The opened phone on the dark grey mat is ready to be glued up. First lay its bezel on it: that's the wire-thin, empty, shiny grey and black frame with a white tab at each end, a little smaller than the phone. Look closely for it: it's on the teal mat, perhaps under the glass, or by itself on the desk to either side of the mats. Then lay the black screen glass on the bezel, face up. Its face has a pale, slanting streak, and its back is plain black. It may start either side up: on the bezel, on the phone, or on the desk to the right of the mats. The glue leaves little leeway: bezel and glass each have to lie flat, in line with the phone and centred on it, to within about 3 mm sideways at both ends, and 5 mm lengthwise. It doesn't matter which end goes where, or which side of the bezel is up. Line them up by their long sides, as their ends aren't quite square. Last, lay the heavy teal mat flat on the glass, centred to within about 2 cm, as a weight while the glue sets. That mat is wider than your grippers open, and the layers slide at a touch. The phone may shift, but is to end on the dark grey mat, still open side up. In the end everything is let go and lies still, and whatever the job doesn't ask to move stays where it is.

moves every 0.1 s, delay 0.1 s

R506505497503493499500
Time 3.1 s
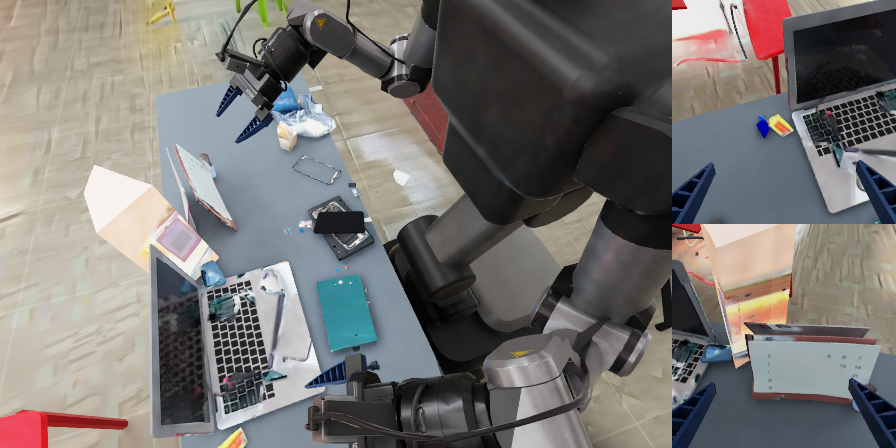C557 R439627401432556452443501582101e542617447 L490630256419558497497501600101e593621288

R512510495506486498500
R515514496507483497500
R516514496507483497500e494482526
R515514496507484497500e492480527
R515514496508484498500
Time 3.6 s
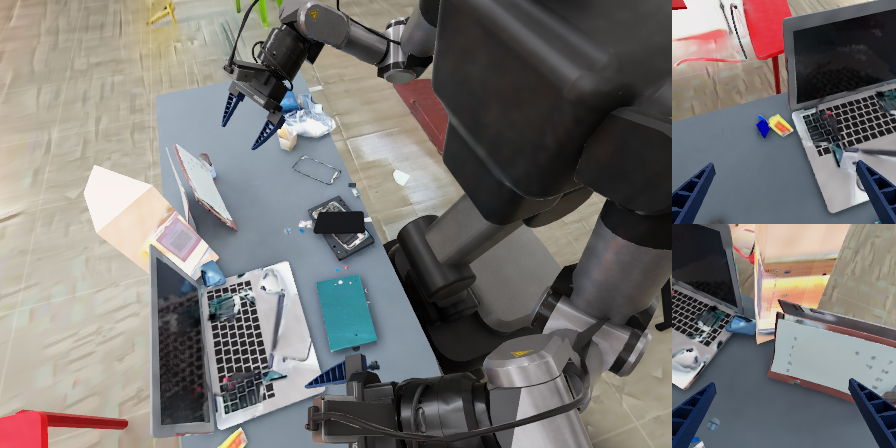C557 R444631398446561443426496567101e540612454 L490630256419558497497501600101e593621288

R515514495507483498500
R515513494507483497500
R514512495507484497500e483478517
R514511494507483498500e483476518
R514513496508483498500
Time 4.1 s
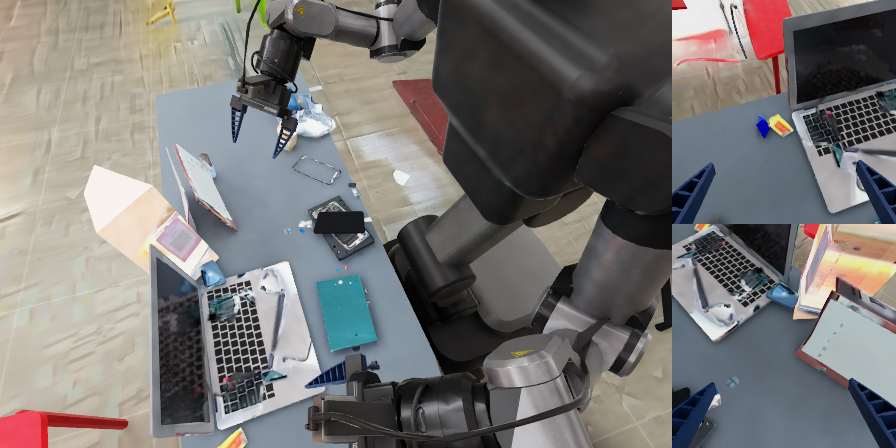C557 R453638395469572438407493537101e533603462 L490630256419558497497501600101e593621288

R514512495507483497500
R514511494506483497500e479481506
R514511494507483498500e479477507
R514512496508483498500
R514511494507483498500
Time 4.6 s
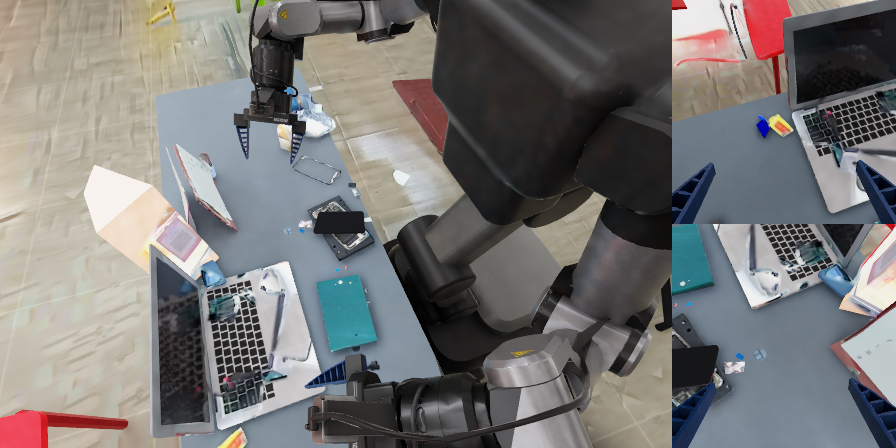C557 R462644392492581441400494505101e523594466 L490630256419558497497501600101e593621288

R513510493506483498500
R514510493506483498500e477482496
R514511494507483498500e476479496
R513512497508483498500
R514511494506483501500
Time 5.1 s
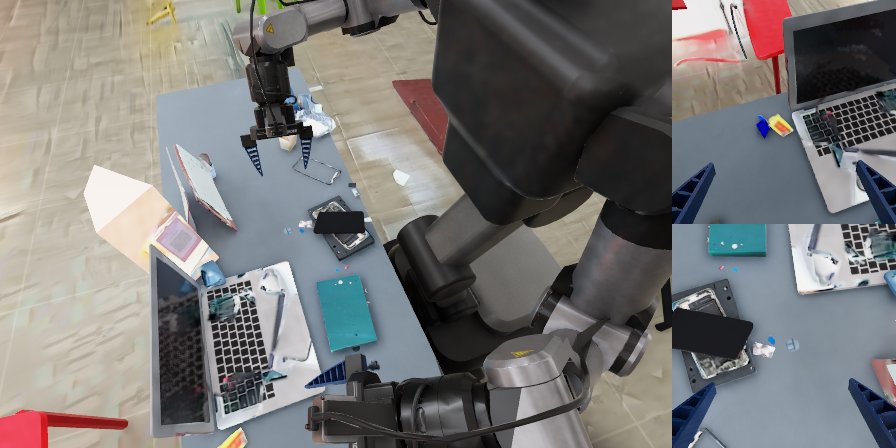C557 R470651390513587453404499473101e513588463 L490630256419558497497501600101e593621288

R513510492504483505500
R515511493504482506500e490488499
R515511493504482506500e488485499
R514511495505482506500
R514511493504483506500
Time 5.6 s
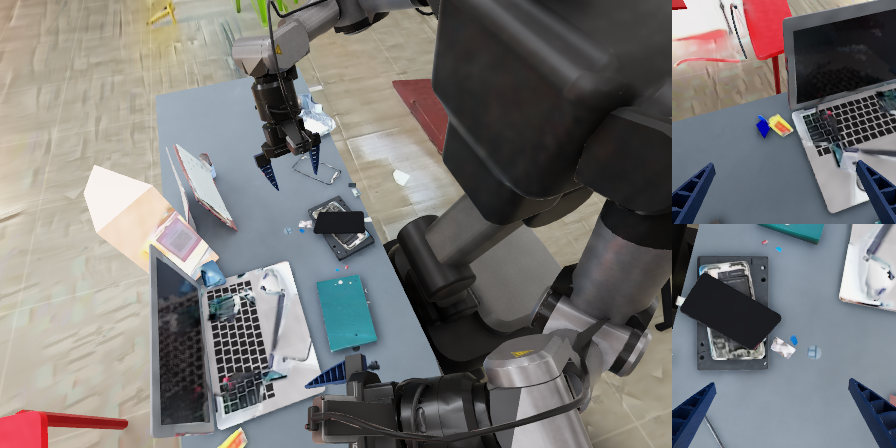C557 R477657387518592465417495444101e508585460 L490630256419558497497501600101e593621288

R515510493504483506494
R516511493504482505494e490492494
R516511492504482505495e488490493
R513510495504482506500
R514510493503482506500
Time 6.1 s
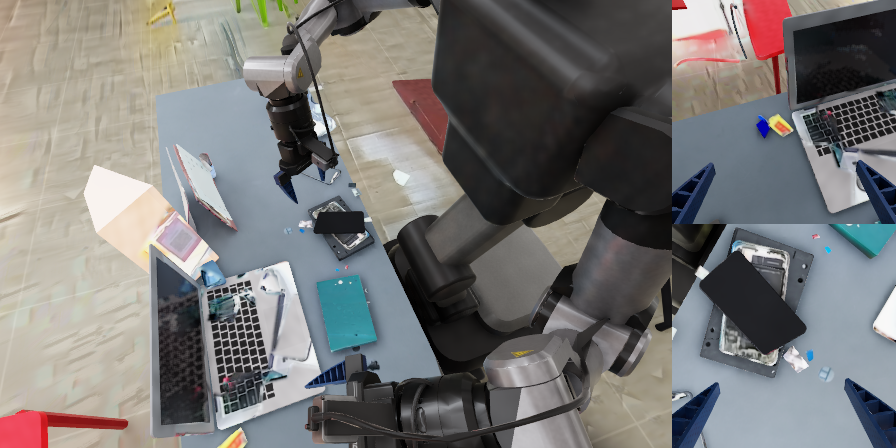C557 R484663384517596478439493421095e504584456 L490630256419558497497501600101e593621288

R515511493504483506500
R516511493504482506500e490497488
R516511492504482506500e488494488
R514510494504482506495
R515510492504482505495
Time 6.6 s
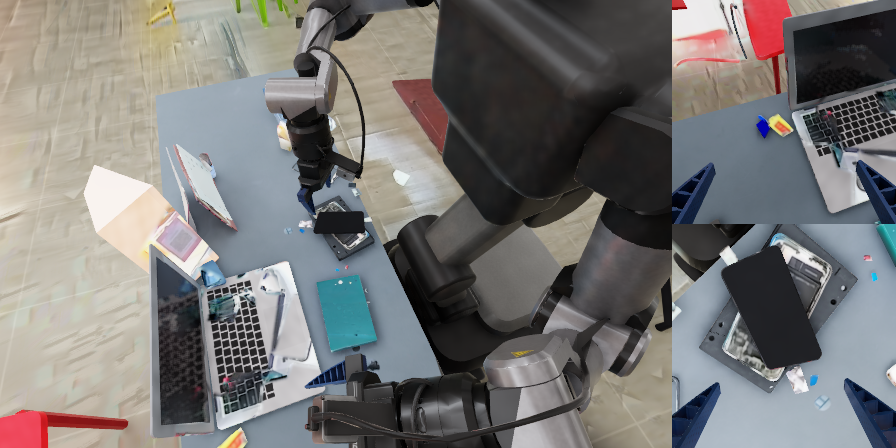C557 R491669381511599490468494405093e500584451 L490630256419558497497501600101e593621288

R509506495502490503500
R508505495501491503500e492494491
R508507496502489504500e490492489
R508506497503489504500
R505503497501494502500
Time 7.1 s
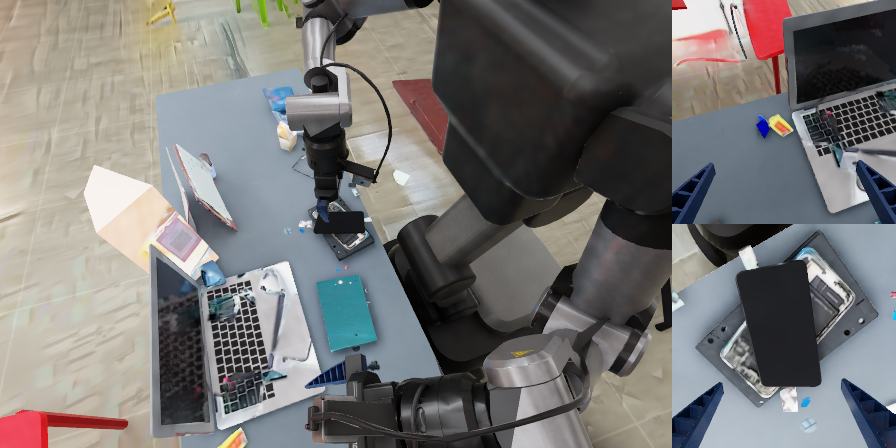C557 R496673379506600497489497401090e497584445 L490630256419558497497501600101e593621288

R505502497501495501500
R504503497501494502500e492493491
R506504497501493502500e491492489
R503503498502493503500
R504503497501494502500
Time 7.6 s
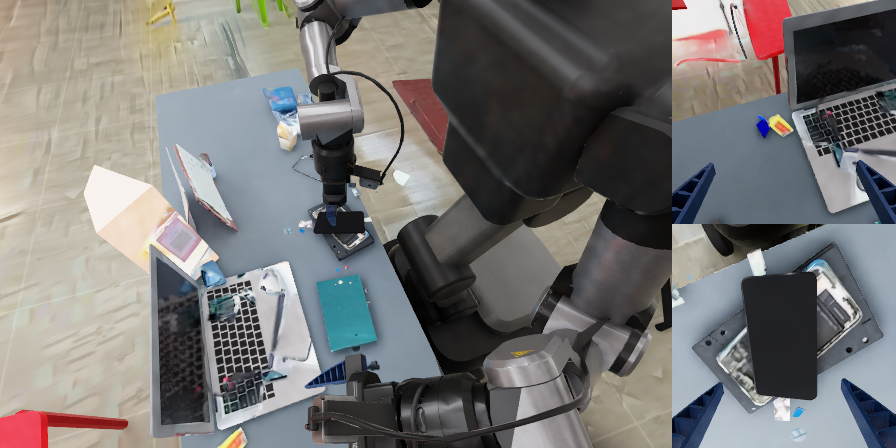C557 R499675378502600500500500400090e494583441 L490630256419558497497501600101e593621288

R505503497501495502500
R503501498501497501500e495495493
R502500498e495493495
R498499499
hold
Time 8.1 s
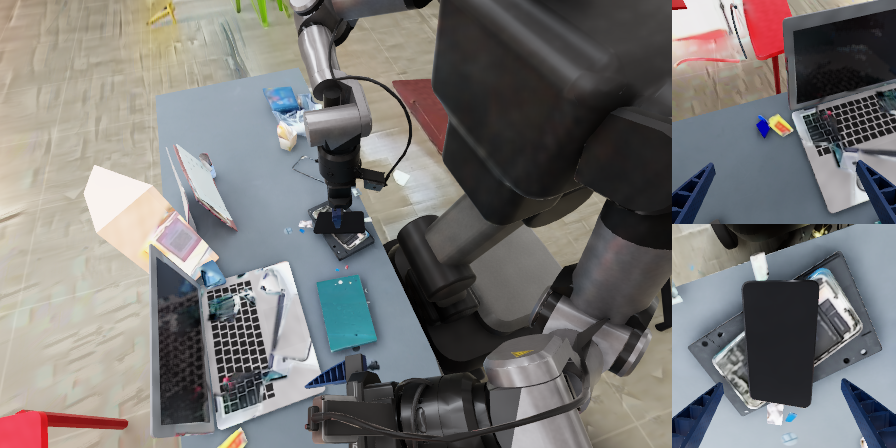C557 R500675377500600501506501400090e493583438 L490630256419558497497501600101e593621288

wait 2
R499509500
R500519501501502500500
R502524502502502499500 Le513493487
R503525502502502499500 Le517491483
R502520501 L502502500
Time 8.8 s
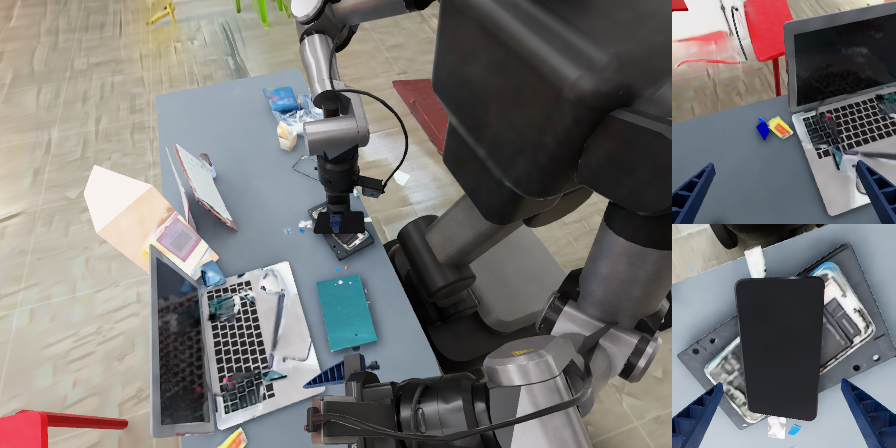C557 R500682378500600502503502400090e494585437 L490629256419558496496501600101e595620285

R503514501e499502493
R502510500e497499493
R499509500 Le514490484
R500505499500500500487 Le514490485
R500502500500500500487 L502503501
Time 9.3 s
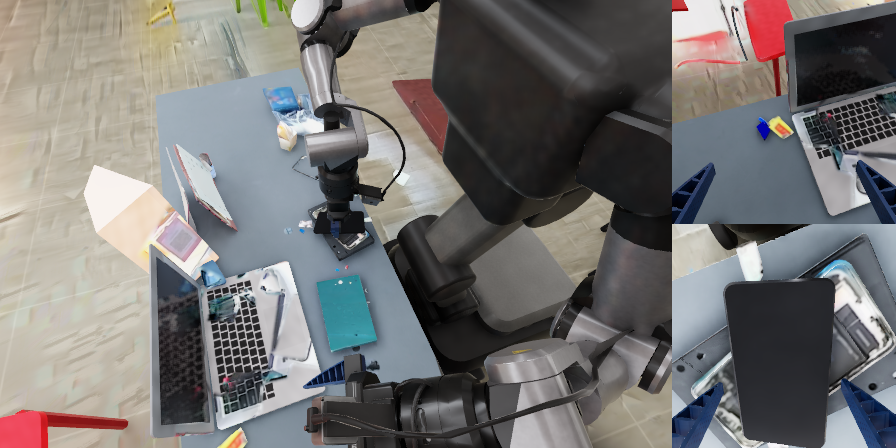C557 R500689378501600503502503400087e494587434 L490629255419558496496501600101e598618282

R501501500500500500493
hold
hold
R502501500
R501501500500500500485
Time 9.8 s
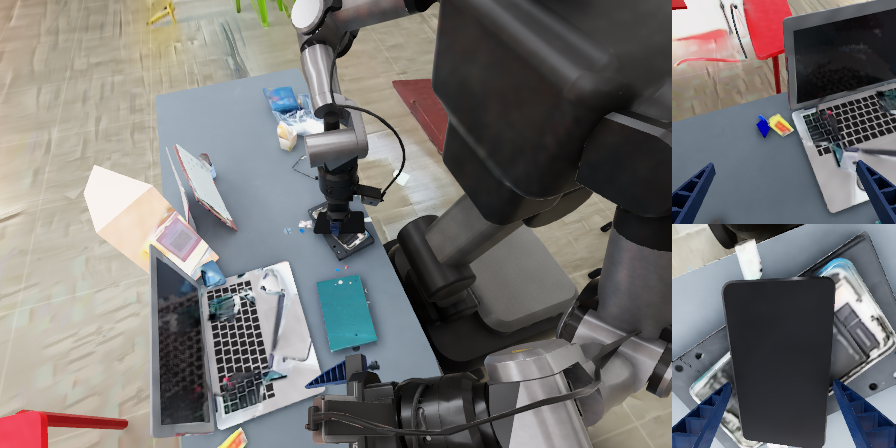C557 R500689378501600503502503400077e494587434 L490630256419558496497501600101e599617281

R501500500501500500485
R501500500500500500492
R500500500500500500494
R500500500500500500494
R500500500500500500494
R500500500500500500504
hold
R500494500
R500488500
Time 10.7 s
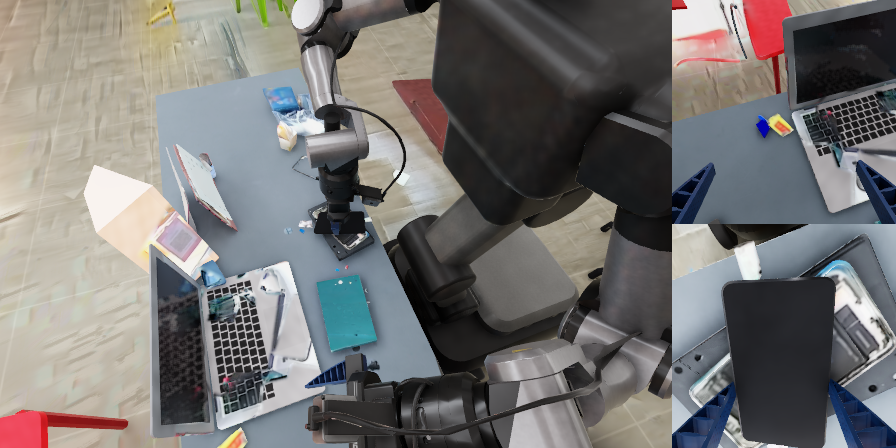C557 R500689378501600503502503400069e494587434 L490630256419558496497501600101e600617280

R498477498500502498500
R497469496499503496500 Le506494492
R495467492497506492500 Le507493490
R495468491497509488500
R492468489496512487500
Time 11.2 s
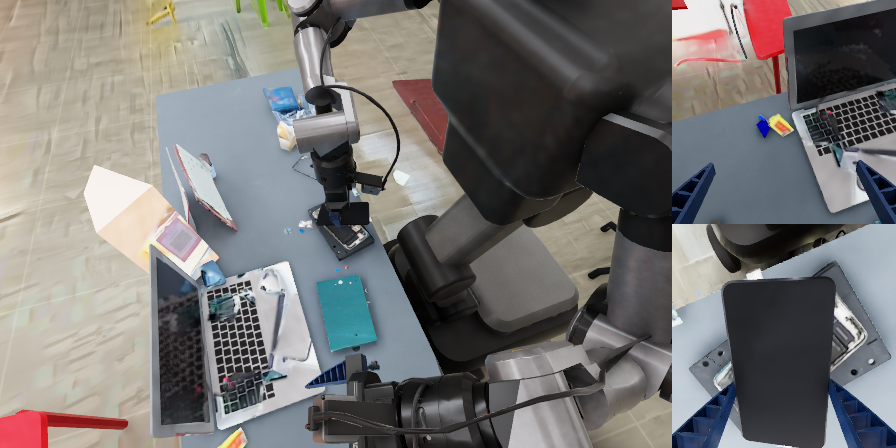C557 R502677378513599502496503400069e492581436 L490630256419558496497501600101e601616279

R492468489496512487500
R492472488496511488500e495484502
R492475488497510489500e495487499 Le505494492
R492481489493509489500 Le505494493
R494486490490509489500
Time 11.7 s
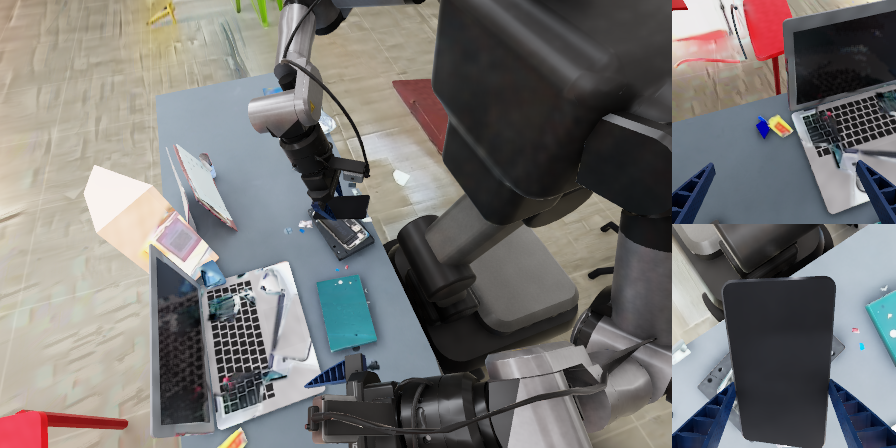C557 R501663372537593491477500403069e490575439 L490630256419558496497501600101e602615278

R495490492489511489500 L500501512502505503500
R496489491489510488500 L501501525505510506500
R496490491489510488500 L503504531507512508500
R496490491489510488500 L503504533507513509500
R497495495494507493500 L503504519505508504500
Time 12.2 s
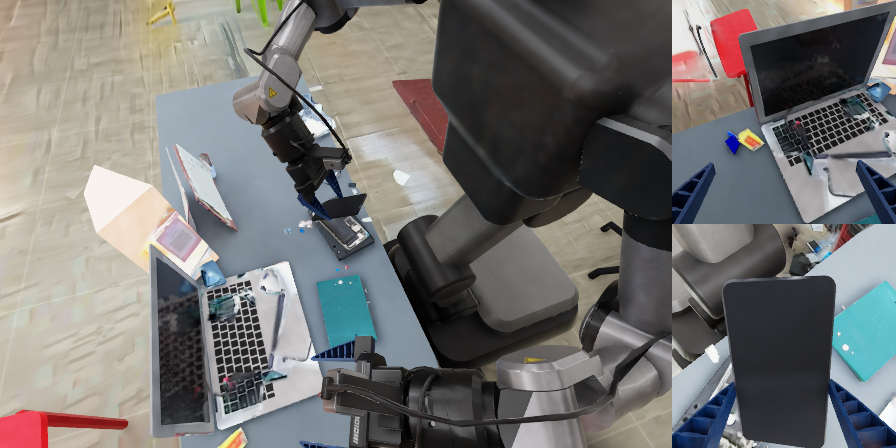C557 R500657367552578466460488409069e493577444 L490630267414549513513496599101e606615280

R496495495494506493500 L503504520505508504496
R497490490491508490500 L503503530505512507500
R497494494494506493500 L503505521505507504500
R499494494493506493500 L502504520505508505500
R498491490490508490500 L502502530506513508500
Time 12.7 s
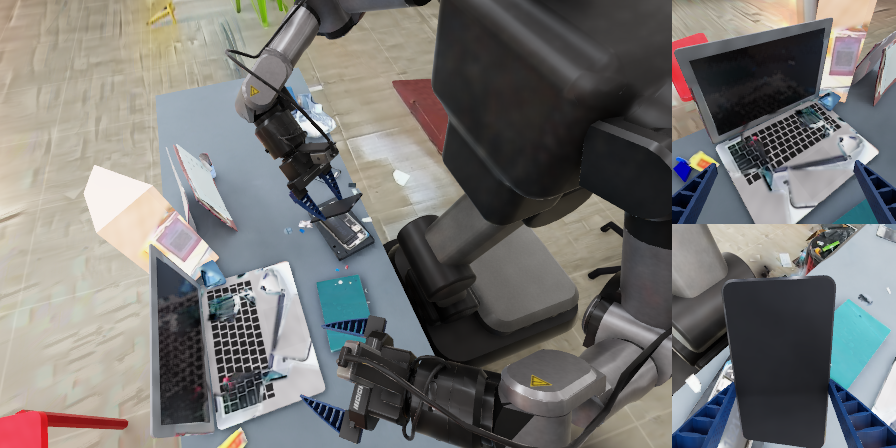C557 R499654364558565451447483417069e496581446 L491631280413538532531491595098e609616284

R498495494494506493500 L502504520506508503500
R498495493494506493500 L502504521505508504500
R498490489490508490500 L502502531506512507500
R498494494493505493500 L502503522505508504500
R498494494493505492500 L501502520505508504495
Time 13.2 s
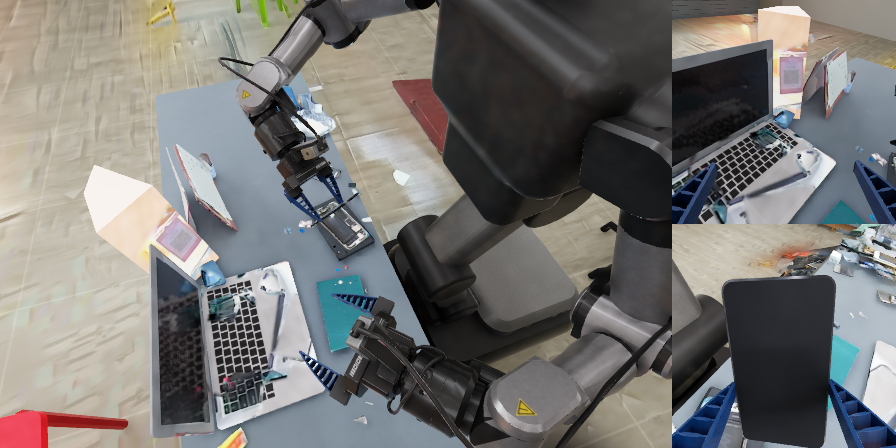C557 R498650360559549436436481426069e499586447 L492631293418525551549488586098e607618287

R497490490490508490500 L502503530506513507495
R498495494494506493500 L501503521505509504500
R499494494494506492500 L501503521505508504500
R497489490490508490500 L502503530506512507500
R498494494493505493500e503506497 L501503521505509504500e493498492
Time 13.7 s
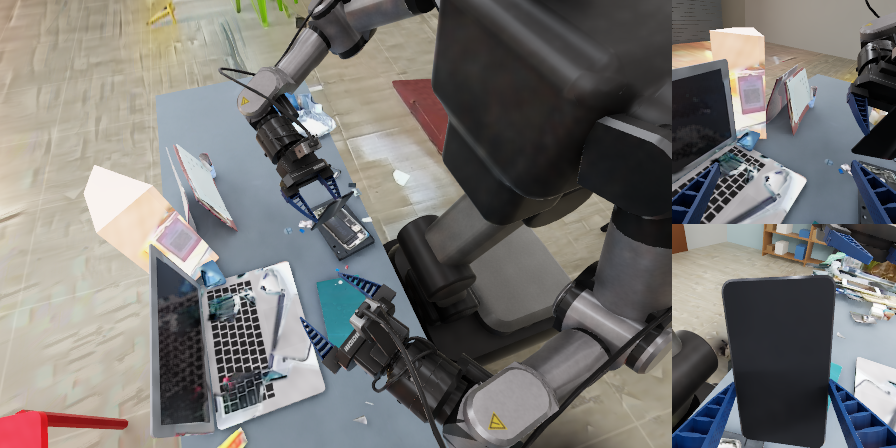C557 R497647356557530424425483437069e502592445 L493632306427510568567488573094e601621289

R498494494493506493500e503506496 L501502520504509504500e492497488
R497491491491508490500 L503505529505513506500
R499495494494505493500 L502504522504509503500
R499494494493505493500 L501503521504508503495
R496490491490508490500 L503503528506512506495e480498491
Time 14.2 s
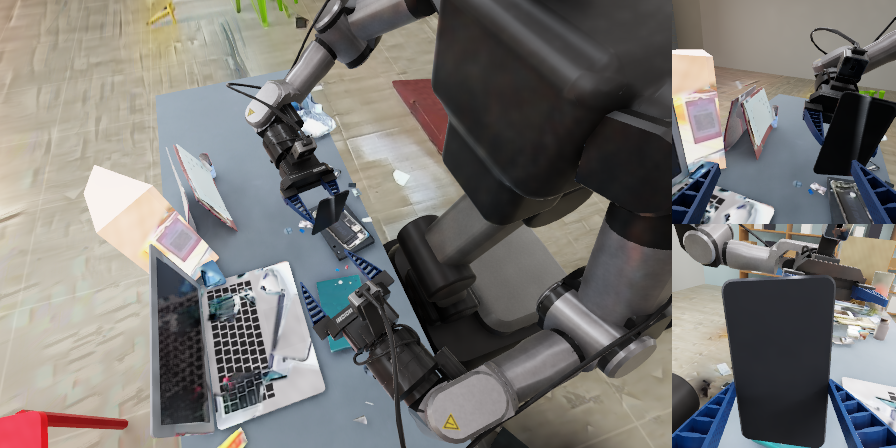C557 R497644353552514416417487446069e504597444 L494633318439498579579491560094e595621288

R498495494493506493500 L501503521505509504500e486495486
R498495495494505494500 L502506517502508502500
R497492494493505493500 L502505518503508503500
R499493494493505493500 L501503519504508503500
R498495496495504495500 L500503513502506502500e486495491
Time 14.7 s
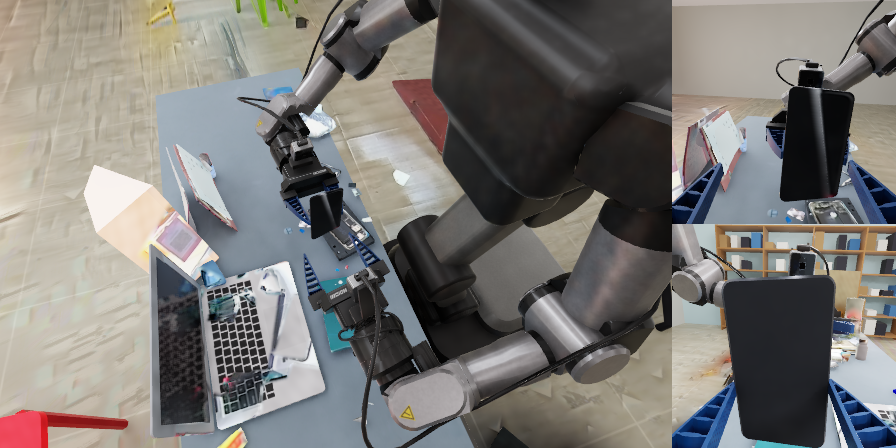C557 R495641349543494410410493458069e509603441 L496633331456485588590496544089e585621287

R498495497496504496500 L500503510502505501500e488493487
R498495496495504496500 L502506508501505500500
R499495496496503497500 L501505508500504500500
R498496497497502497500e499501497 L500503506500503500500
R497496498497502498500 L501503504501502500500e493495491
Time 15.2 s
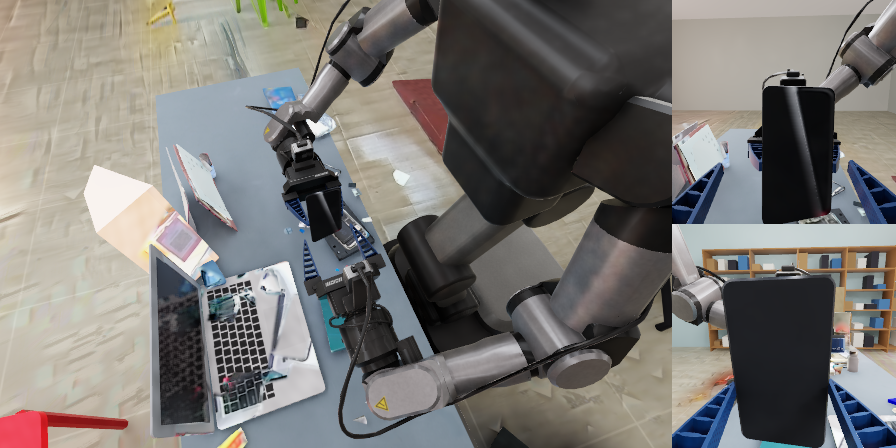C557 R495639347536485408407497464069e511606439 L496633337465480591593499536089e578620285

R500498498498501498500 L501504504501502500500e494494489
R499496497497502498500 L501506504499503499500
R499496498497502497500 L500505504500502499500
R499497499498502498500 L500504501
R499498499 L500504499e498496493
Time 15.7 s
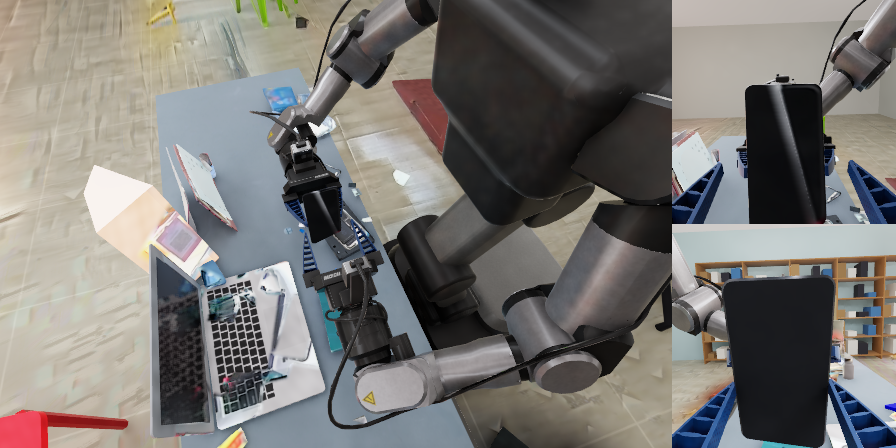C557 R495638346533480408406500466069e512607438 L496633340469477592595501532089e575618283

R499498500 L500503497e499496492
R498498500 L500505497
R498498500 L500504498
R499498500 L500504498
L500503498
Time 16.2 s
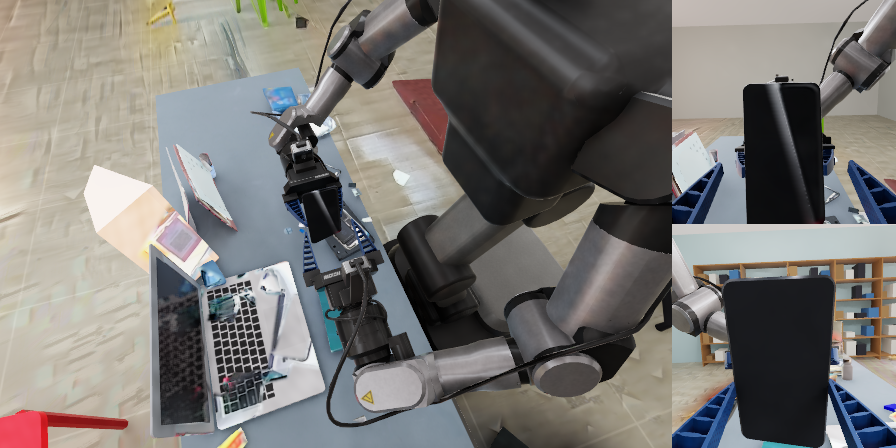C557 R494638346532479408406500467069e512607439 L496633340469477592595501532089e575618282

L500502499
hold
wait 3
L497498507
L494495515
L495494517
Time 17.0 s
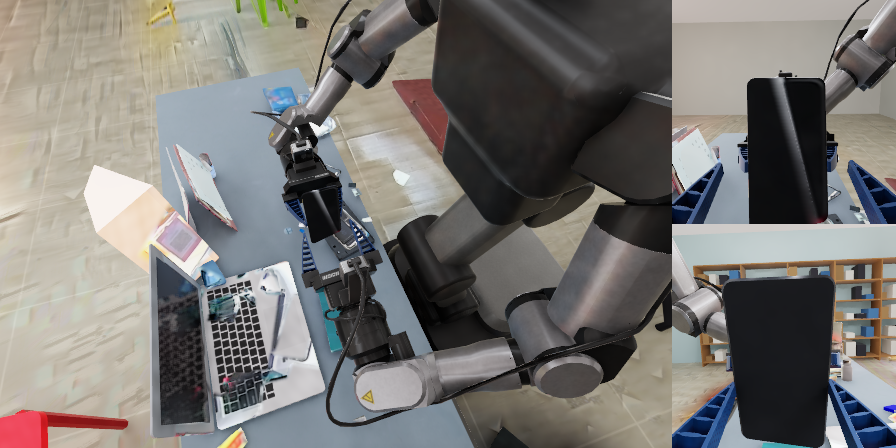C557 R494637346532479408406500467069e513607439 L495634340468478592594499533089e575617282

L497495515
L497496513e501499497
L497496512e500498496
L499498506499500500486
L500498502500500500486
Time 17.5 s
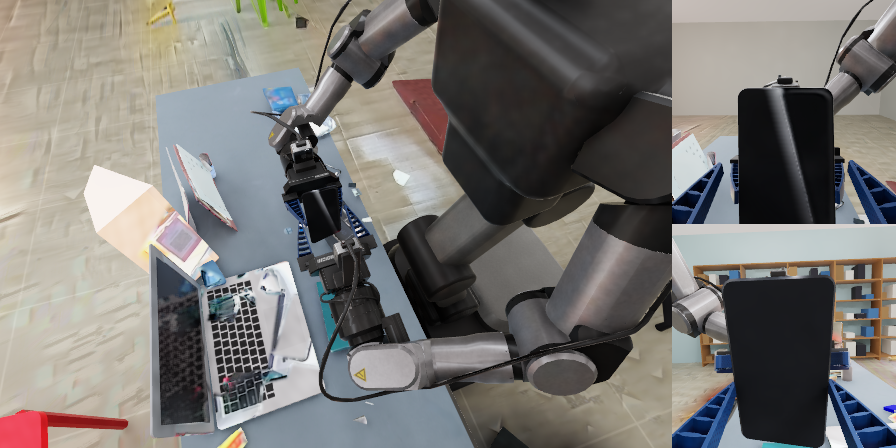C557 R494637346532479408406500467069e513607439 L493632347468478592594499533086e574618283

L501500500500500500493
hold
hold
hold
L500499501500500500485
L500499501500500500485
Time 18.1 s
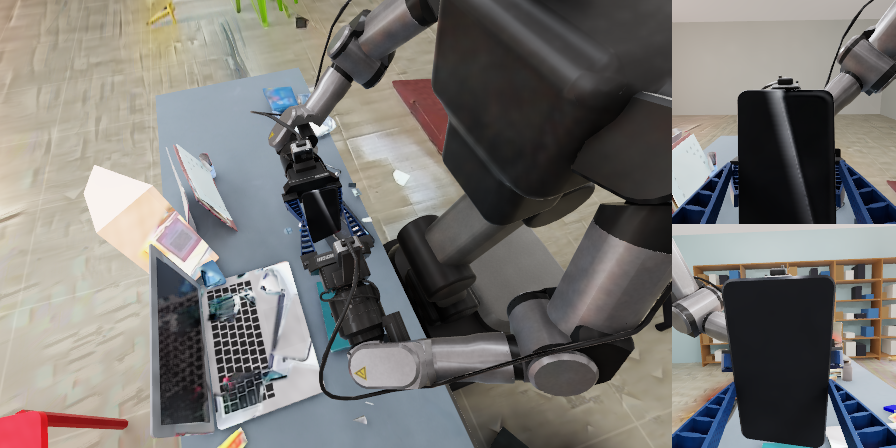C557 R494637346532479408406500467069e513607439 L493632348467478592594499533073e575618283

L500500500500500500492
L500500500500500500493
L500500500500500500493
L500500500500500500493
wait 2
R500500500500500500514
R500500500500500500511
R500500500500500500506
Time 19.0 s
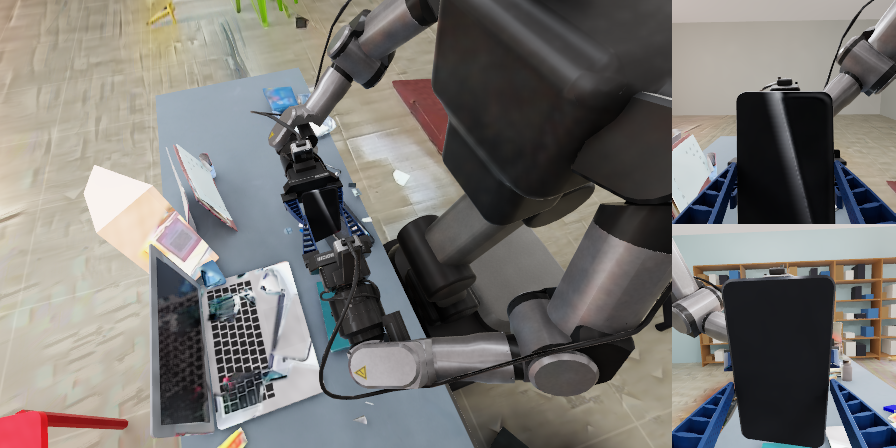C557 R494637346532479408406500467073e513607439 L493631348468478592594499533069e575618283

hold
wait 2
R496504511506500503506 L503504490
R492507523512500505506 L507507481
R492512532515497507505 L507510481494498497490
R496515533514495508500 L507512487489497494490
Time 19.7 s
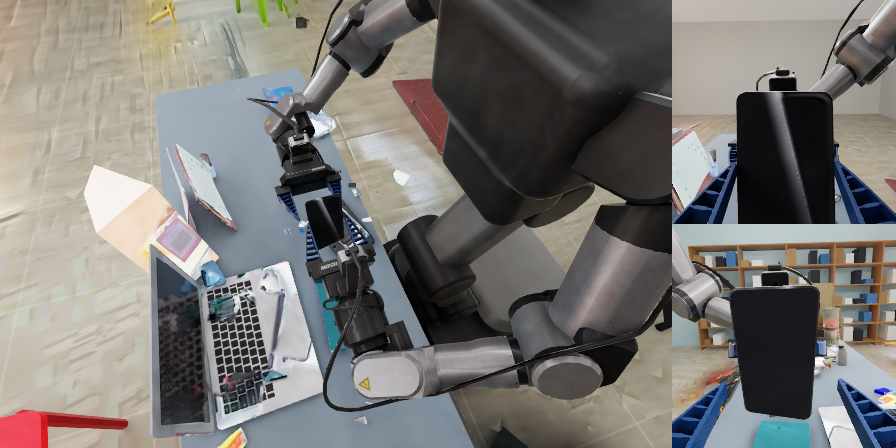C557 R492639352533491406406499467085e511603445 L495634343467480592594499533069e576617281

R496509521509496505500 L506508493492498496490
R497510520509495506500 L506510495491498495490
R498515527511493509500 L507514495487497492490
R497510522508495507500 L507510496491498495490
R496511522508495507500 L507510496491498495490
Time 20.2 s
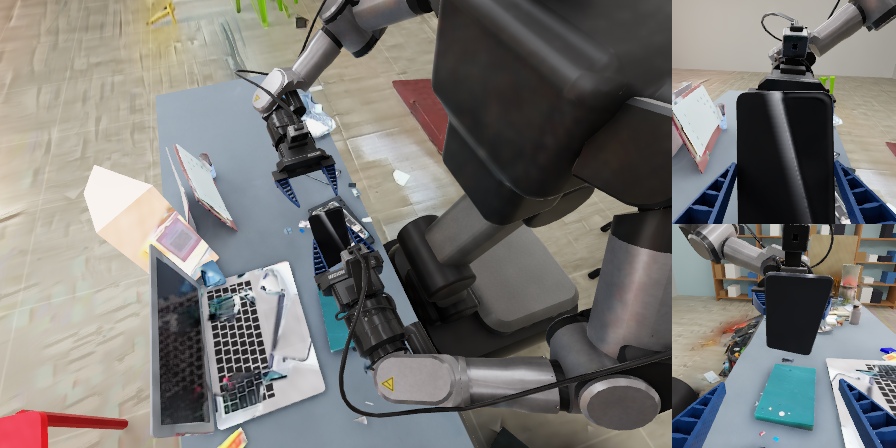C557 R490646365541513410409494458086e508594452 L498640339461502592592495539069e585613272

R497516528511493509500 L507515494487497492490
R496511522509495507500 L506510496490498495490
R497510522508495507500 L507510496490498495490
R497515528511493509500 L508514494487497492490
R497511522508495506500 L507510496491498495490
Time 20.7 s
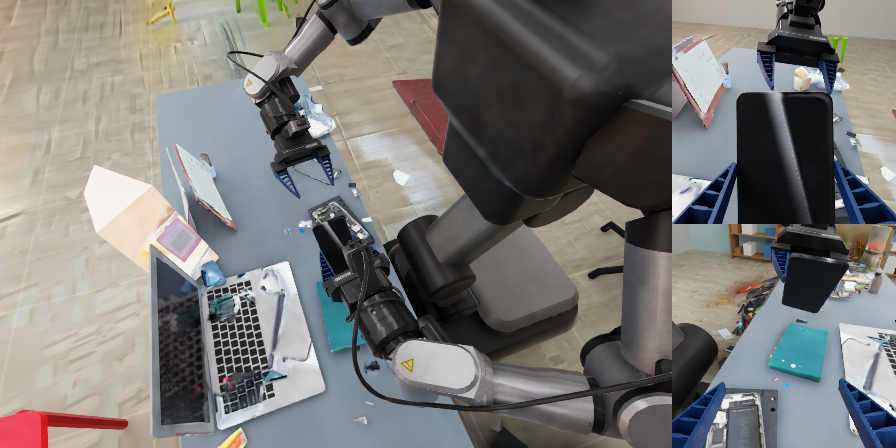C557 R489653378546533418415489448086e505588454 L501647336458525587589492545069e590606265

R497510521508495506500 L506510497491499496490
R497516529511493509500 L506514494487497493490
R496510521508495507500 L505508496490498495490
R497510521508495507500 L506508497490499495490
R496515528511493509500 L507514495487498493490
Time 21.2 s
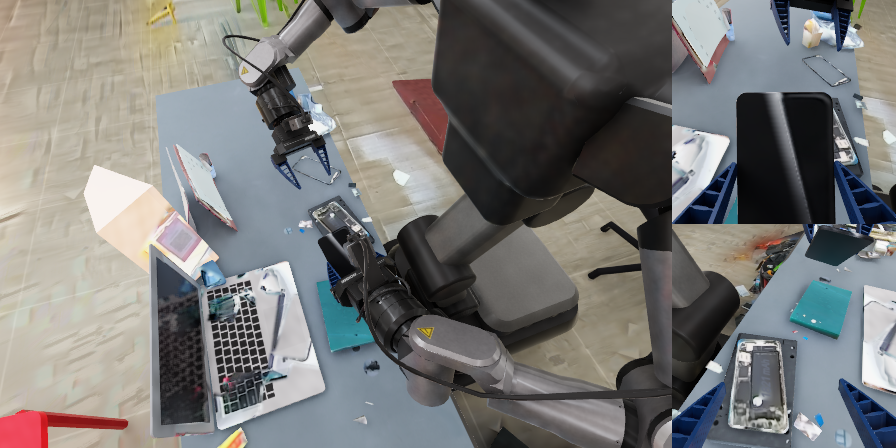C557 R487659390548551429422488438086e504583457 L504653334458545579586491551069e590597257

R496511522508495507500e496486503 L505508497490499496490
R496510521508495507500e496486504 L505508497490499496490
R497515529512493509500 L506513494487497493490
R497510521508495506500 L504508496491499496490
R497510521508495506500 L505508497490500496490
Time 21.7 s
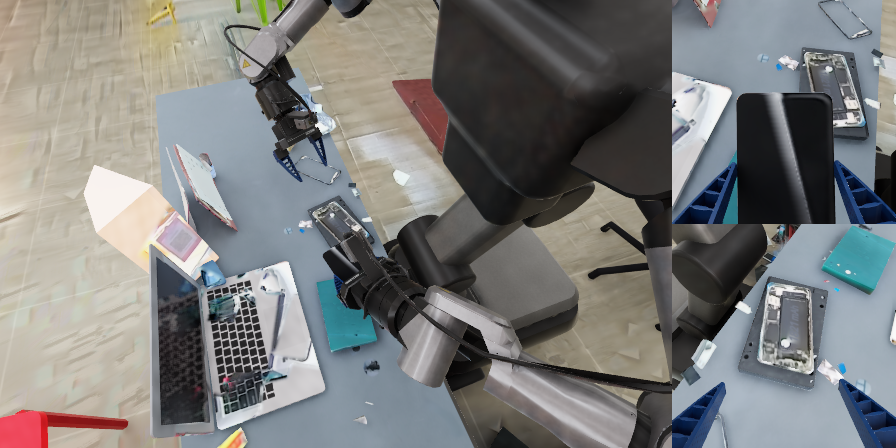C557 R485666402546569444431488428086e503576459 L507660331461565565582492557069e585589252

R496515529511493509500 L507514494487497492490
R497510522508496507500 L504507498491499496490
R497510521508496506500 L504508498491499496490
R496514529511493509500 L507513494487497493490
R497510522508495506500 L504508498491499495490
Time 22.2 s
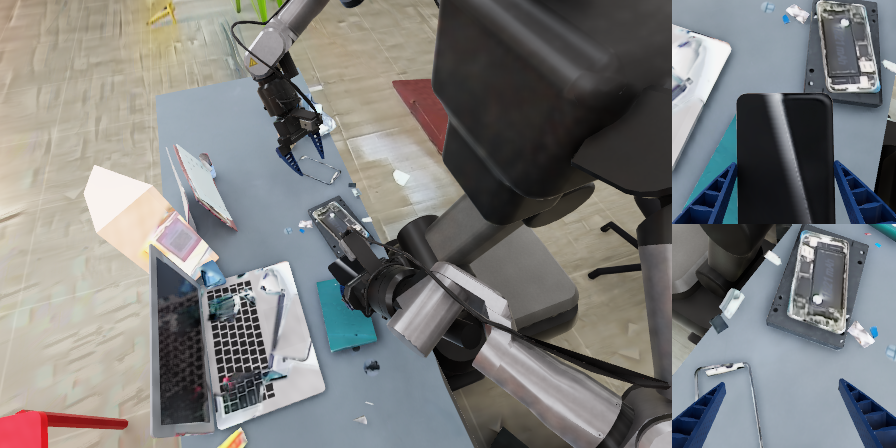C557 R484672415540583461440492420086e504572462 L510666327467581549578494563069e581590253

R498508518507496505500 L503506499493499496490
R497510520508496506500 L503508496491498495490
R498509519507496506500 L504507498492499496490
R498507515506497505500 L502505500494499497490
R499505512505497503500 L501502501497500498490
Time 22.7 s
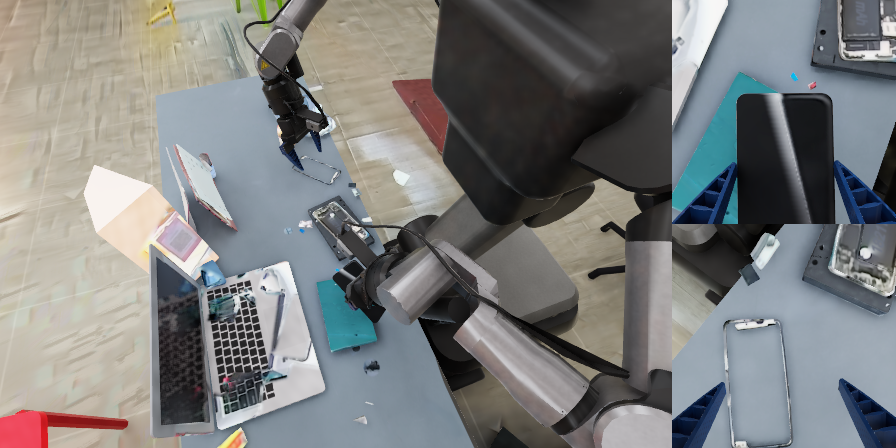C557 R482677425533591475447496415086e504569464 L513671325473590534575497566069e576594256

R499504510504497503500
R498504509503498503500
R499503507503499502500
R499503507503499502500
R499503506
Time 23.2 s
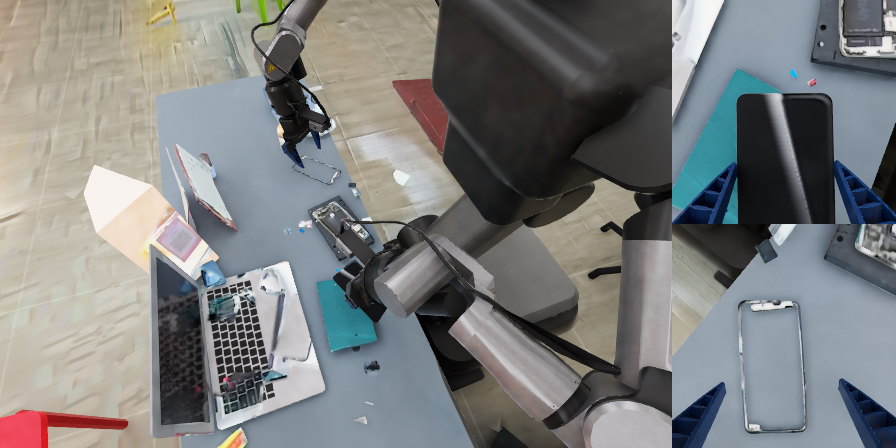C557 R482679429530594482450499413086e505568464 L513671325474591533575497566069e574595257

R499503506502499501500
R499503507503499502500
R499502505
hold
hold
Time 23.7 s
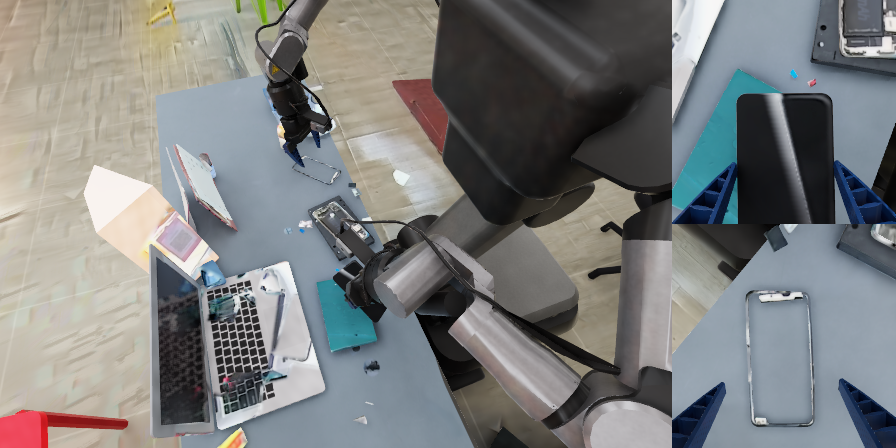C557 R481680431528595485451501413086e505568465 L513671325474591533575497566069e574595257

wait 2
R503509499
R507517498
R512523496
R512525497
R509520498
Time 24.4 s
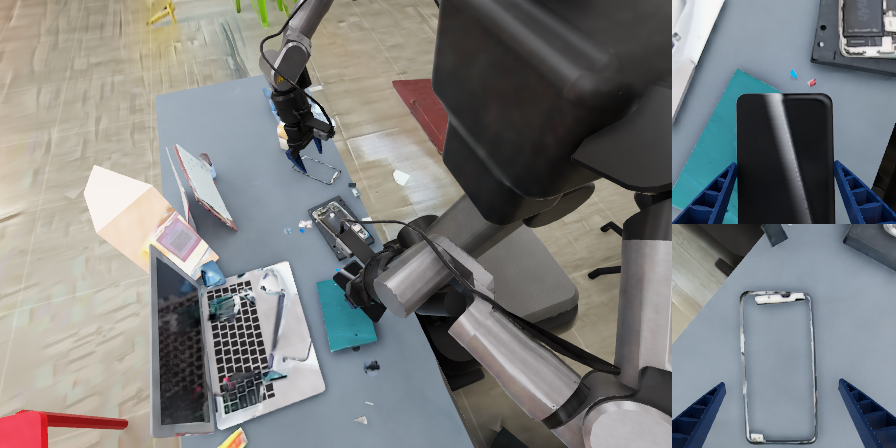C557 R483687430527595485452500412086e505571463 L513671325474591533575497566069e574595257

R506514500
R503511500
R503511500
R503507501500499499490
R503503501500500499490
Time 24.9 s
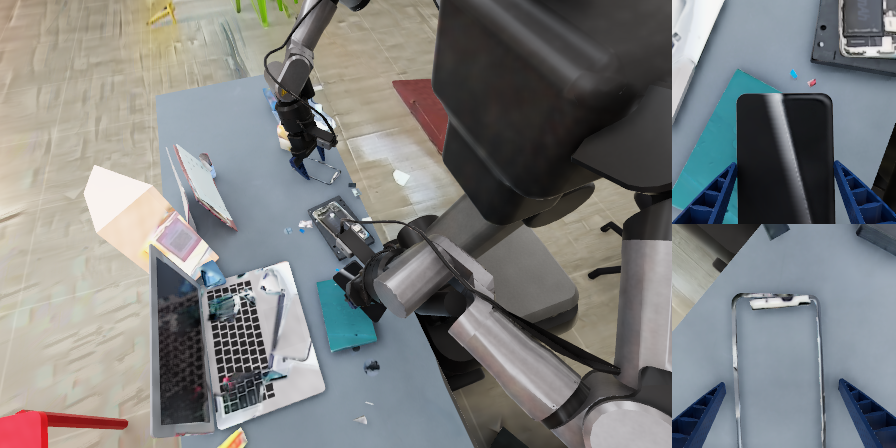C557 R485693430527595486452500412084e505576461 L513671325474591533575497566069e574595257

R502501500500500499495
R502501500
R502501500
R502501500
R502501500500500500484
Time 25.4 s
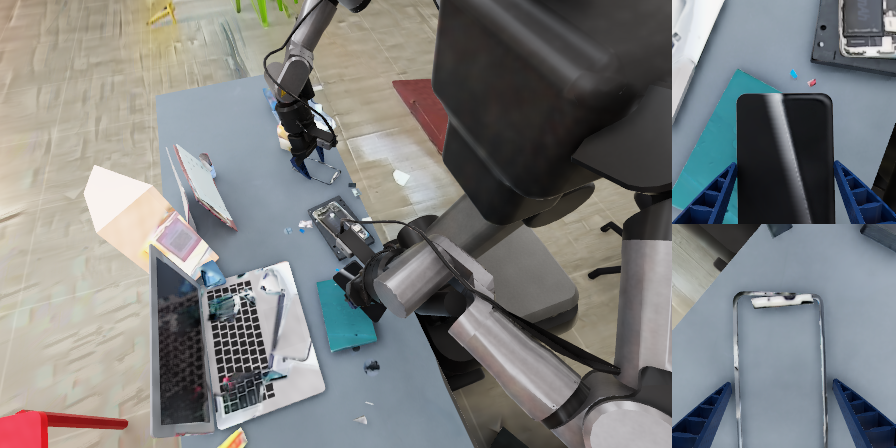C557 R485694430527595486452501412077e505576461 L513671325474591533575497566069e574595257

R502501500500500500484
R503501500500500500491
R502501501500500500494
R502501501500500499494
R502501501500500499494
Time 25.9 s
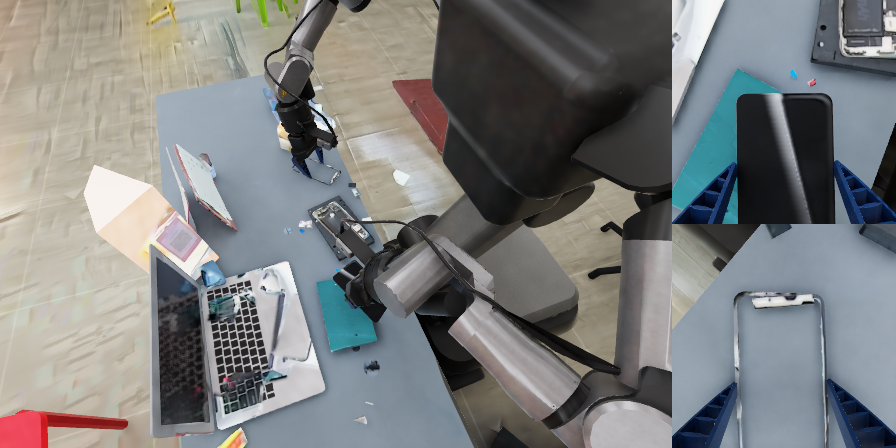C557 R485694430527595485452500412067e505576461 L513671325474591533575497566069e574595257

R502501500500500500504
R502500500
R502495501
R502489501
R500477498
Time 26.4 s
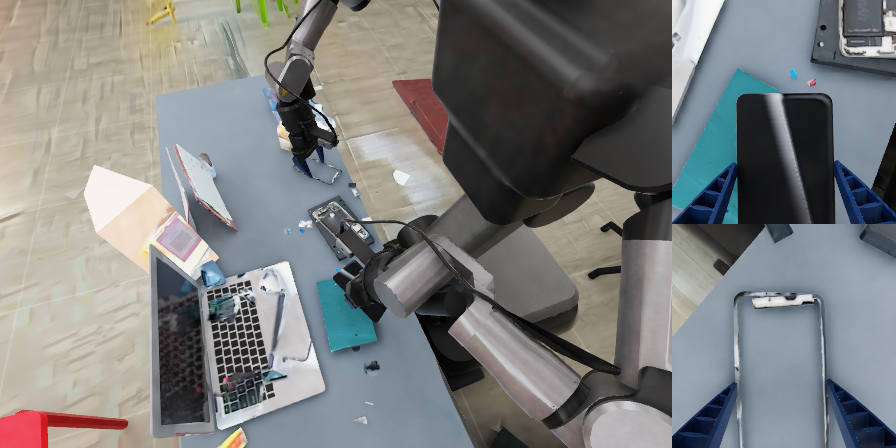C557 R486693430528595485452500412067e505575462 L513671325474591533575497566069e574595257

R499467494
R502475481500503500500
R506486469500506500500
R508491466499505501500
R509493466499505501500e500504499
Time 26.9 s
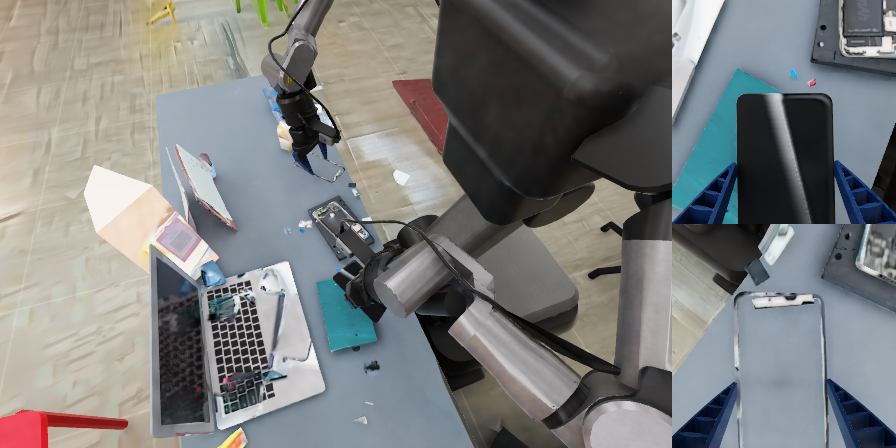C557 R488682422527595485446502416067e505569464 L513671325474591533575497566069e574595257

R509494465500506500500e499507497
R512495462499506499500
R507496476
R505496476499503501500
R507496469500506501500
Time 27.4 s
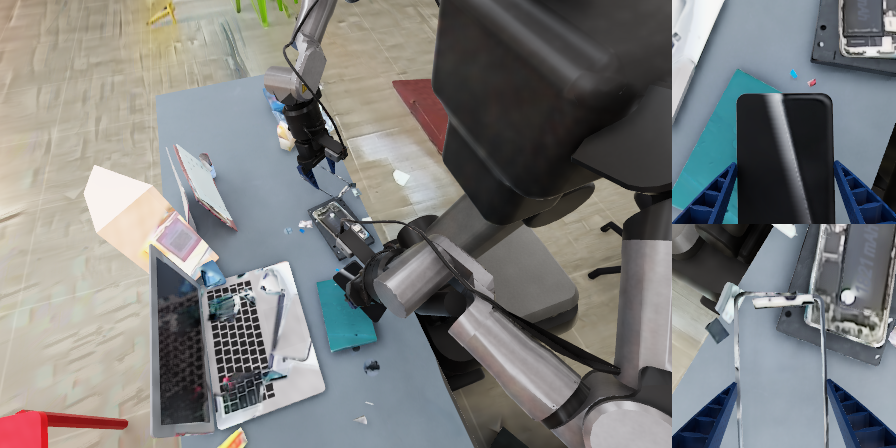C557 R493681408526595482438502422067e503571462 L513671325474591533575497566069e574595257

R511495461499505500500
R506496476
R506496478499502500500
R507496475500505500500
R508496472500503500500
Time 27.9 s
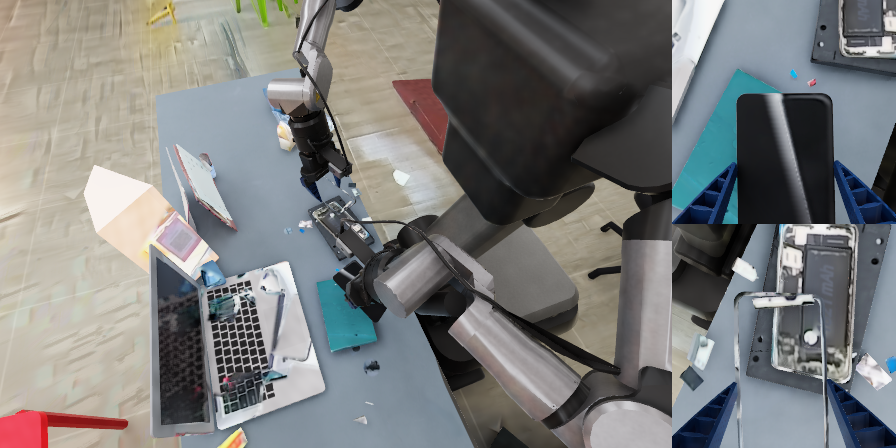C557 R496679394524595480430503429067e501574458 L513671325474591533575497566069e574595257

R506497479500502500500
R504497485e500508496
R504497488500502500500e501507497
R504498487
R503498489499501500500
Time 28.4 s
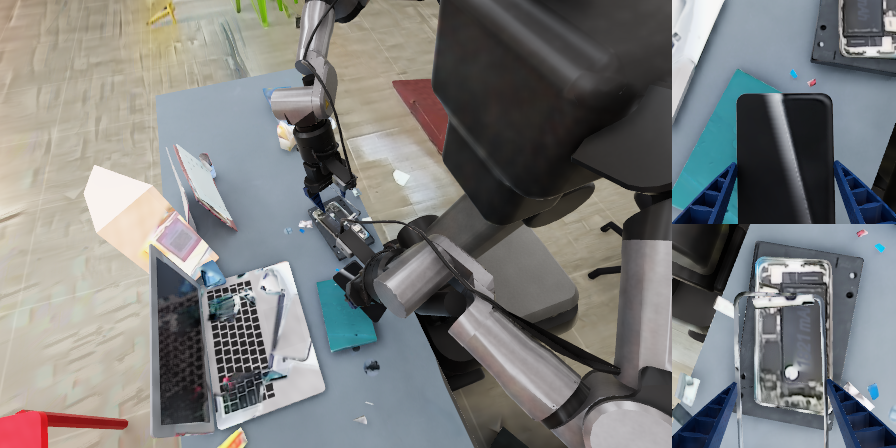C557 R499678386523595479427503432067e499578454 L513671325474591533575497566069e574595257

R501497491
R501497491499501501500
R501497491
R501497491500501500500
R500498492
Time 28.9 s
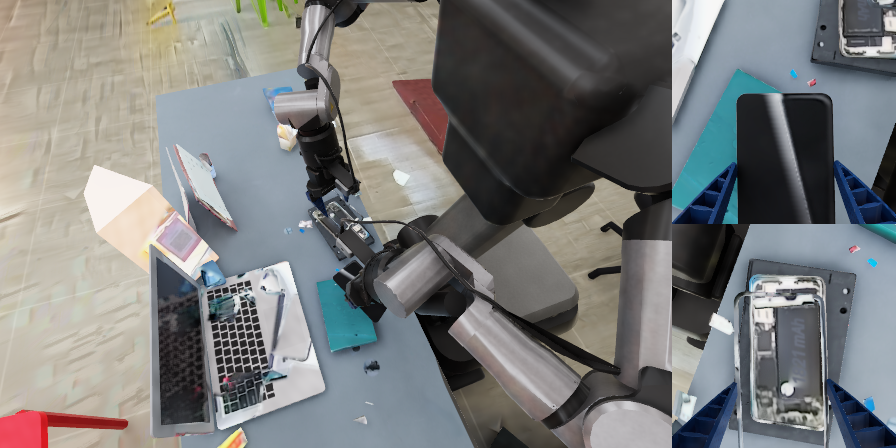C557 R501678382523595479425503433067e499579453 L513671325474591533575497566069e574595257

R499498495
R498498498
R498498499
R498499499
R498499499
R498498499
R498499499
hold
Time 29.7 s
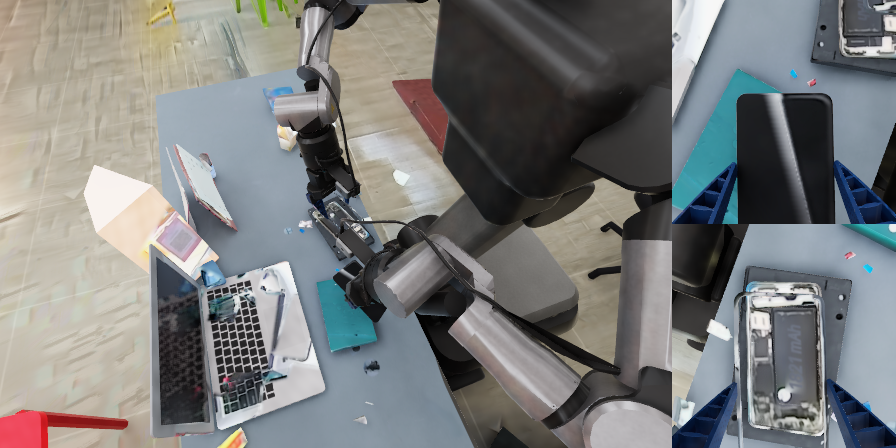C557 R501678380523595479425503434067e498580451 L513671325474591533575497566069e574595257

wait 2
R502508497
R504516494
R509521493
R509522494
R507517497
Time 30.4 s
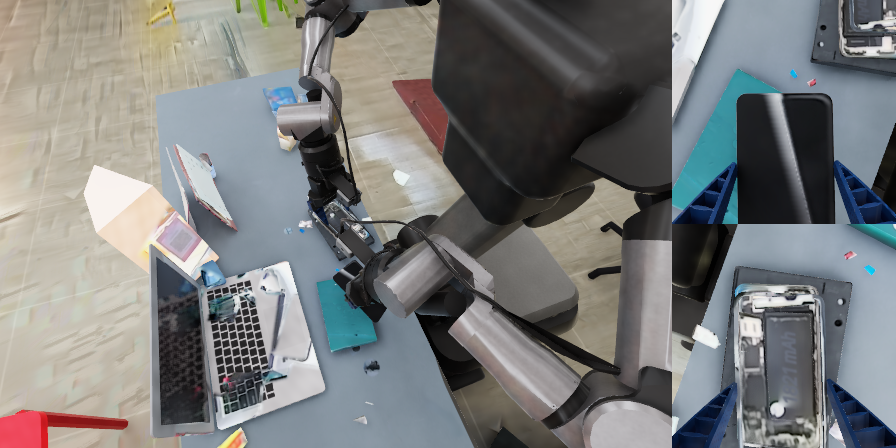C557 R501683378522595478425502434067e498583449 L513671325474591533575497566069e574595257

R505513499
R503510500
R503507501
R503504501500501500507
R503503501
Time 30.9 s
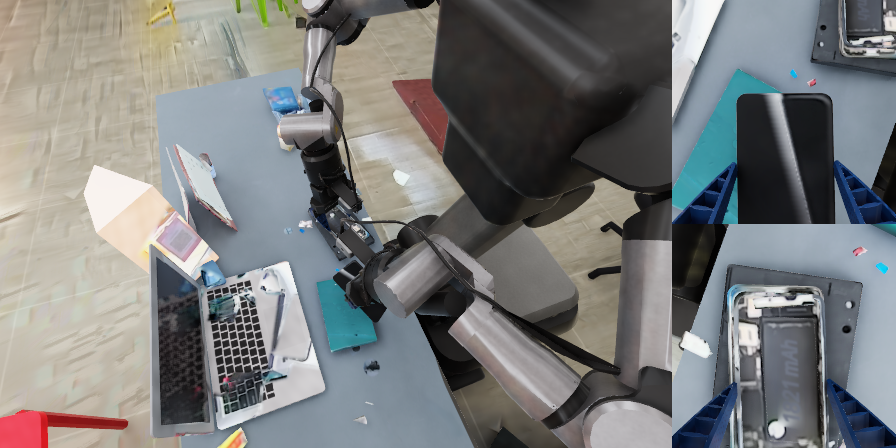C557 R502688377522595478425503434067e499586447 L513671325474591533575497566069e574595257

R504502501
R503502501
R503501501
R503501501500500500514
R502501500
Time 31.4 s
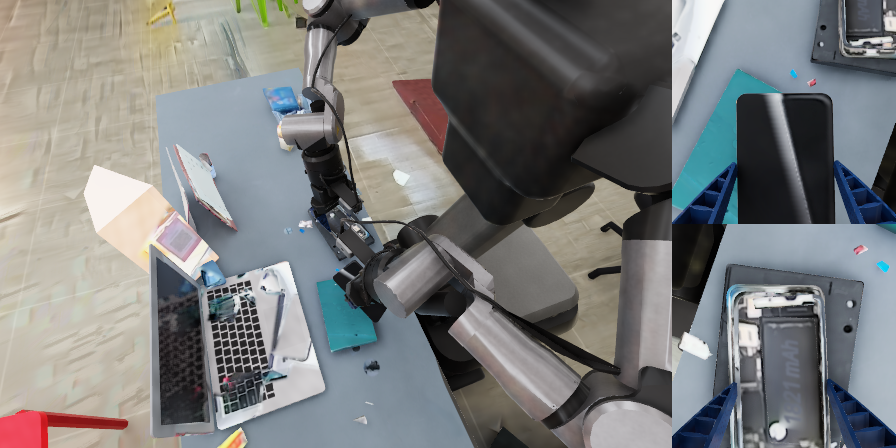C557 R503688377522595478424502435069e499587447 L513671325474591533575497566069e574595257

R501501500500500500494
R501500500500500500487
R501500500500500500492
hold
hold
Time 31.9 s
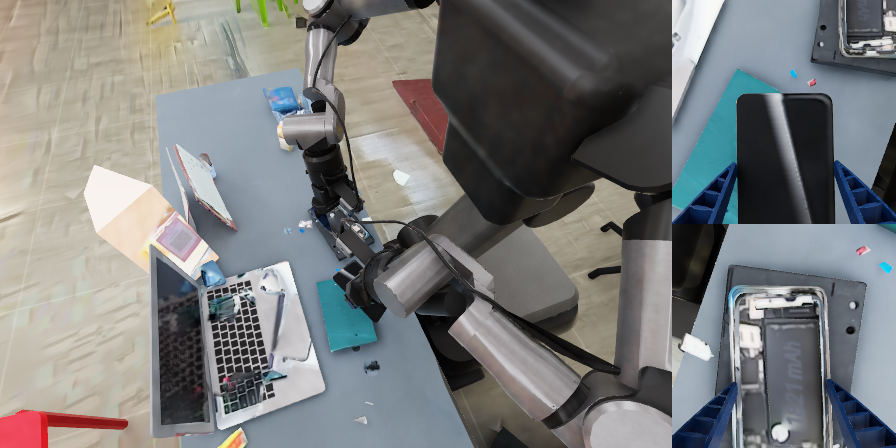C557 R503688377522595478424502435068e499587447 L513671325474591533575497566069e574595257

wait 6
R500500500500500500506
R500500500500500500506
hold
hold
hold
hold
R499494500
R499487500
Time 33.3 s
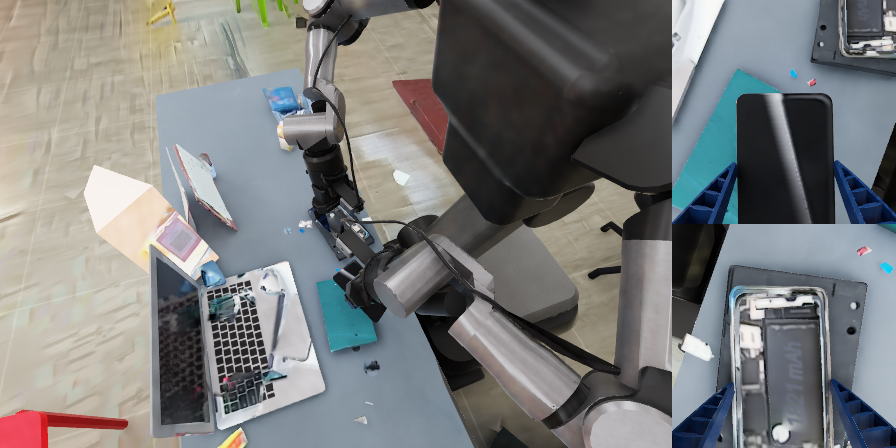C557 R503688377522595478424502435073e500586448 L513671325474591533575497566069e574595257

R494480505498502499513
R490476510496504498513
R482483520493508498506 L499502510
R480490527490510496500 L498503521
R483497525494509497500 L498502519
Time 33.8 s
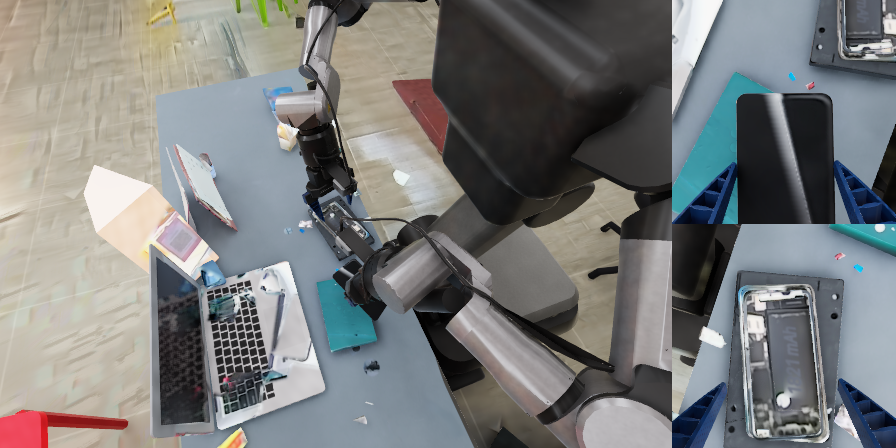C557 R500679382524592468420500440085e502579456 L513672328474591533575497566069e573597258

R484498522495509498500e515495519 L498503523
R485495521492509497500e517497519 L497505530
R482496527493510496500 L497504537
R482497526493510496500 L496504535
R482496525493510497500 L497504536
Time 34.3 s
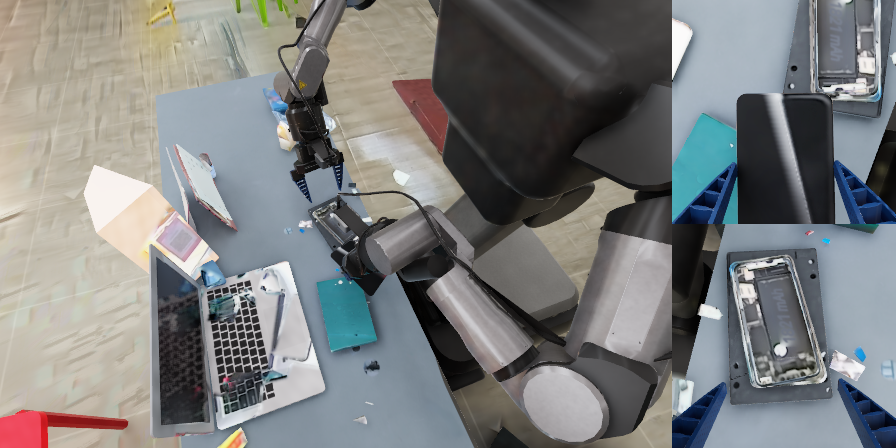C557 R492677393524584452412498453085e509576466 L511674343474591533575497566069e567605268

R483497526493510497500 L497504536
R489498517496506498500 L498503522
R490499516496506497500 L498503520
R488496516494506497500 L497504523e485502515
R487498519495507497500 L498502527e484501515
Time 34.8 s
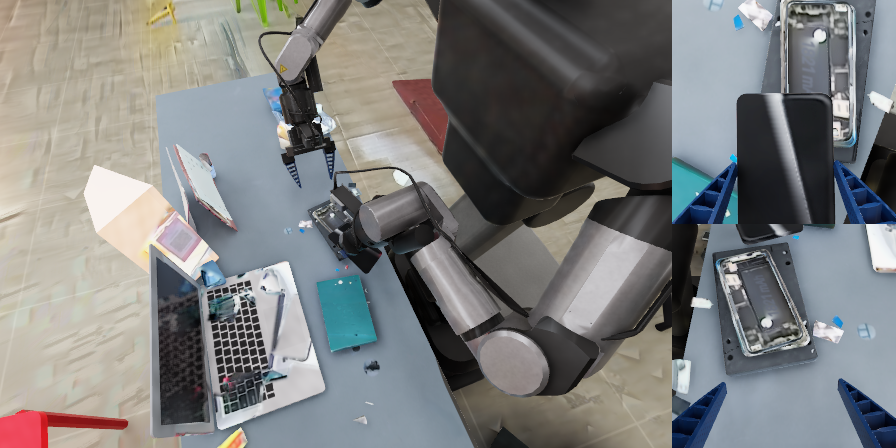C557 R486675403521577440407498465085e514576469 L510676357475591533575497566069e561611279

R490497514495506498500 L497502520
R493498509497504499500 L499502514
R494498508497503499500 L499502510
R493497507496503499500 L499502509
R493498508497504499500 L499501509e491496503
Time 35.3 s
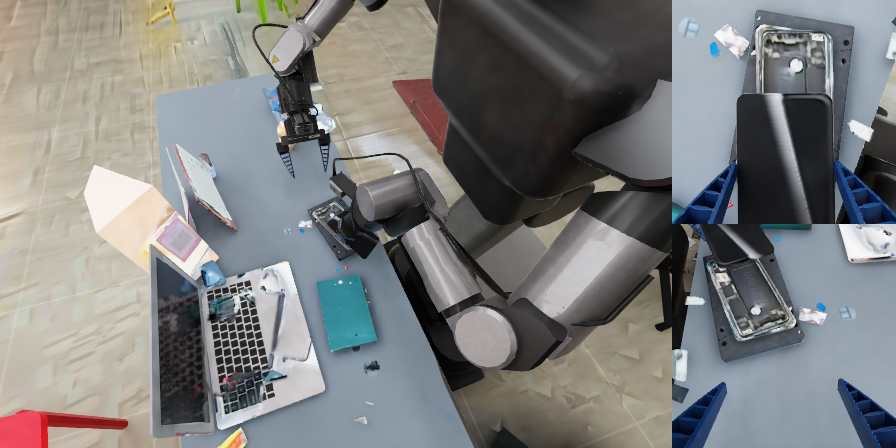C557 R482674409519572433404499472085e516578470 L509677366475591533575497566069e556612286

R495499506498503499500 L499501507e490494501
R496499505498502499500 L498500506
R495498505498502499500 L499501506
R495498505498502499500 L499501506
R495498504498502500500 L499501506
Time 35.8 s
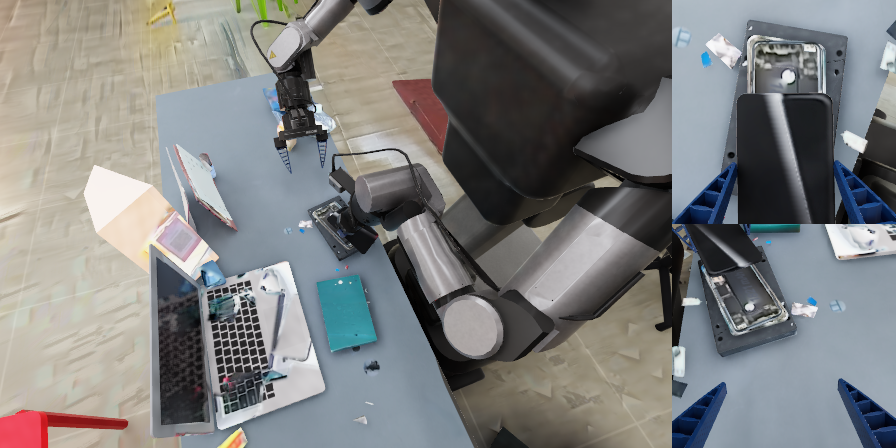C557 R480674412517569430403500477085e517580470 L509677369475591533575497566069e553611288

R496498502 L499500505e492494499
R498499501 Le493494497
hold
hold
hold
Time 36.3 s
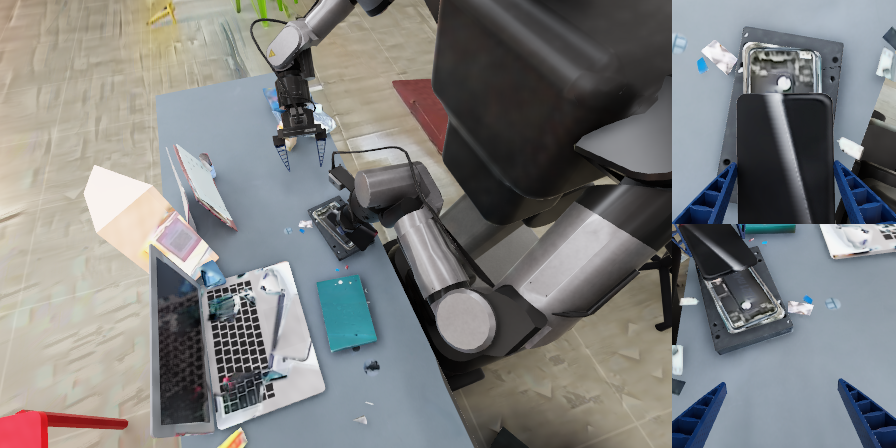C557 R479673413516568429402500478085e517581470 L508677371475591533575497566069e550610289

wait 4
L495504505
L490509511
L488510516501501500490
L488510516
L488510515
L489510514
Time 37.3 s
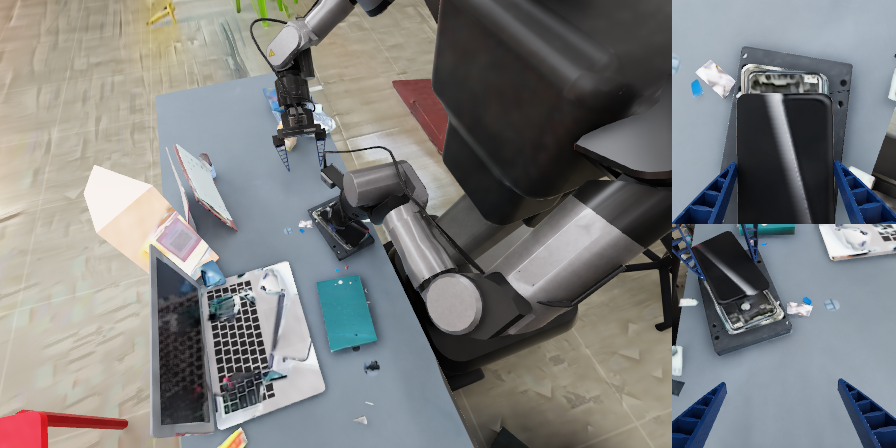C557 R479673413516568429402500478085e517581470 L503682376475591534576497565069e548610295

L493510509
L498509504
L500507502e495496500
L501505502e495495498
hold
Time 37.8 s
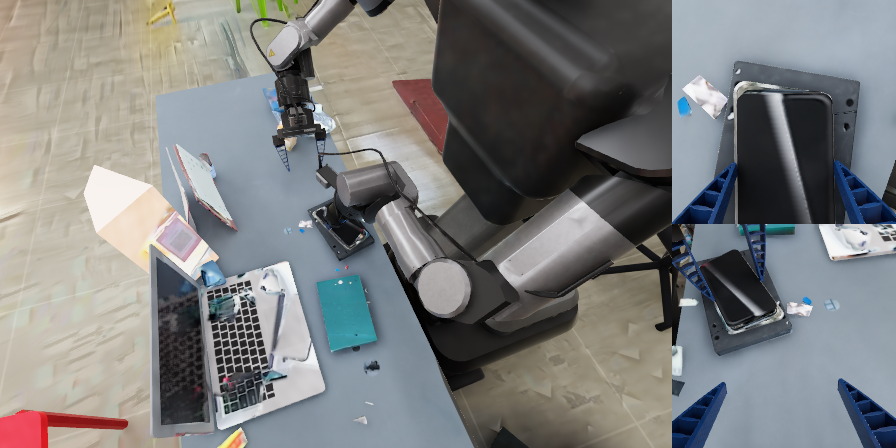C557 R479673413516568429402500478085e517581470 L501686380475591534576496565069e546610299

hold
hold
hold
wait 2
L500500500501499501514
hold
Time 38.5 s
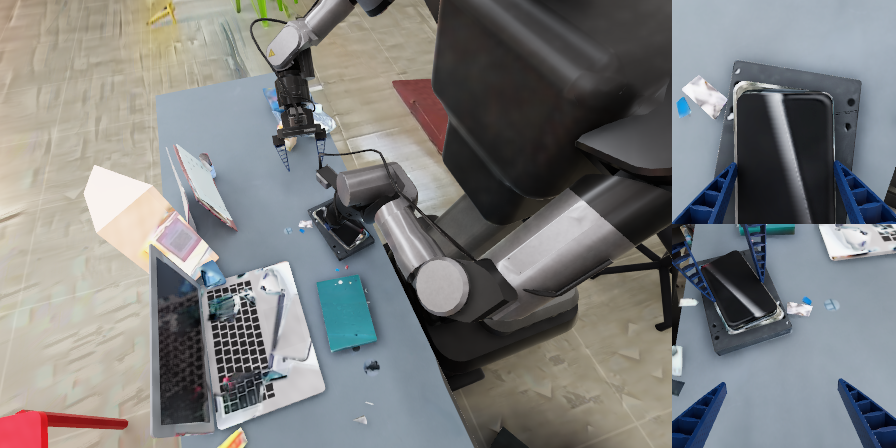C557 R479673413516568429402500478085e517581470 L500687380474590534576497565070e545610299

L501500500500500500496
L501500500500500500490
L500500500500500500495
hold
hold
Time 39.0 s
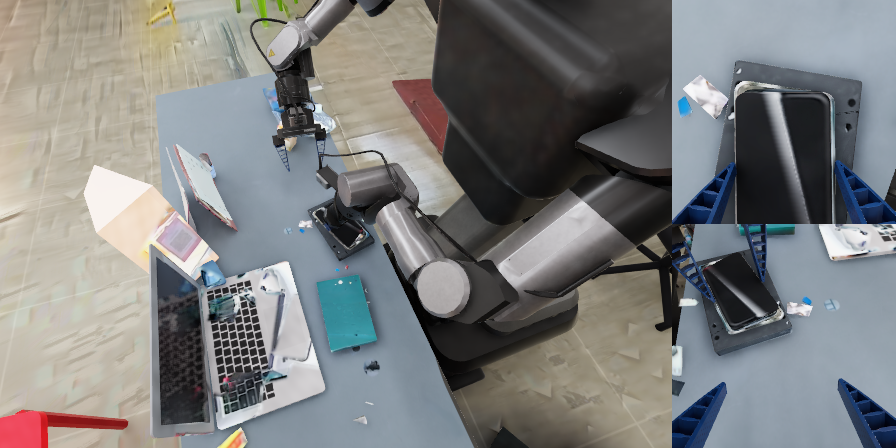C557 R479673413516568429402500478085e517581470 L501687380474590534575497566070e545610299

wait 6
L500494500500500500506
L500488500500500500506
L502478497500500500513
L504471493500500500510
L507472489500500500505
L510477485
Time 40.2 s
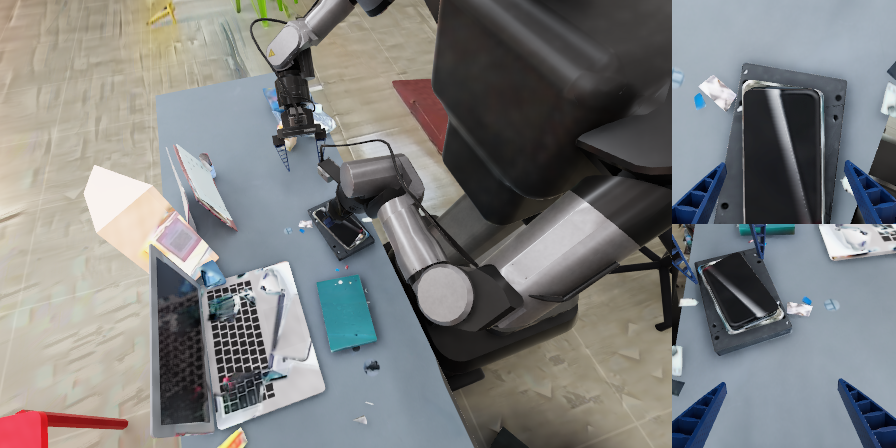C557 R479673413516568429402500478085e517581470 L502677378474591534575497566085e544608295

L507488490e497491485
L502497497e496494494
hold
hold
hold
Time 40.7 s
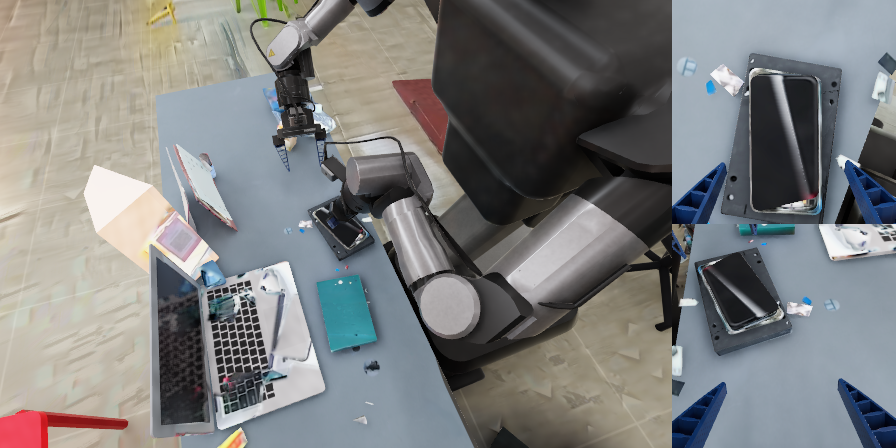C557 R479673413516568429402500478085e517581470 L504673374474591534575497566085e544605289

L501501488501503501500
L502502476502505502500
L503504466503504502500
L504503465503505501500
L504504464503505501500
R503500493 L503503465503505502500
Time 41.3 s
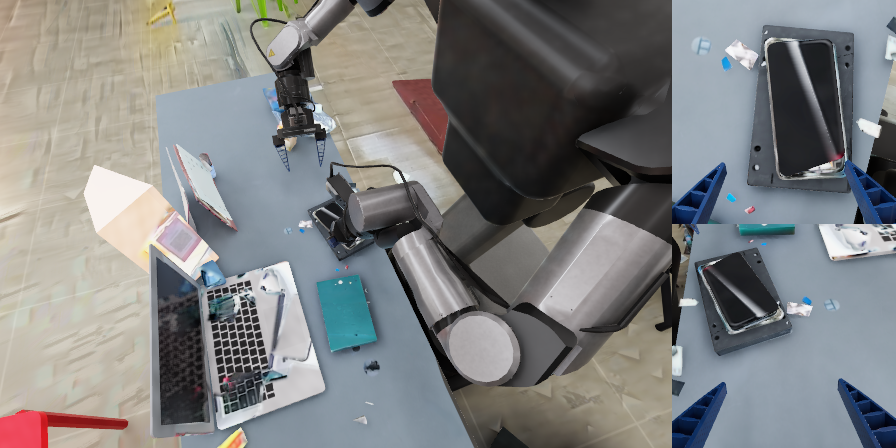C557 R479673413516568429402500478085e517581470 L505674361475588540581497558085e550601276

R505501486 L504504463503504501500
R507502483 L504504463503504501500
R505502491 L503503477e515494485
R507502485 L503503477501503501500e515494487
R509504475 L503502471503505501500
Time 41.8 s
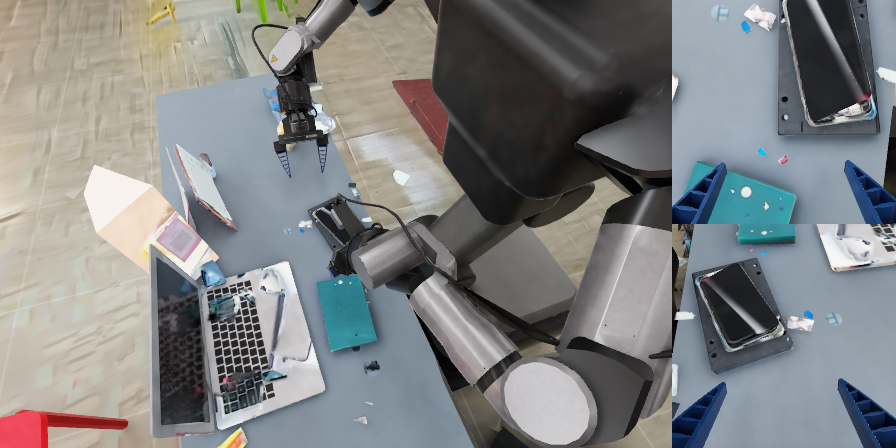C557 R480673406516568428402500478085e517581470 L507675346476585547586497551085e559594263

R512503468 L502505461502504501500
R508501479 L501504476
R508501479 L501503476501502501500
R508503472 L502502471503505502500
R512502465 L502505460502504501500
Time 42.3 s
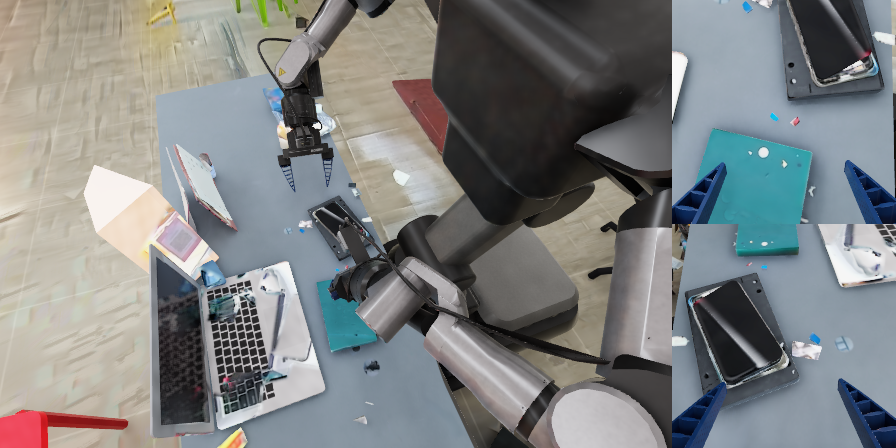C557 R483675396515569429402500479085e516581469 L508676334478582552590497544085e564588256

R507501479e500508496 L501503477
R507501478e500509495 L500504482501501501494
R509502471 L502504481502503501494
R512501464 L501506474502502500500
R511502465 L501505478502502500480
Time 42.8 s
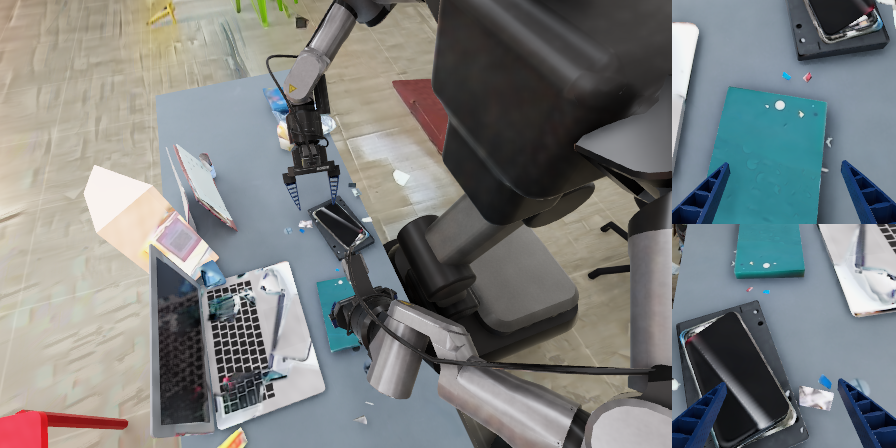C557 R488676380516569429402500479085e515585465 L509678320480580557593498536080e569584252

R511502464 L502506479501501500480
R512502465 L502505481501502501489
R512503465 L502506481502502501479e510509502
R511504465 L502506480502502500480e509510503
R511504466e494514482 L503507482502501500489
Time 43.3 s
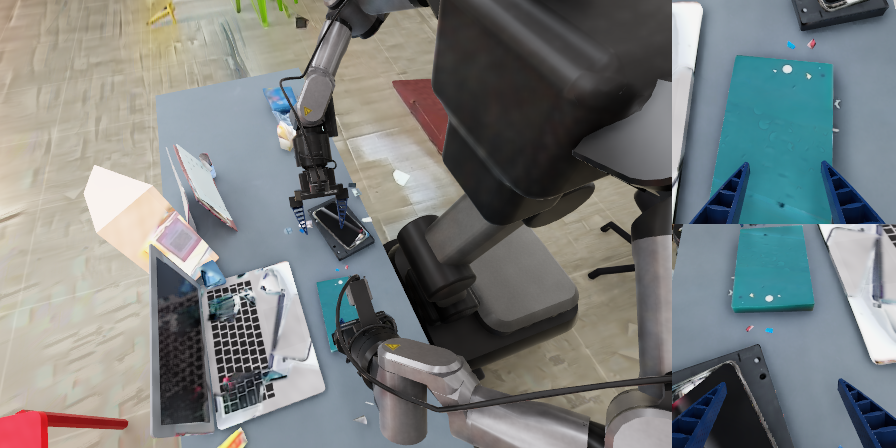C557 R493678363516569429402500479085e510590458 L510680309481578560595499531046e573586252

R510507468e496516481 L501506483502502500479
R509508471 L502506485501502500480
R507508477 L500504487501501501490
R506507482 L502504491
R504505488 L502503493
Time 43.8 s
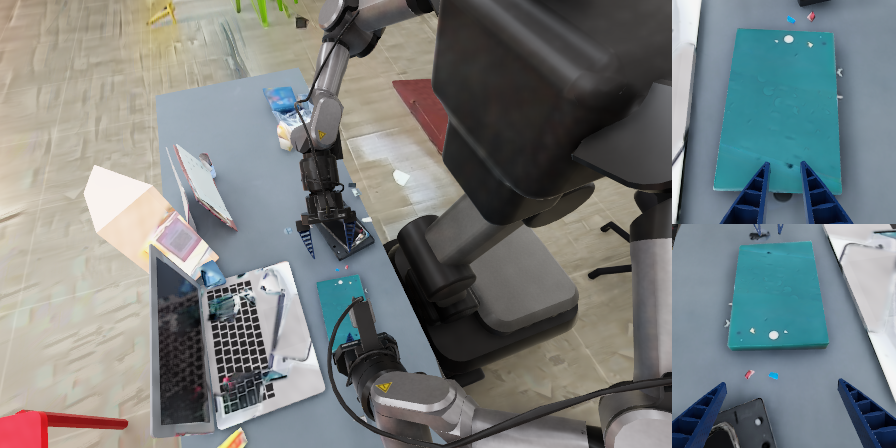C557 R498682349516568429402500478085e508596450 L510683301482576562596500528022e575589253

R502504490 L502502494501501500485
R502504491 L501503493501502500485
R502503492 L501503493501501500493
R502503494 L501502494
R501503494 L501502495
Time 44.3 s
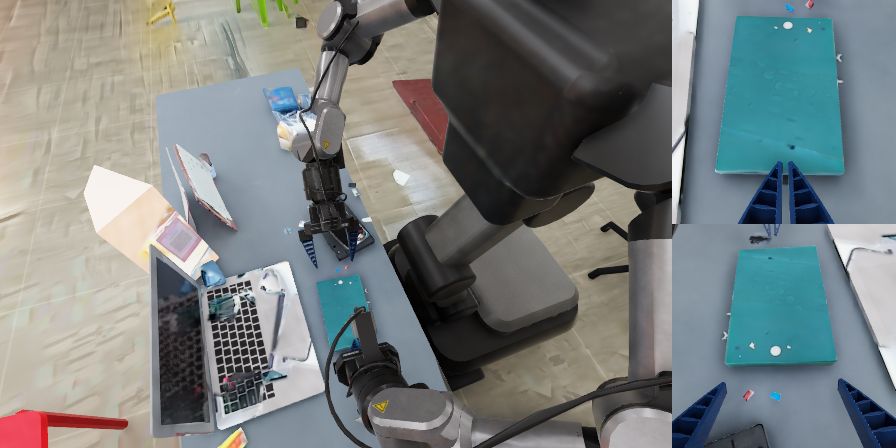C557 R499684344516568429402500478085e507598446 L511684298483575563597500526004e574591254

R501503495 L501502496501501500500
R501503495 L501502496
R501503495 L500502495
R501501496 L501501498
L501500500
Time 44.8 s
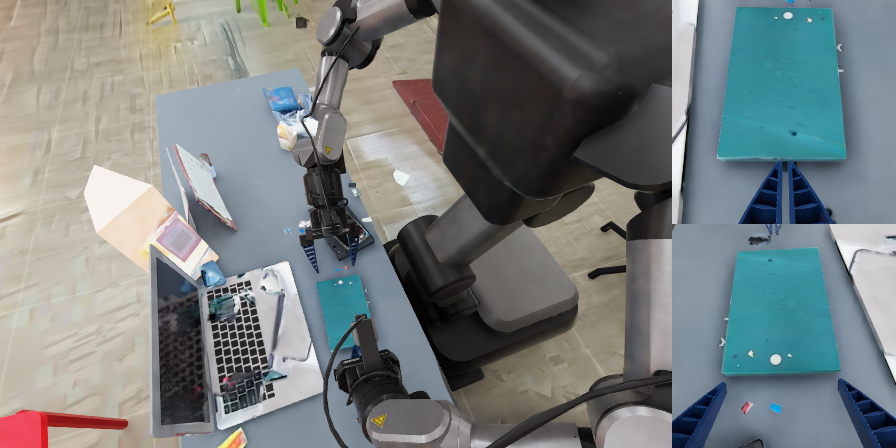C557 R500685341516568429402500478085e507600443 L511685295484575564597500525004e574592255

hold
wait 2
R502510496500501500500 L499509501501501500500
R503519491 L497518501501502500500
R505521493 L497519502
R504517496 L497514502
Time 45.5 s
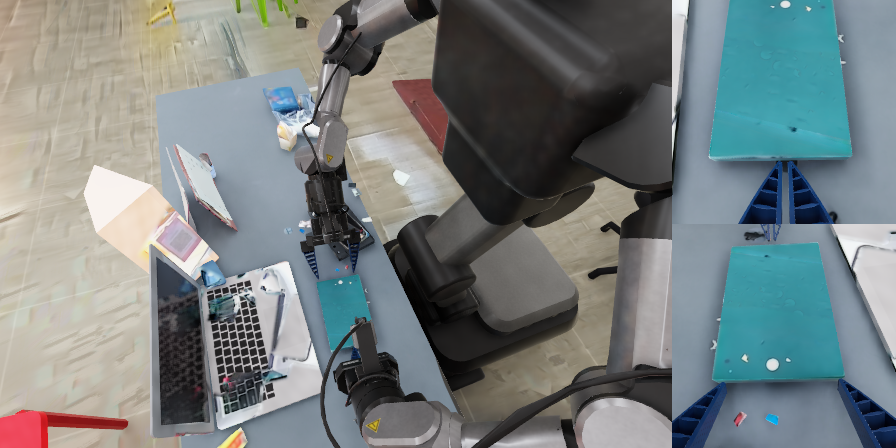C557 R501689339515568429402499478085e508602440 L511690295485574565597500523004e572595257

R501509497 L498507503
R501503497 L498502505
R501498496 L498498506
R501495494 L498496507
R502492492 L497493509
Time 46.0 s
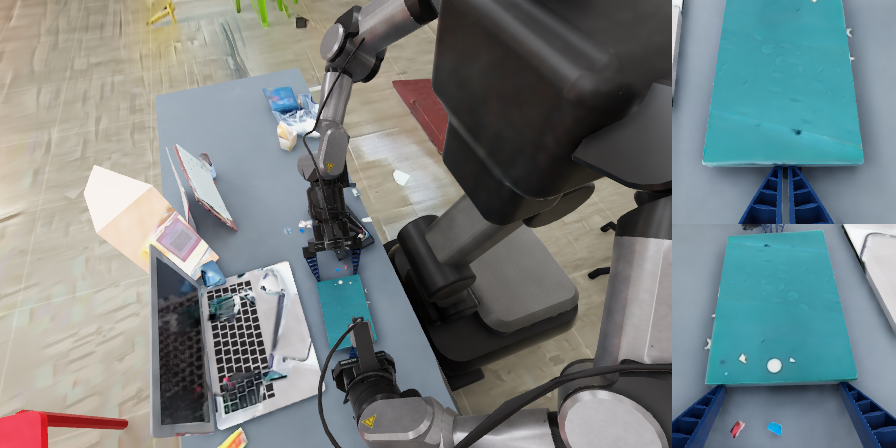C557 R501693338515569429402500479085e509604438 L510692296485575564597500524004e571597259

R502490490 L497491511
R501486491 L497488512
R501483493 L497486513
R501476499497500500500e498492513 L496480518
R501470504497500500500e499488519 L496474523
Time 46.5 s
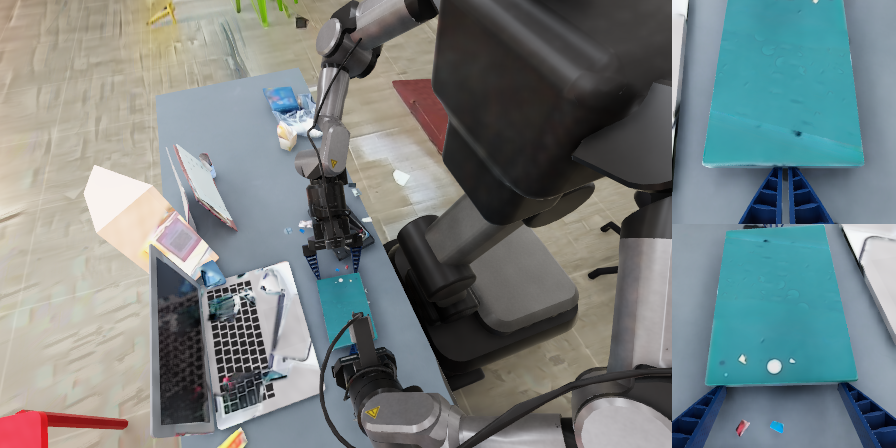C557 R501690338515570430402501479085e507601439 L510689297485576563597499524004e572594257

R501471511497500500500 L496474531502502501500
R501474517497500500500 L497477536502502501500
R501483523 L497485542503502501500e499502502
R501489526 L496491545503502501500e496508505
R501493528 L496494547503501501500
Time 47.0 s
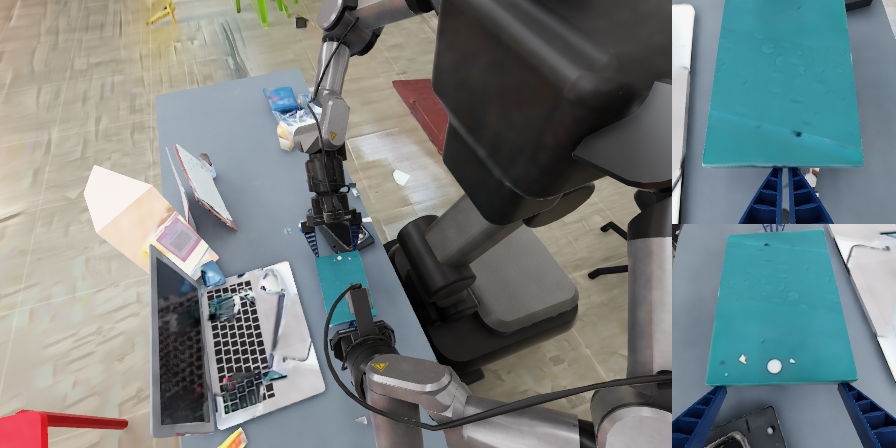C557 R500681350515569430402500479085e508594451 L509681309485576563597499524004e573590254

R501494528 L497494547502501501500
R501494528 L496494547502502501500
R501495529 L496494548503502502500
R501495528 L496494547503502502500
R502496529 L497493547503502501500
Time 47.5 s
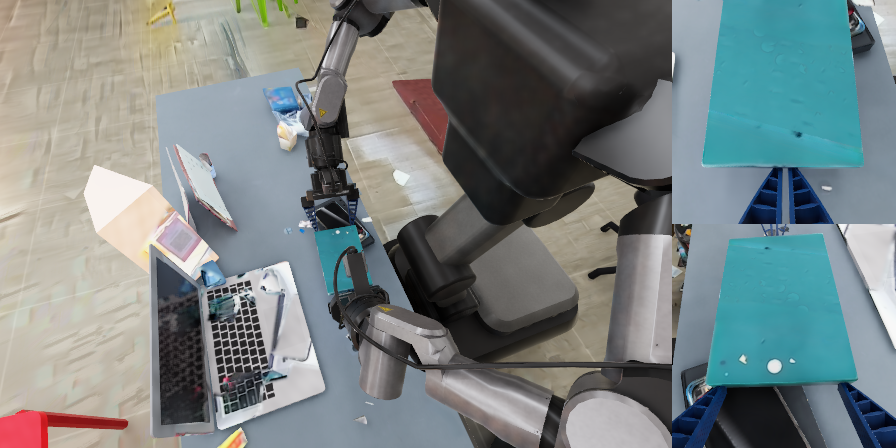C557 R500680368515569429402499479085e515590463 L509681327485577563597499524004e568593257

R501496530 L496492548503501501500e488513514
R501497530 L496492549503501502500e489515516
R501497529e518497513 L496492548503501502500
R502497526e517498510 L497492544503502502500
R502496515 L496491534504502502500
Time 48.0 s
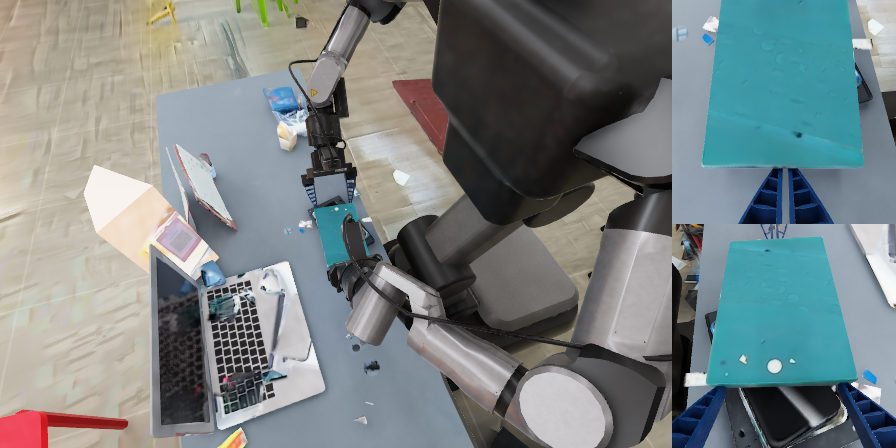C557 R499680386515569429402499479085e522586470 L508682345485577562597499524004e563598263

R502497511 L497492529504501501500
R501497510 L497493527503500501500
R502498509 L497494525503501502500
R502498506 L498494522503501502500
R502497504 L497494520
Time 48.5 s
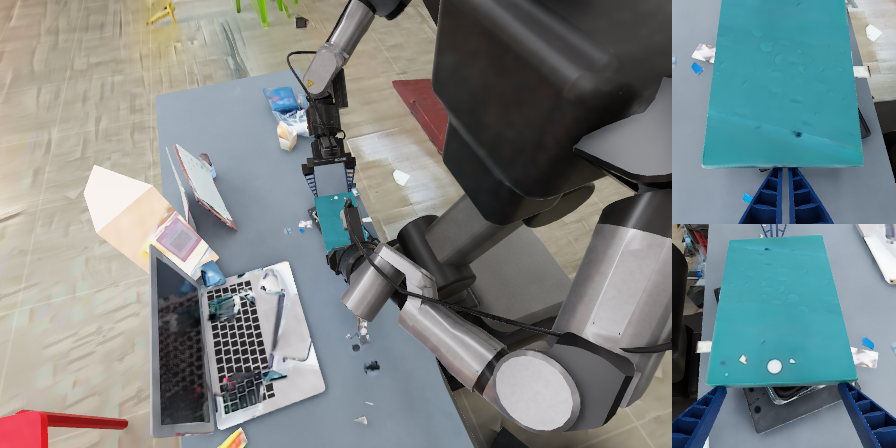C557 R498681394514569429402500479085e526585473 L507682353486576563597499523004e560601267

R502497499 L497493516
R502499497 L498495513
R502500496 L498497511
R502501496 L498499511
R502501496 L498500511
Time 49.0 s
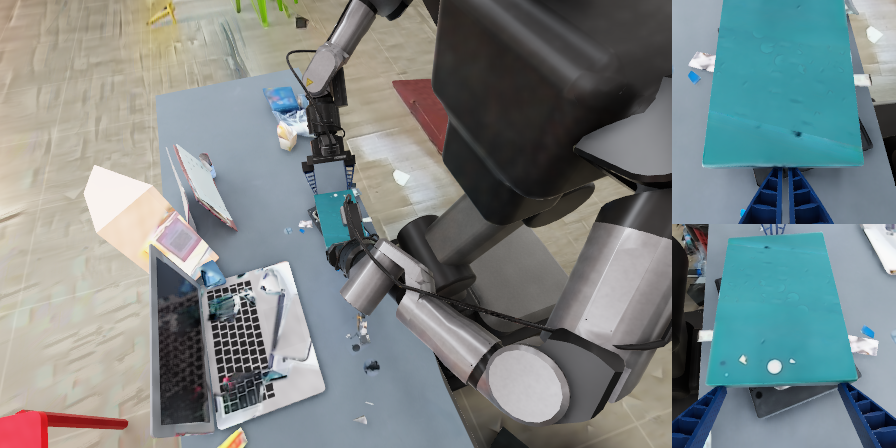C557 R498682397514569429402500480085e527585473 L507682356485576563597500523004e559602269

R503502497 L499500511
R503500496 L499498510
R503498495 L499496509
R502497494 L498495509
R502497494 L499495509
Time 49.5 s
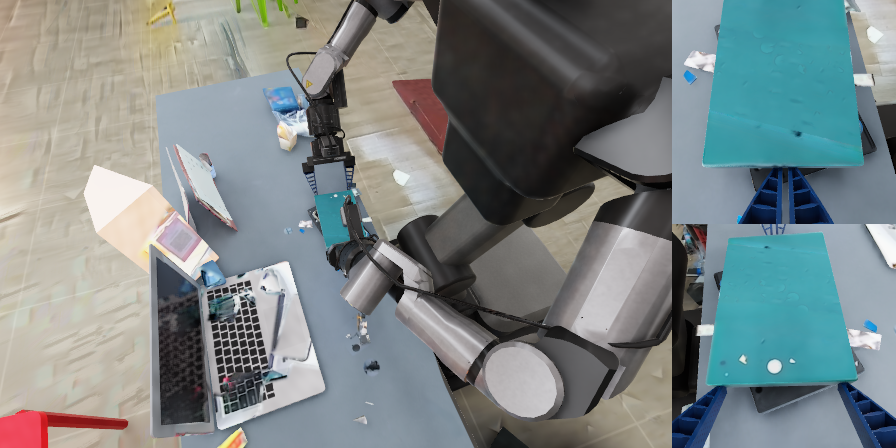C557 R498684398514569429402500480085e527587472 L507684357485576563597500523004e559603270

R502496494 L499495508
R502496494 L499495508
R502496494 L499495508
R502496494 L499495508
R502496494 L499495508
R502499494498500498500 L499497508502500499500
R502502494498500497500 L499500508502500498500
R502501493498499498500 L498499508
R502499493 L499498508
R501499497 L500499503
R500501501 L501501499
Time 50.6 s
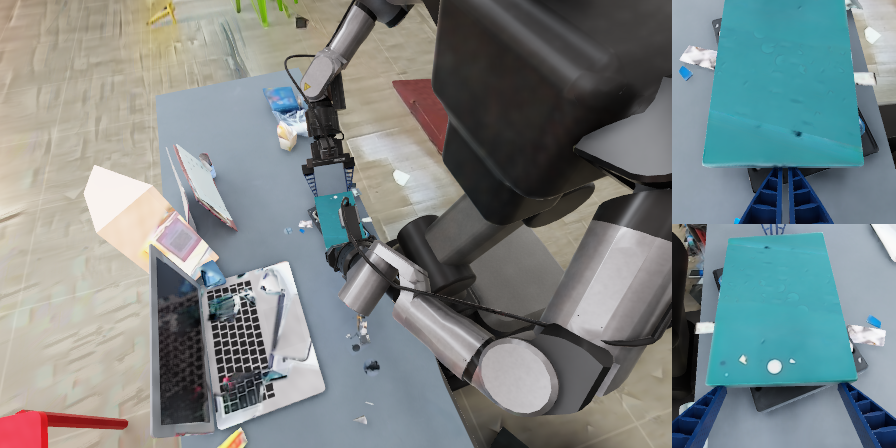C557 R498685398516569429402502480085e527588471 L507686357487576564597497523004e558603271

R499500503 L500500496
R498500505 L500500494
R497490508 L500492492500500500513
R498481511 L502485492500500500513
R498471515500500499511 L501480491500500501522
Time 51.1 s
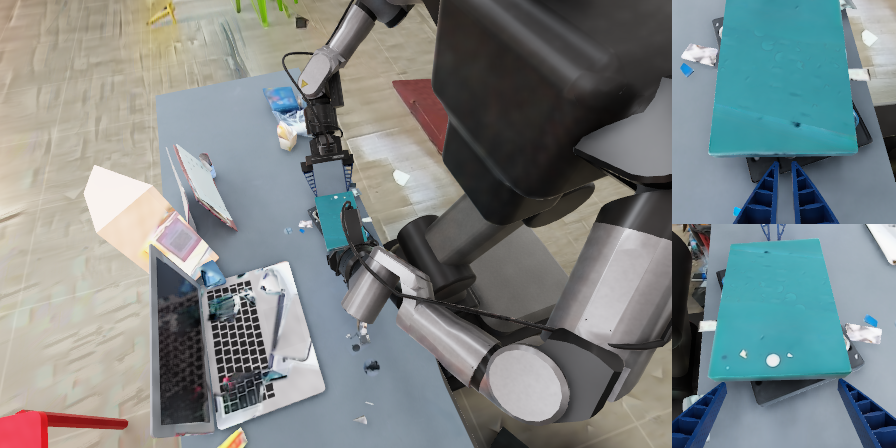C557 R497683400517567428402502479085e527587472 L508684355487575565597497523012e560602268

R498466518500500499511 L501478489500500501516
R497470516500500500512 L501478488500500500524
R499476514501500500507 L501478489500500500517
R500487508 L500484492500500501521
R500496503e504499502 L499490496500501501514
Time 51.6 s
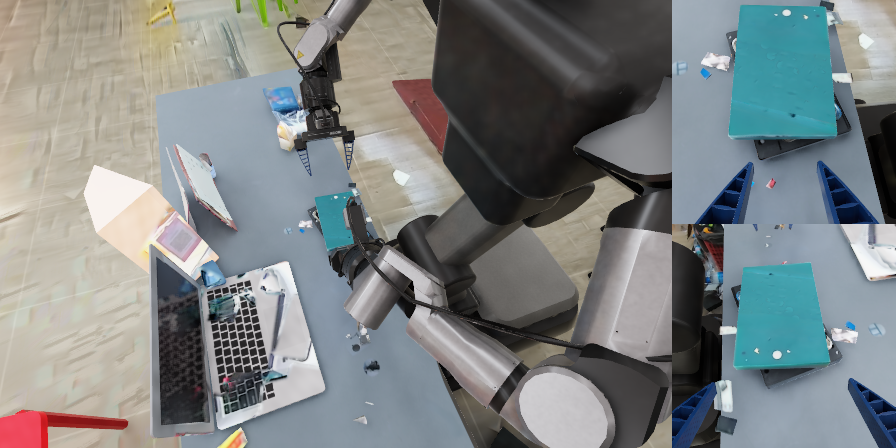C557 R496669407517568428402502479101e528575477 L509673349486575565597497523049e562596262

R502499500e504503501 L500494497500500500508
L500494497e503500499
L500494497
L500495498
L500496498
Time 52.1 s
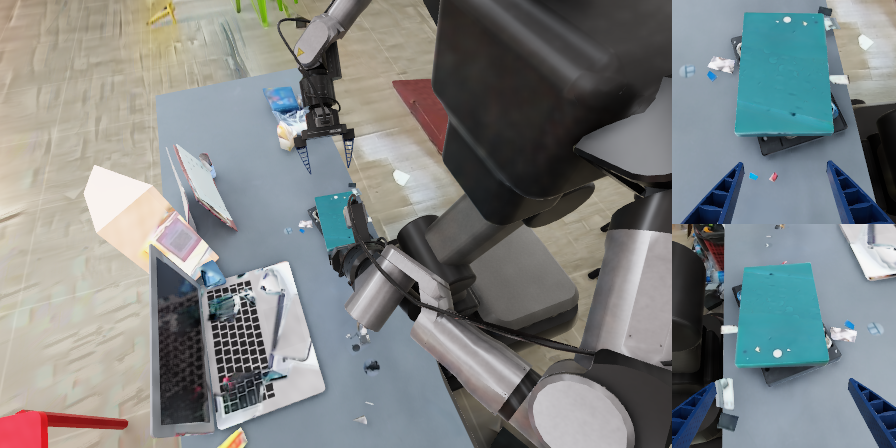C557 R496669407517568428402502479101e528575478 L509670348486574565597498523059e563594260

L500498499
hold
hold
hold
hold
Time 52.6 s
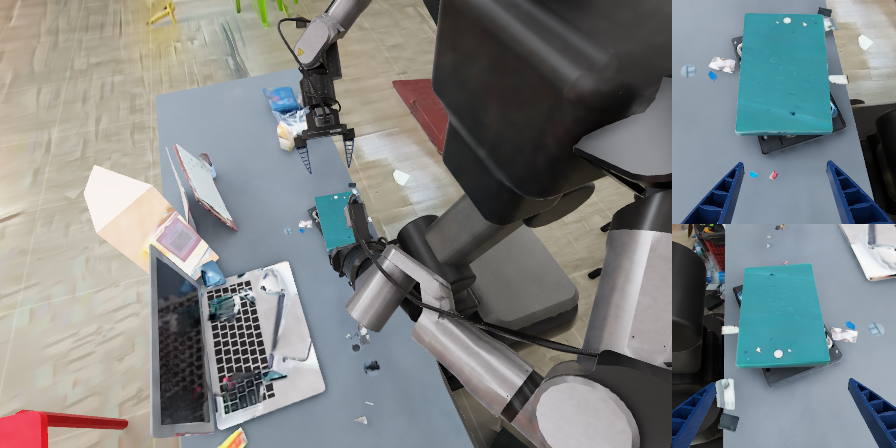C557 R496669407517568428402503479101e528575478 L509669348486574565597497523059e563594260

hold
hold
hold
hold
hold
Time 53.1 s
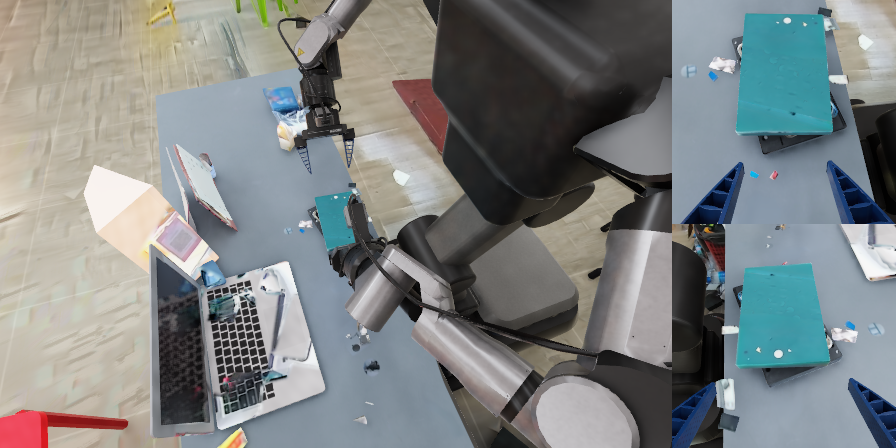C557 R496669407517568428402503479101e528575478 L509669348486574565597498523059e563594260

hold
hold
hold
hold
hold
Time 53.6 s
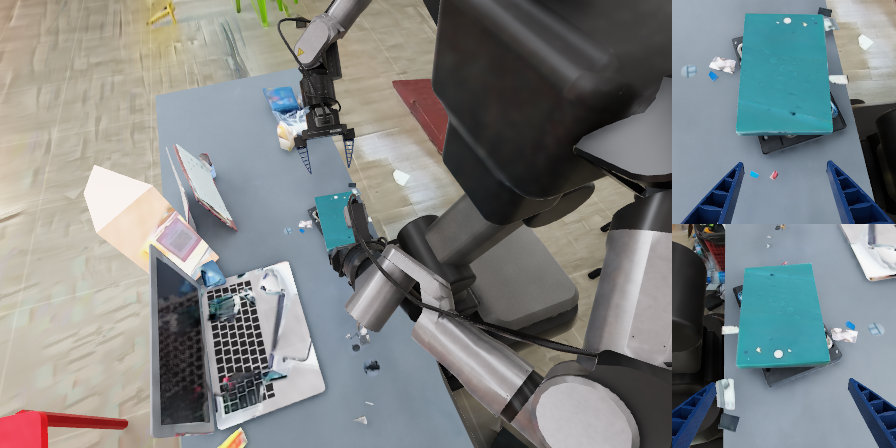C557 R496669407517568428402503479101e528575478 L509669348486574565597498523059e563594260

done
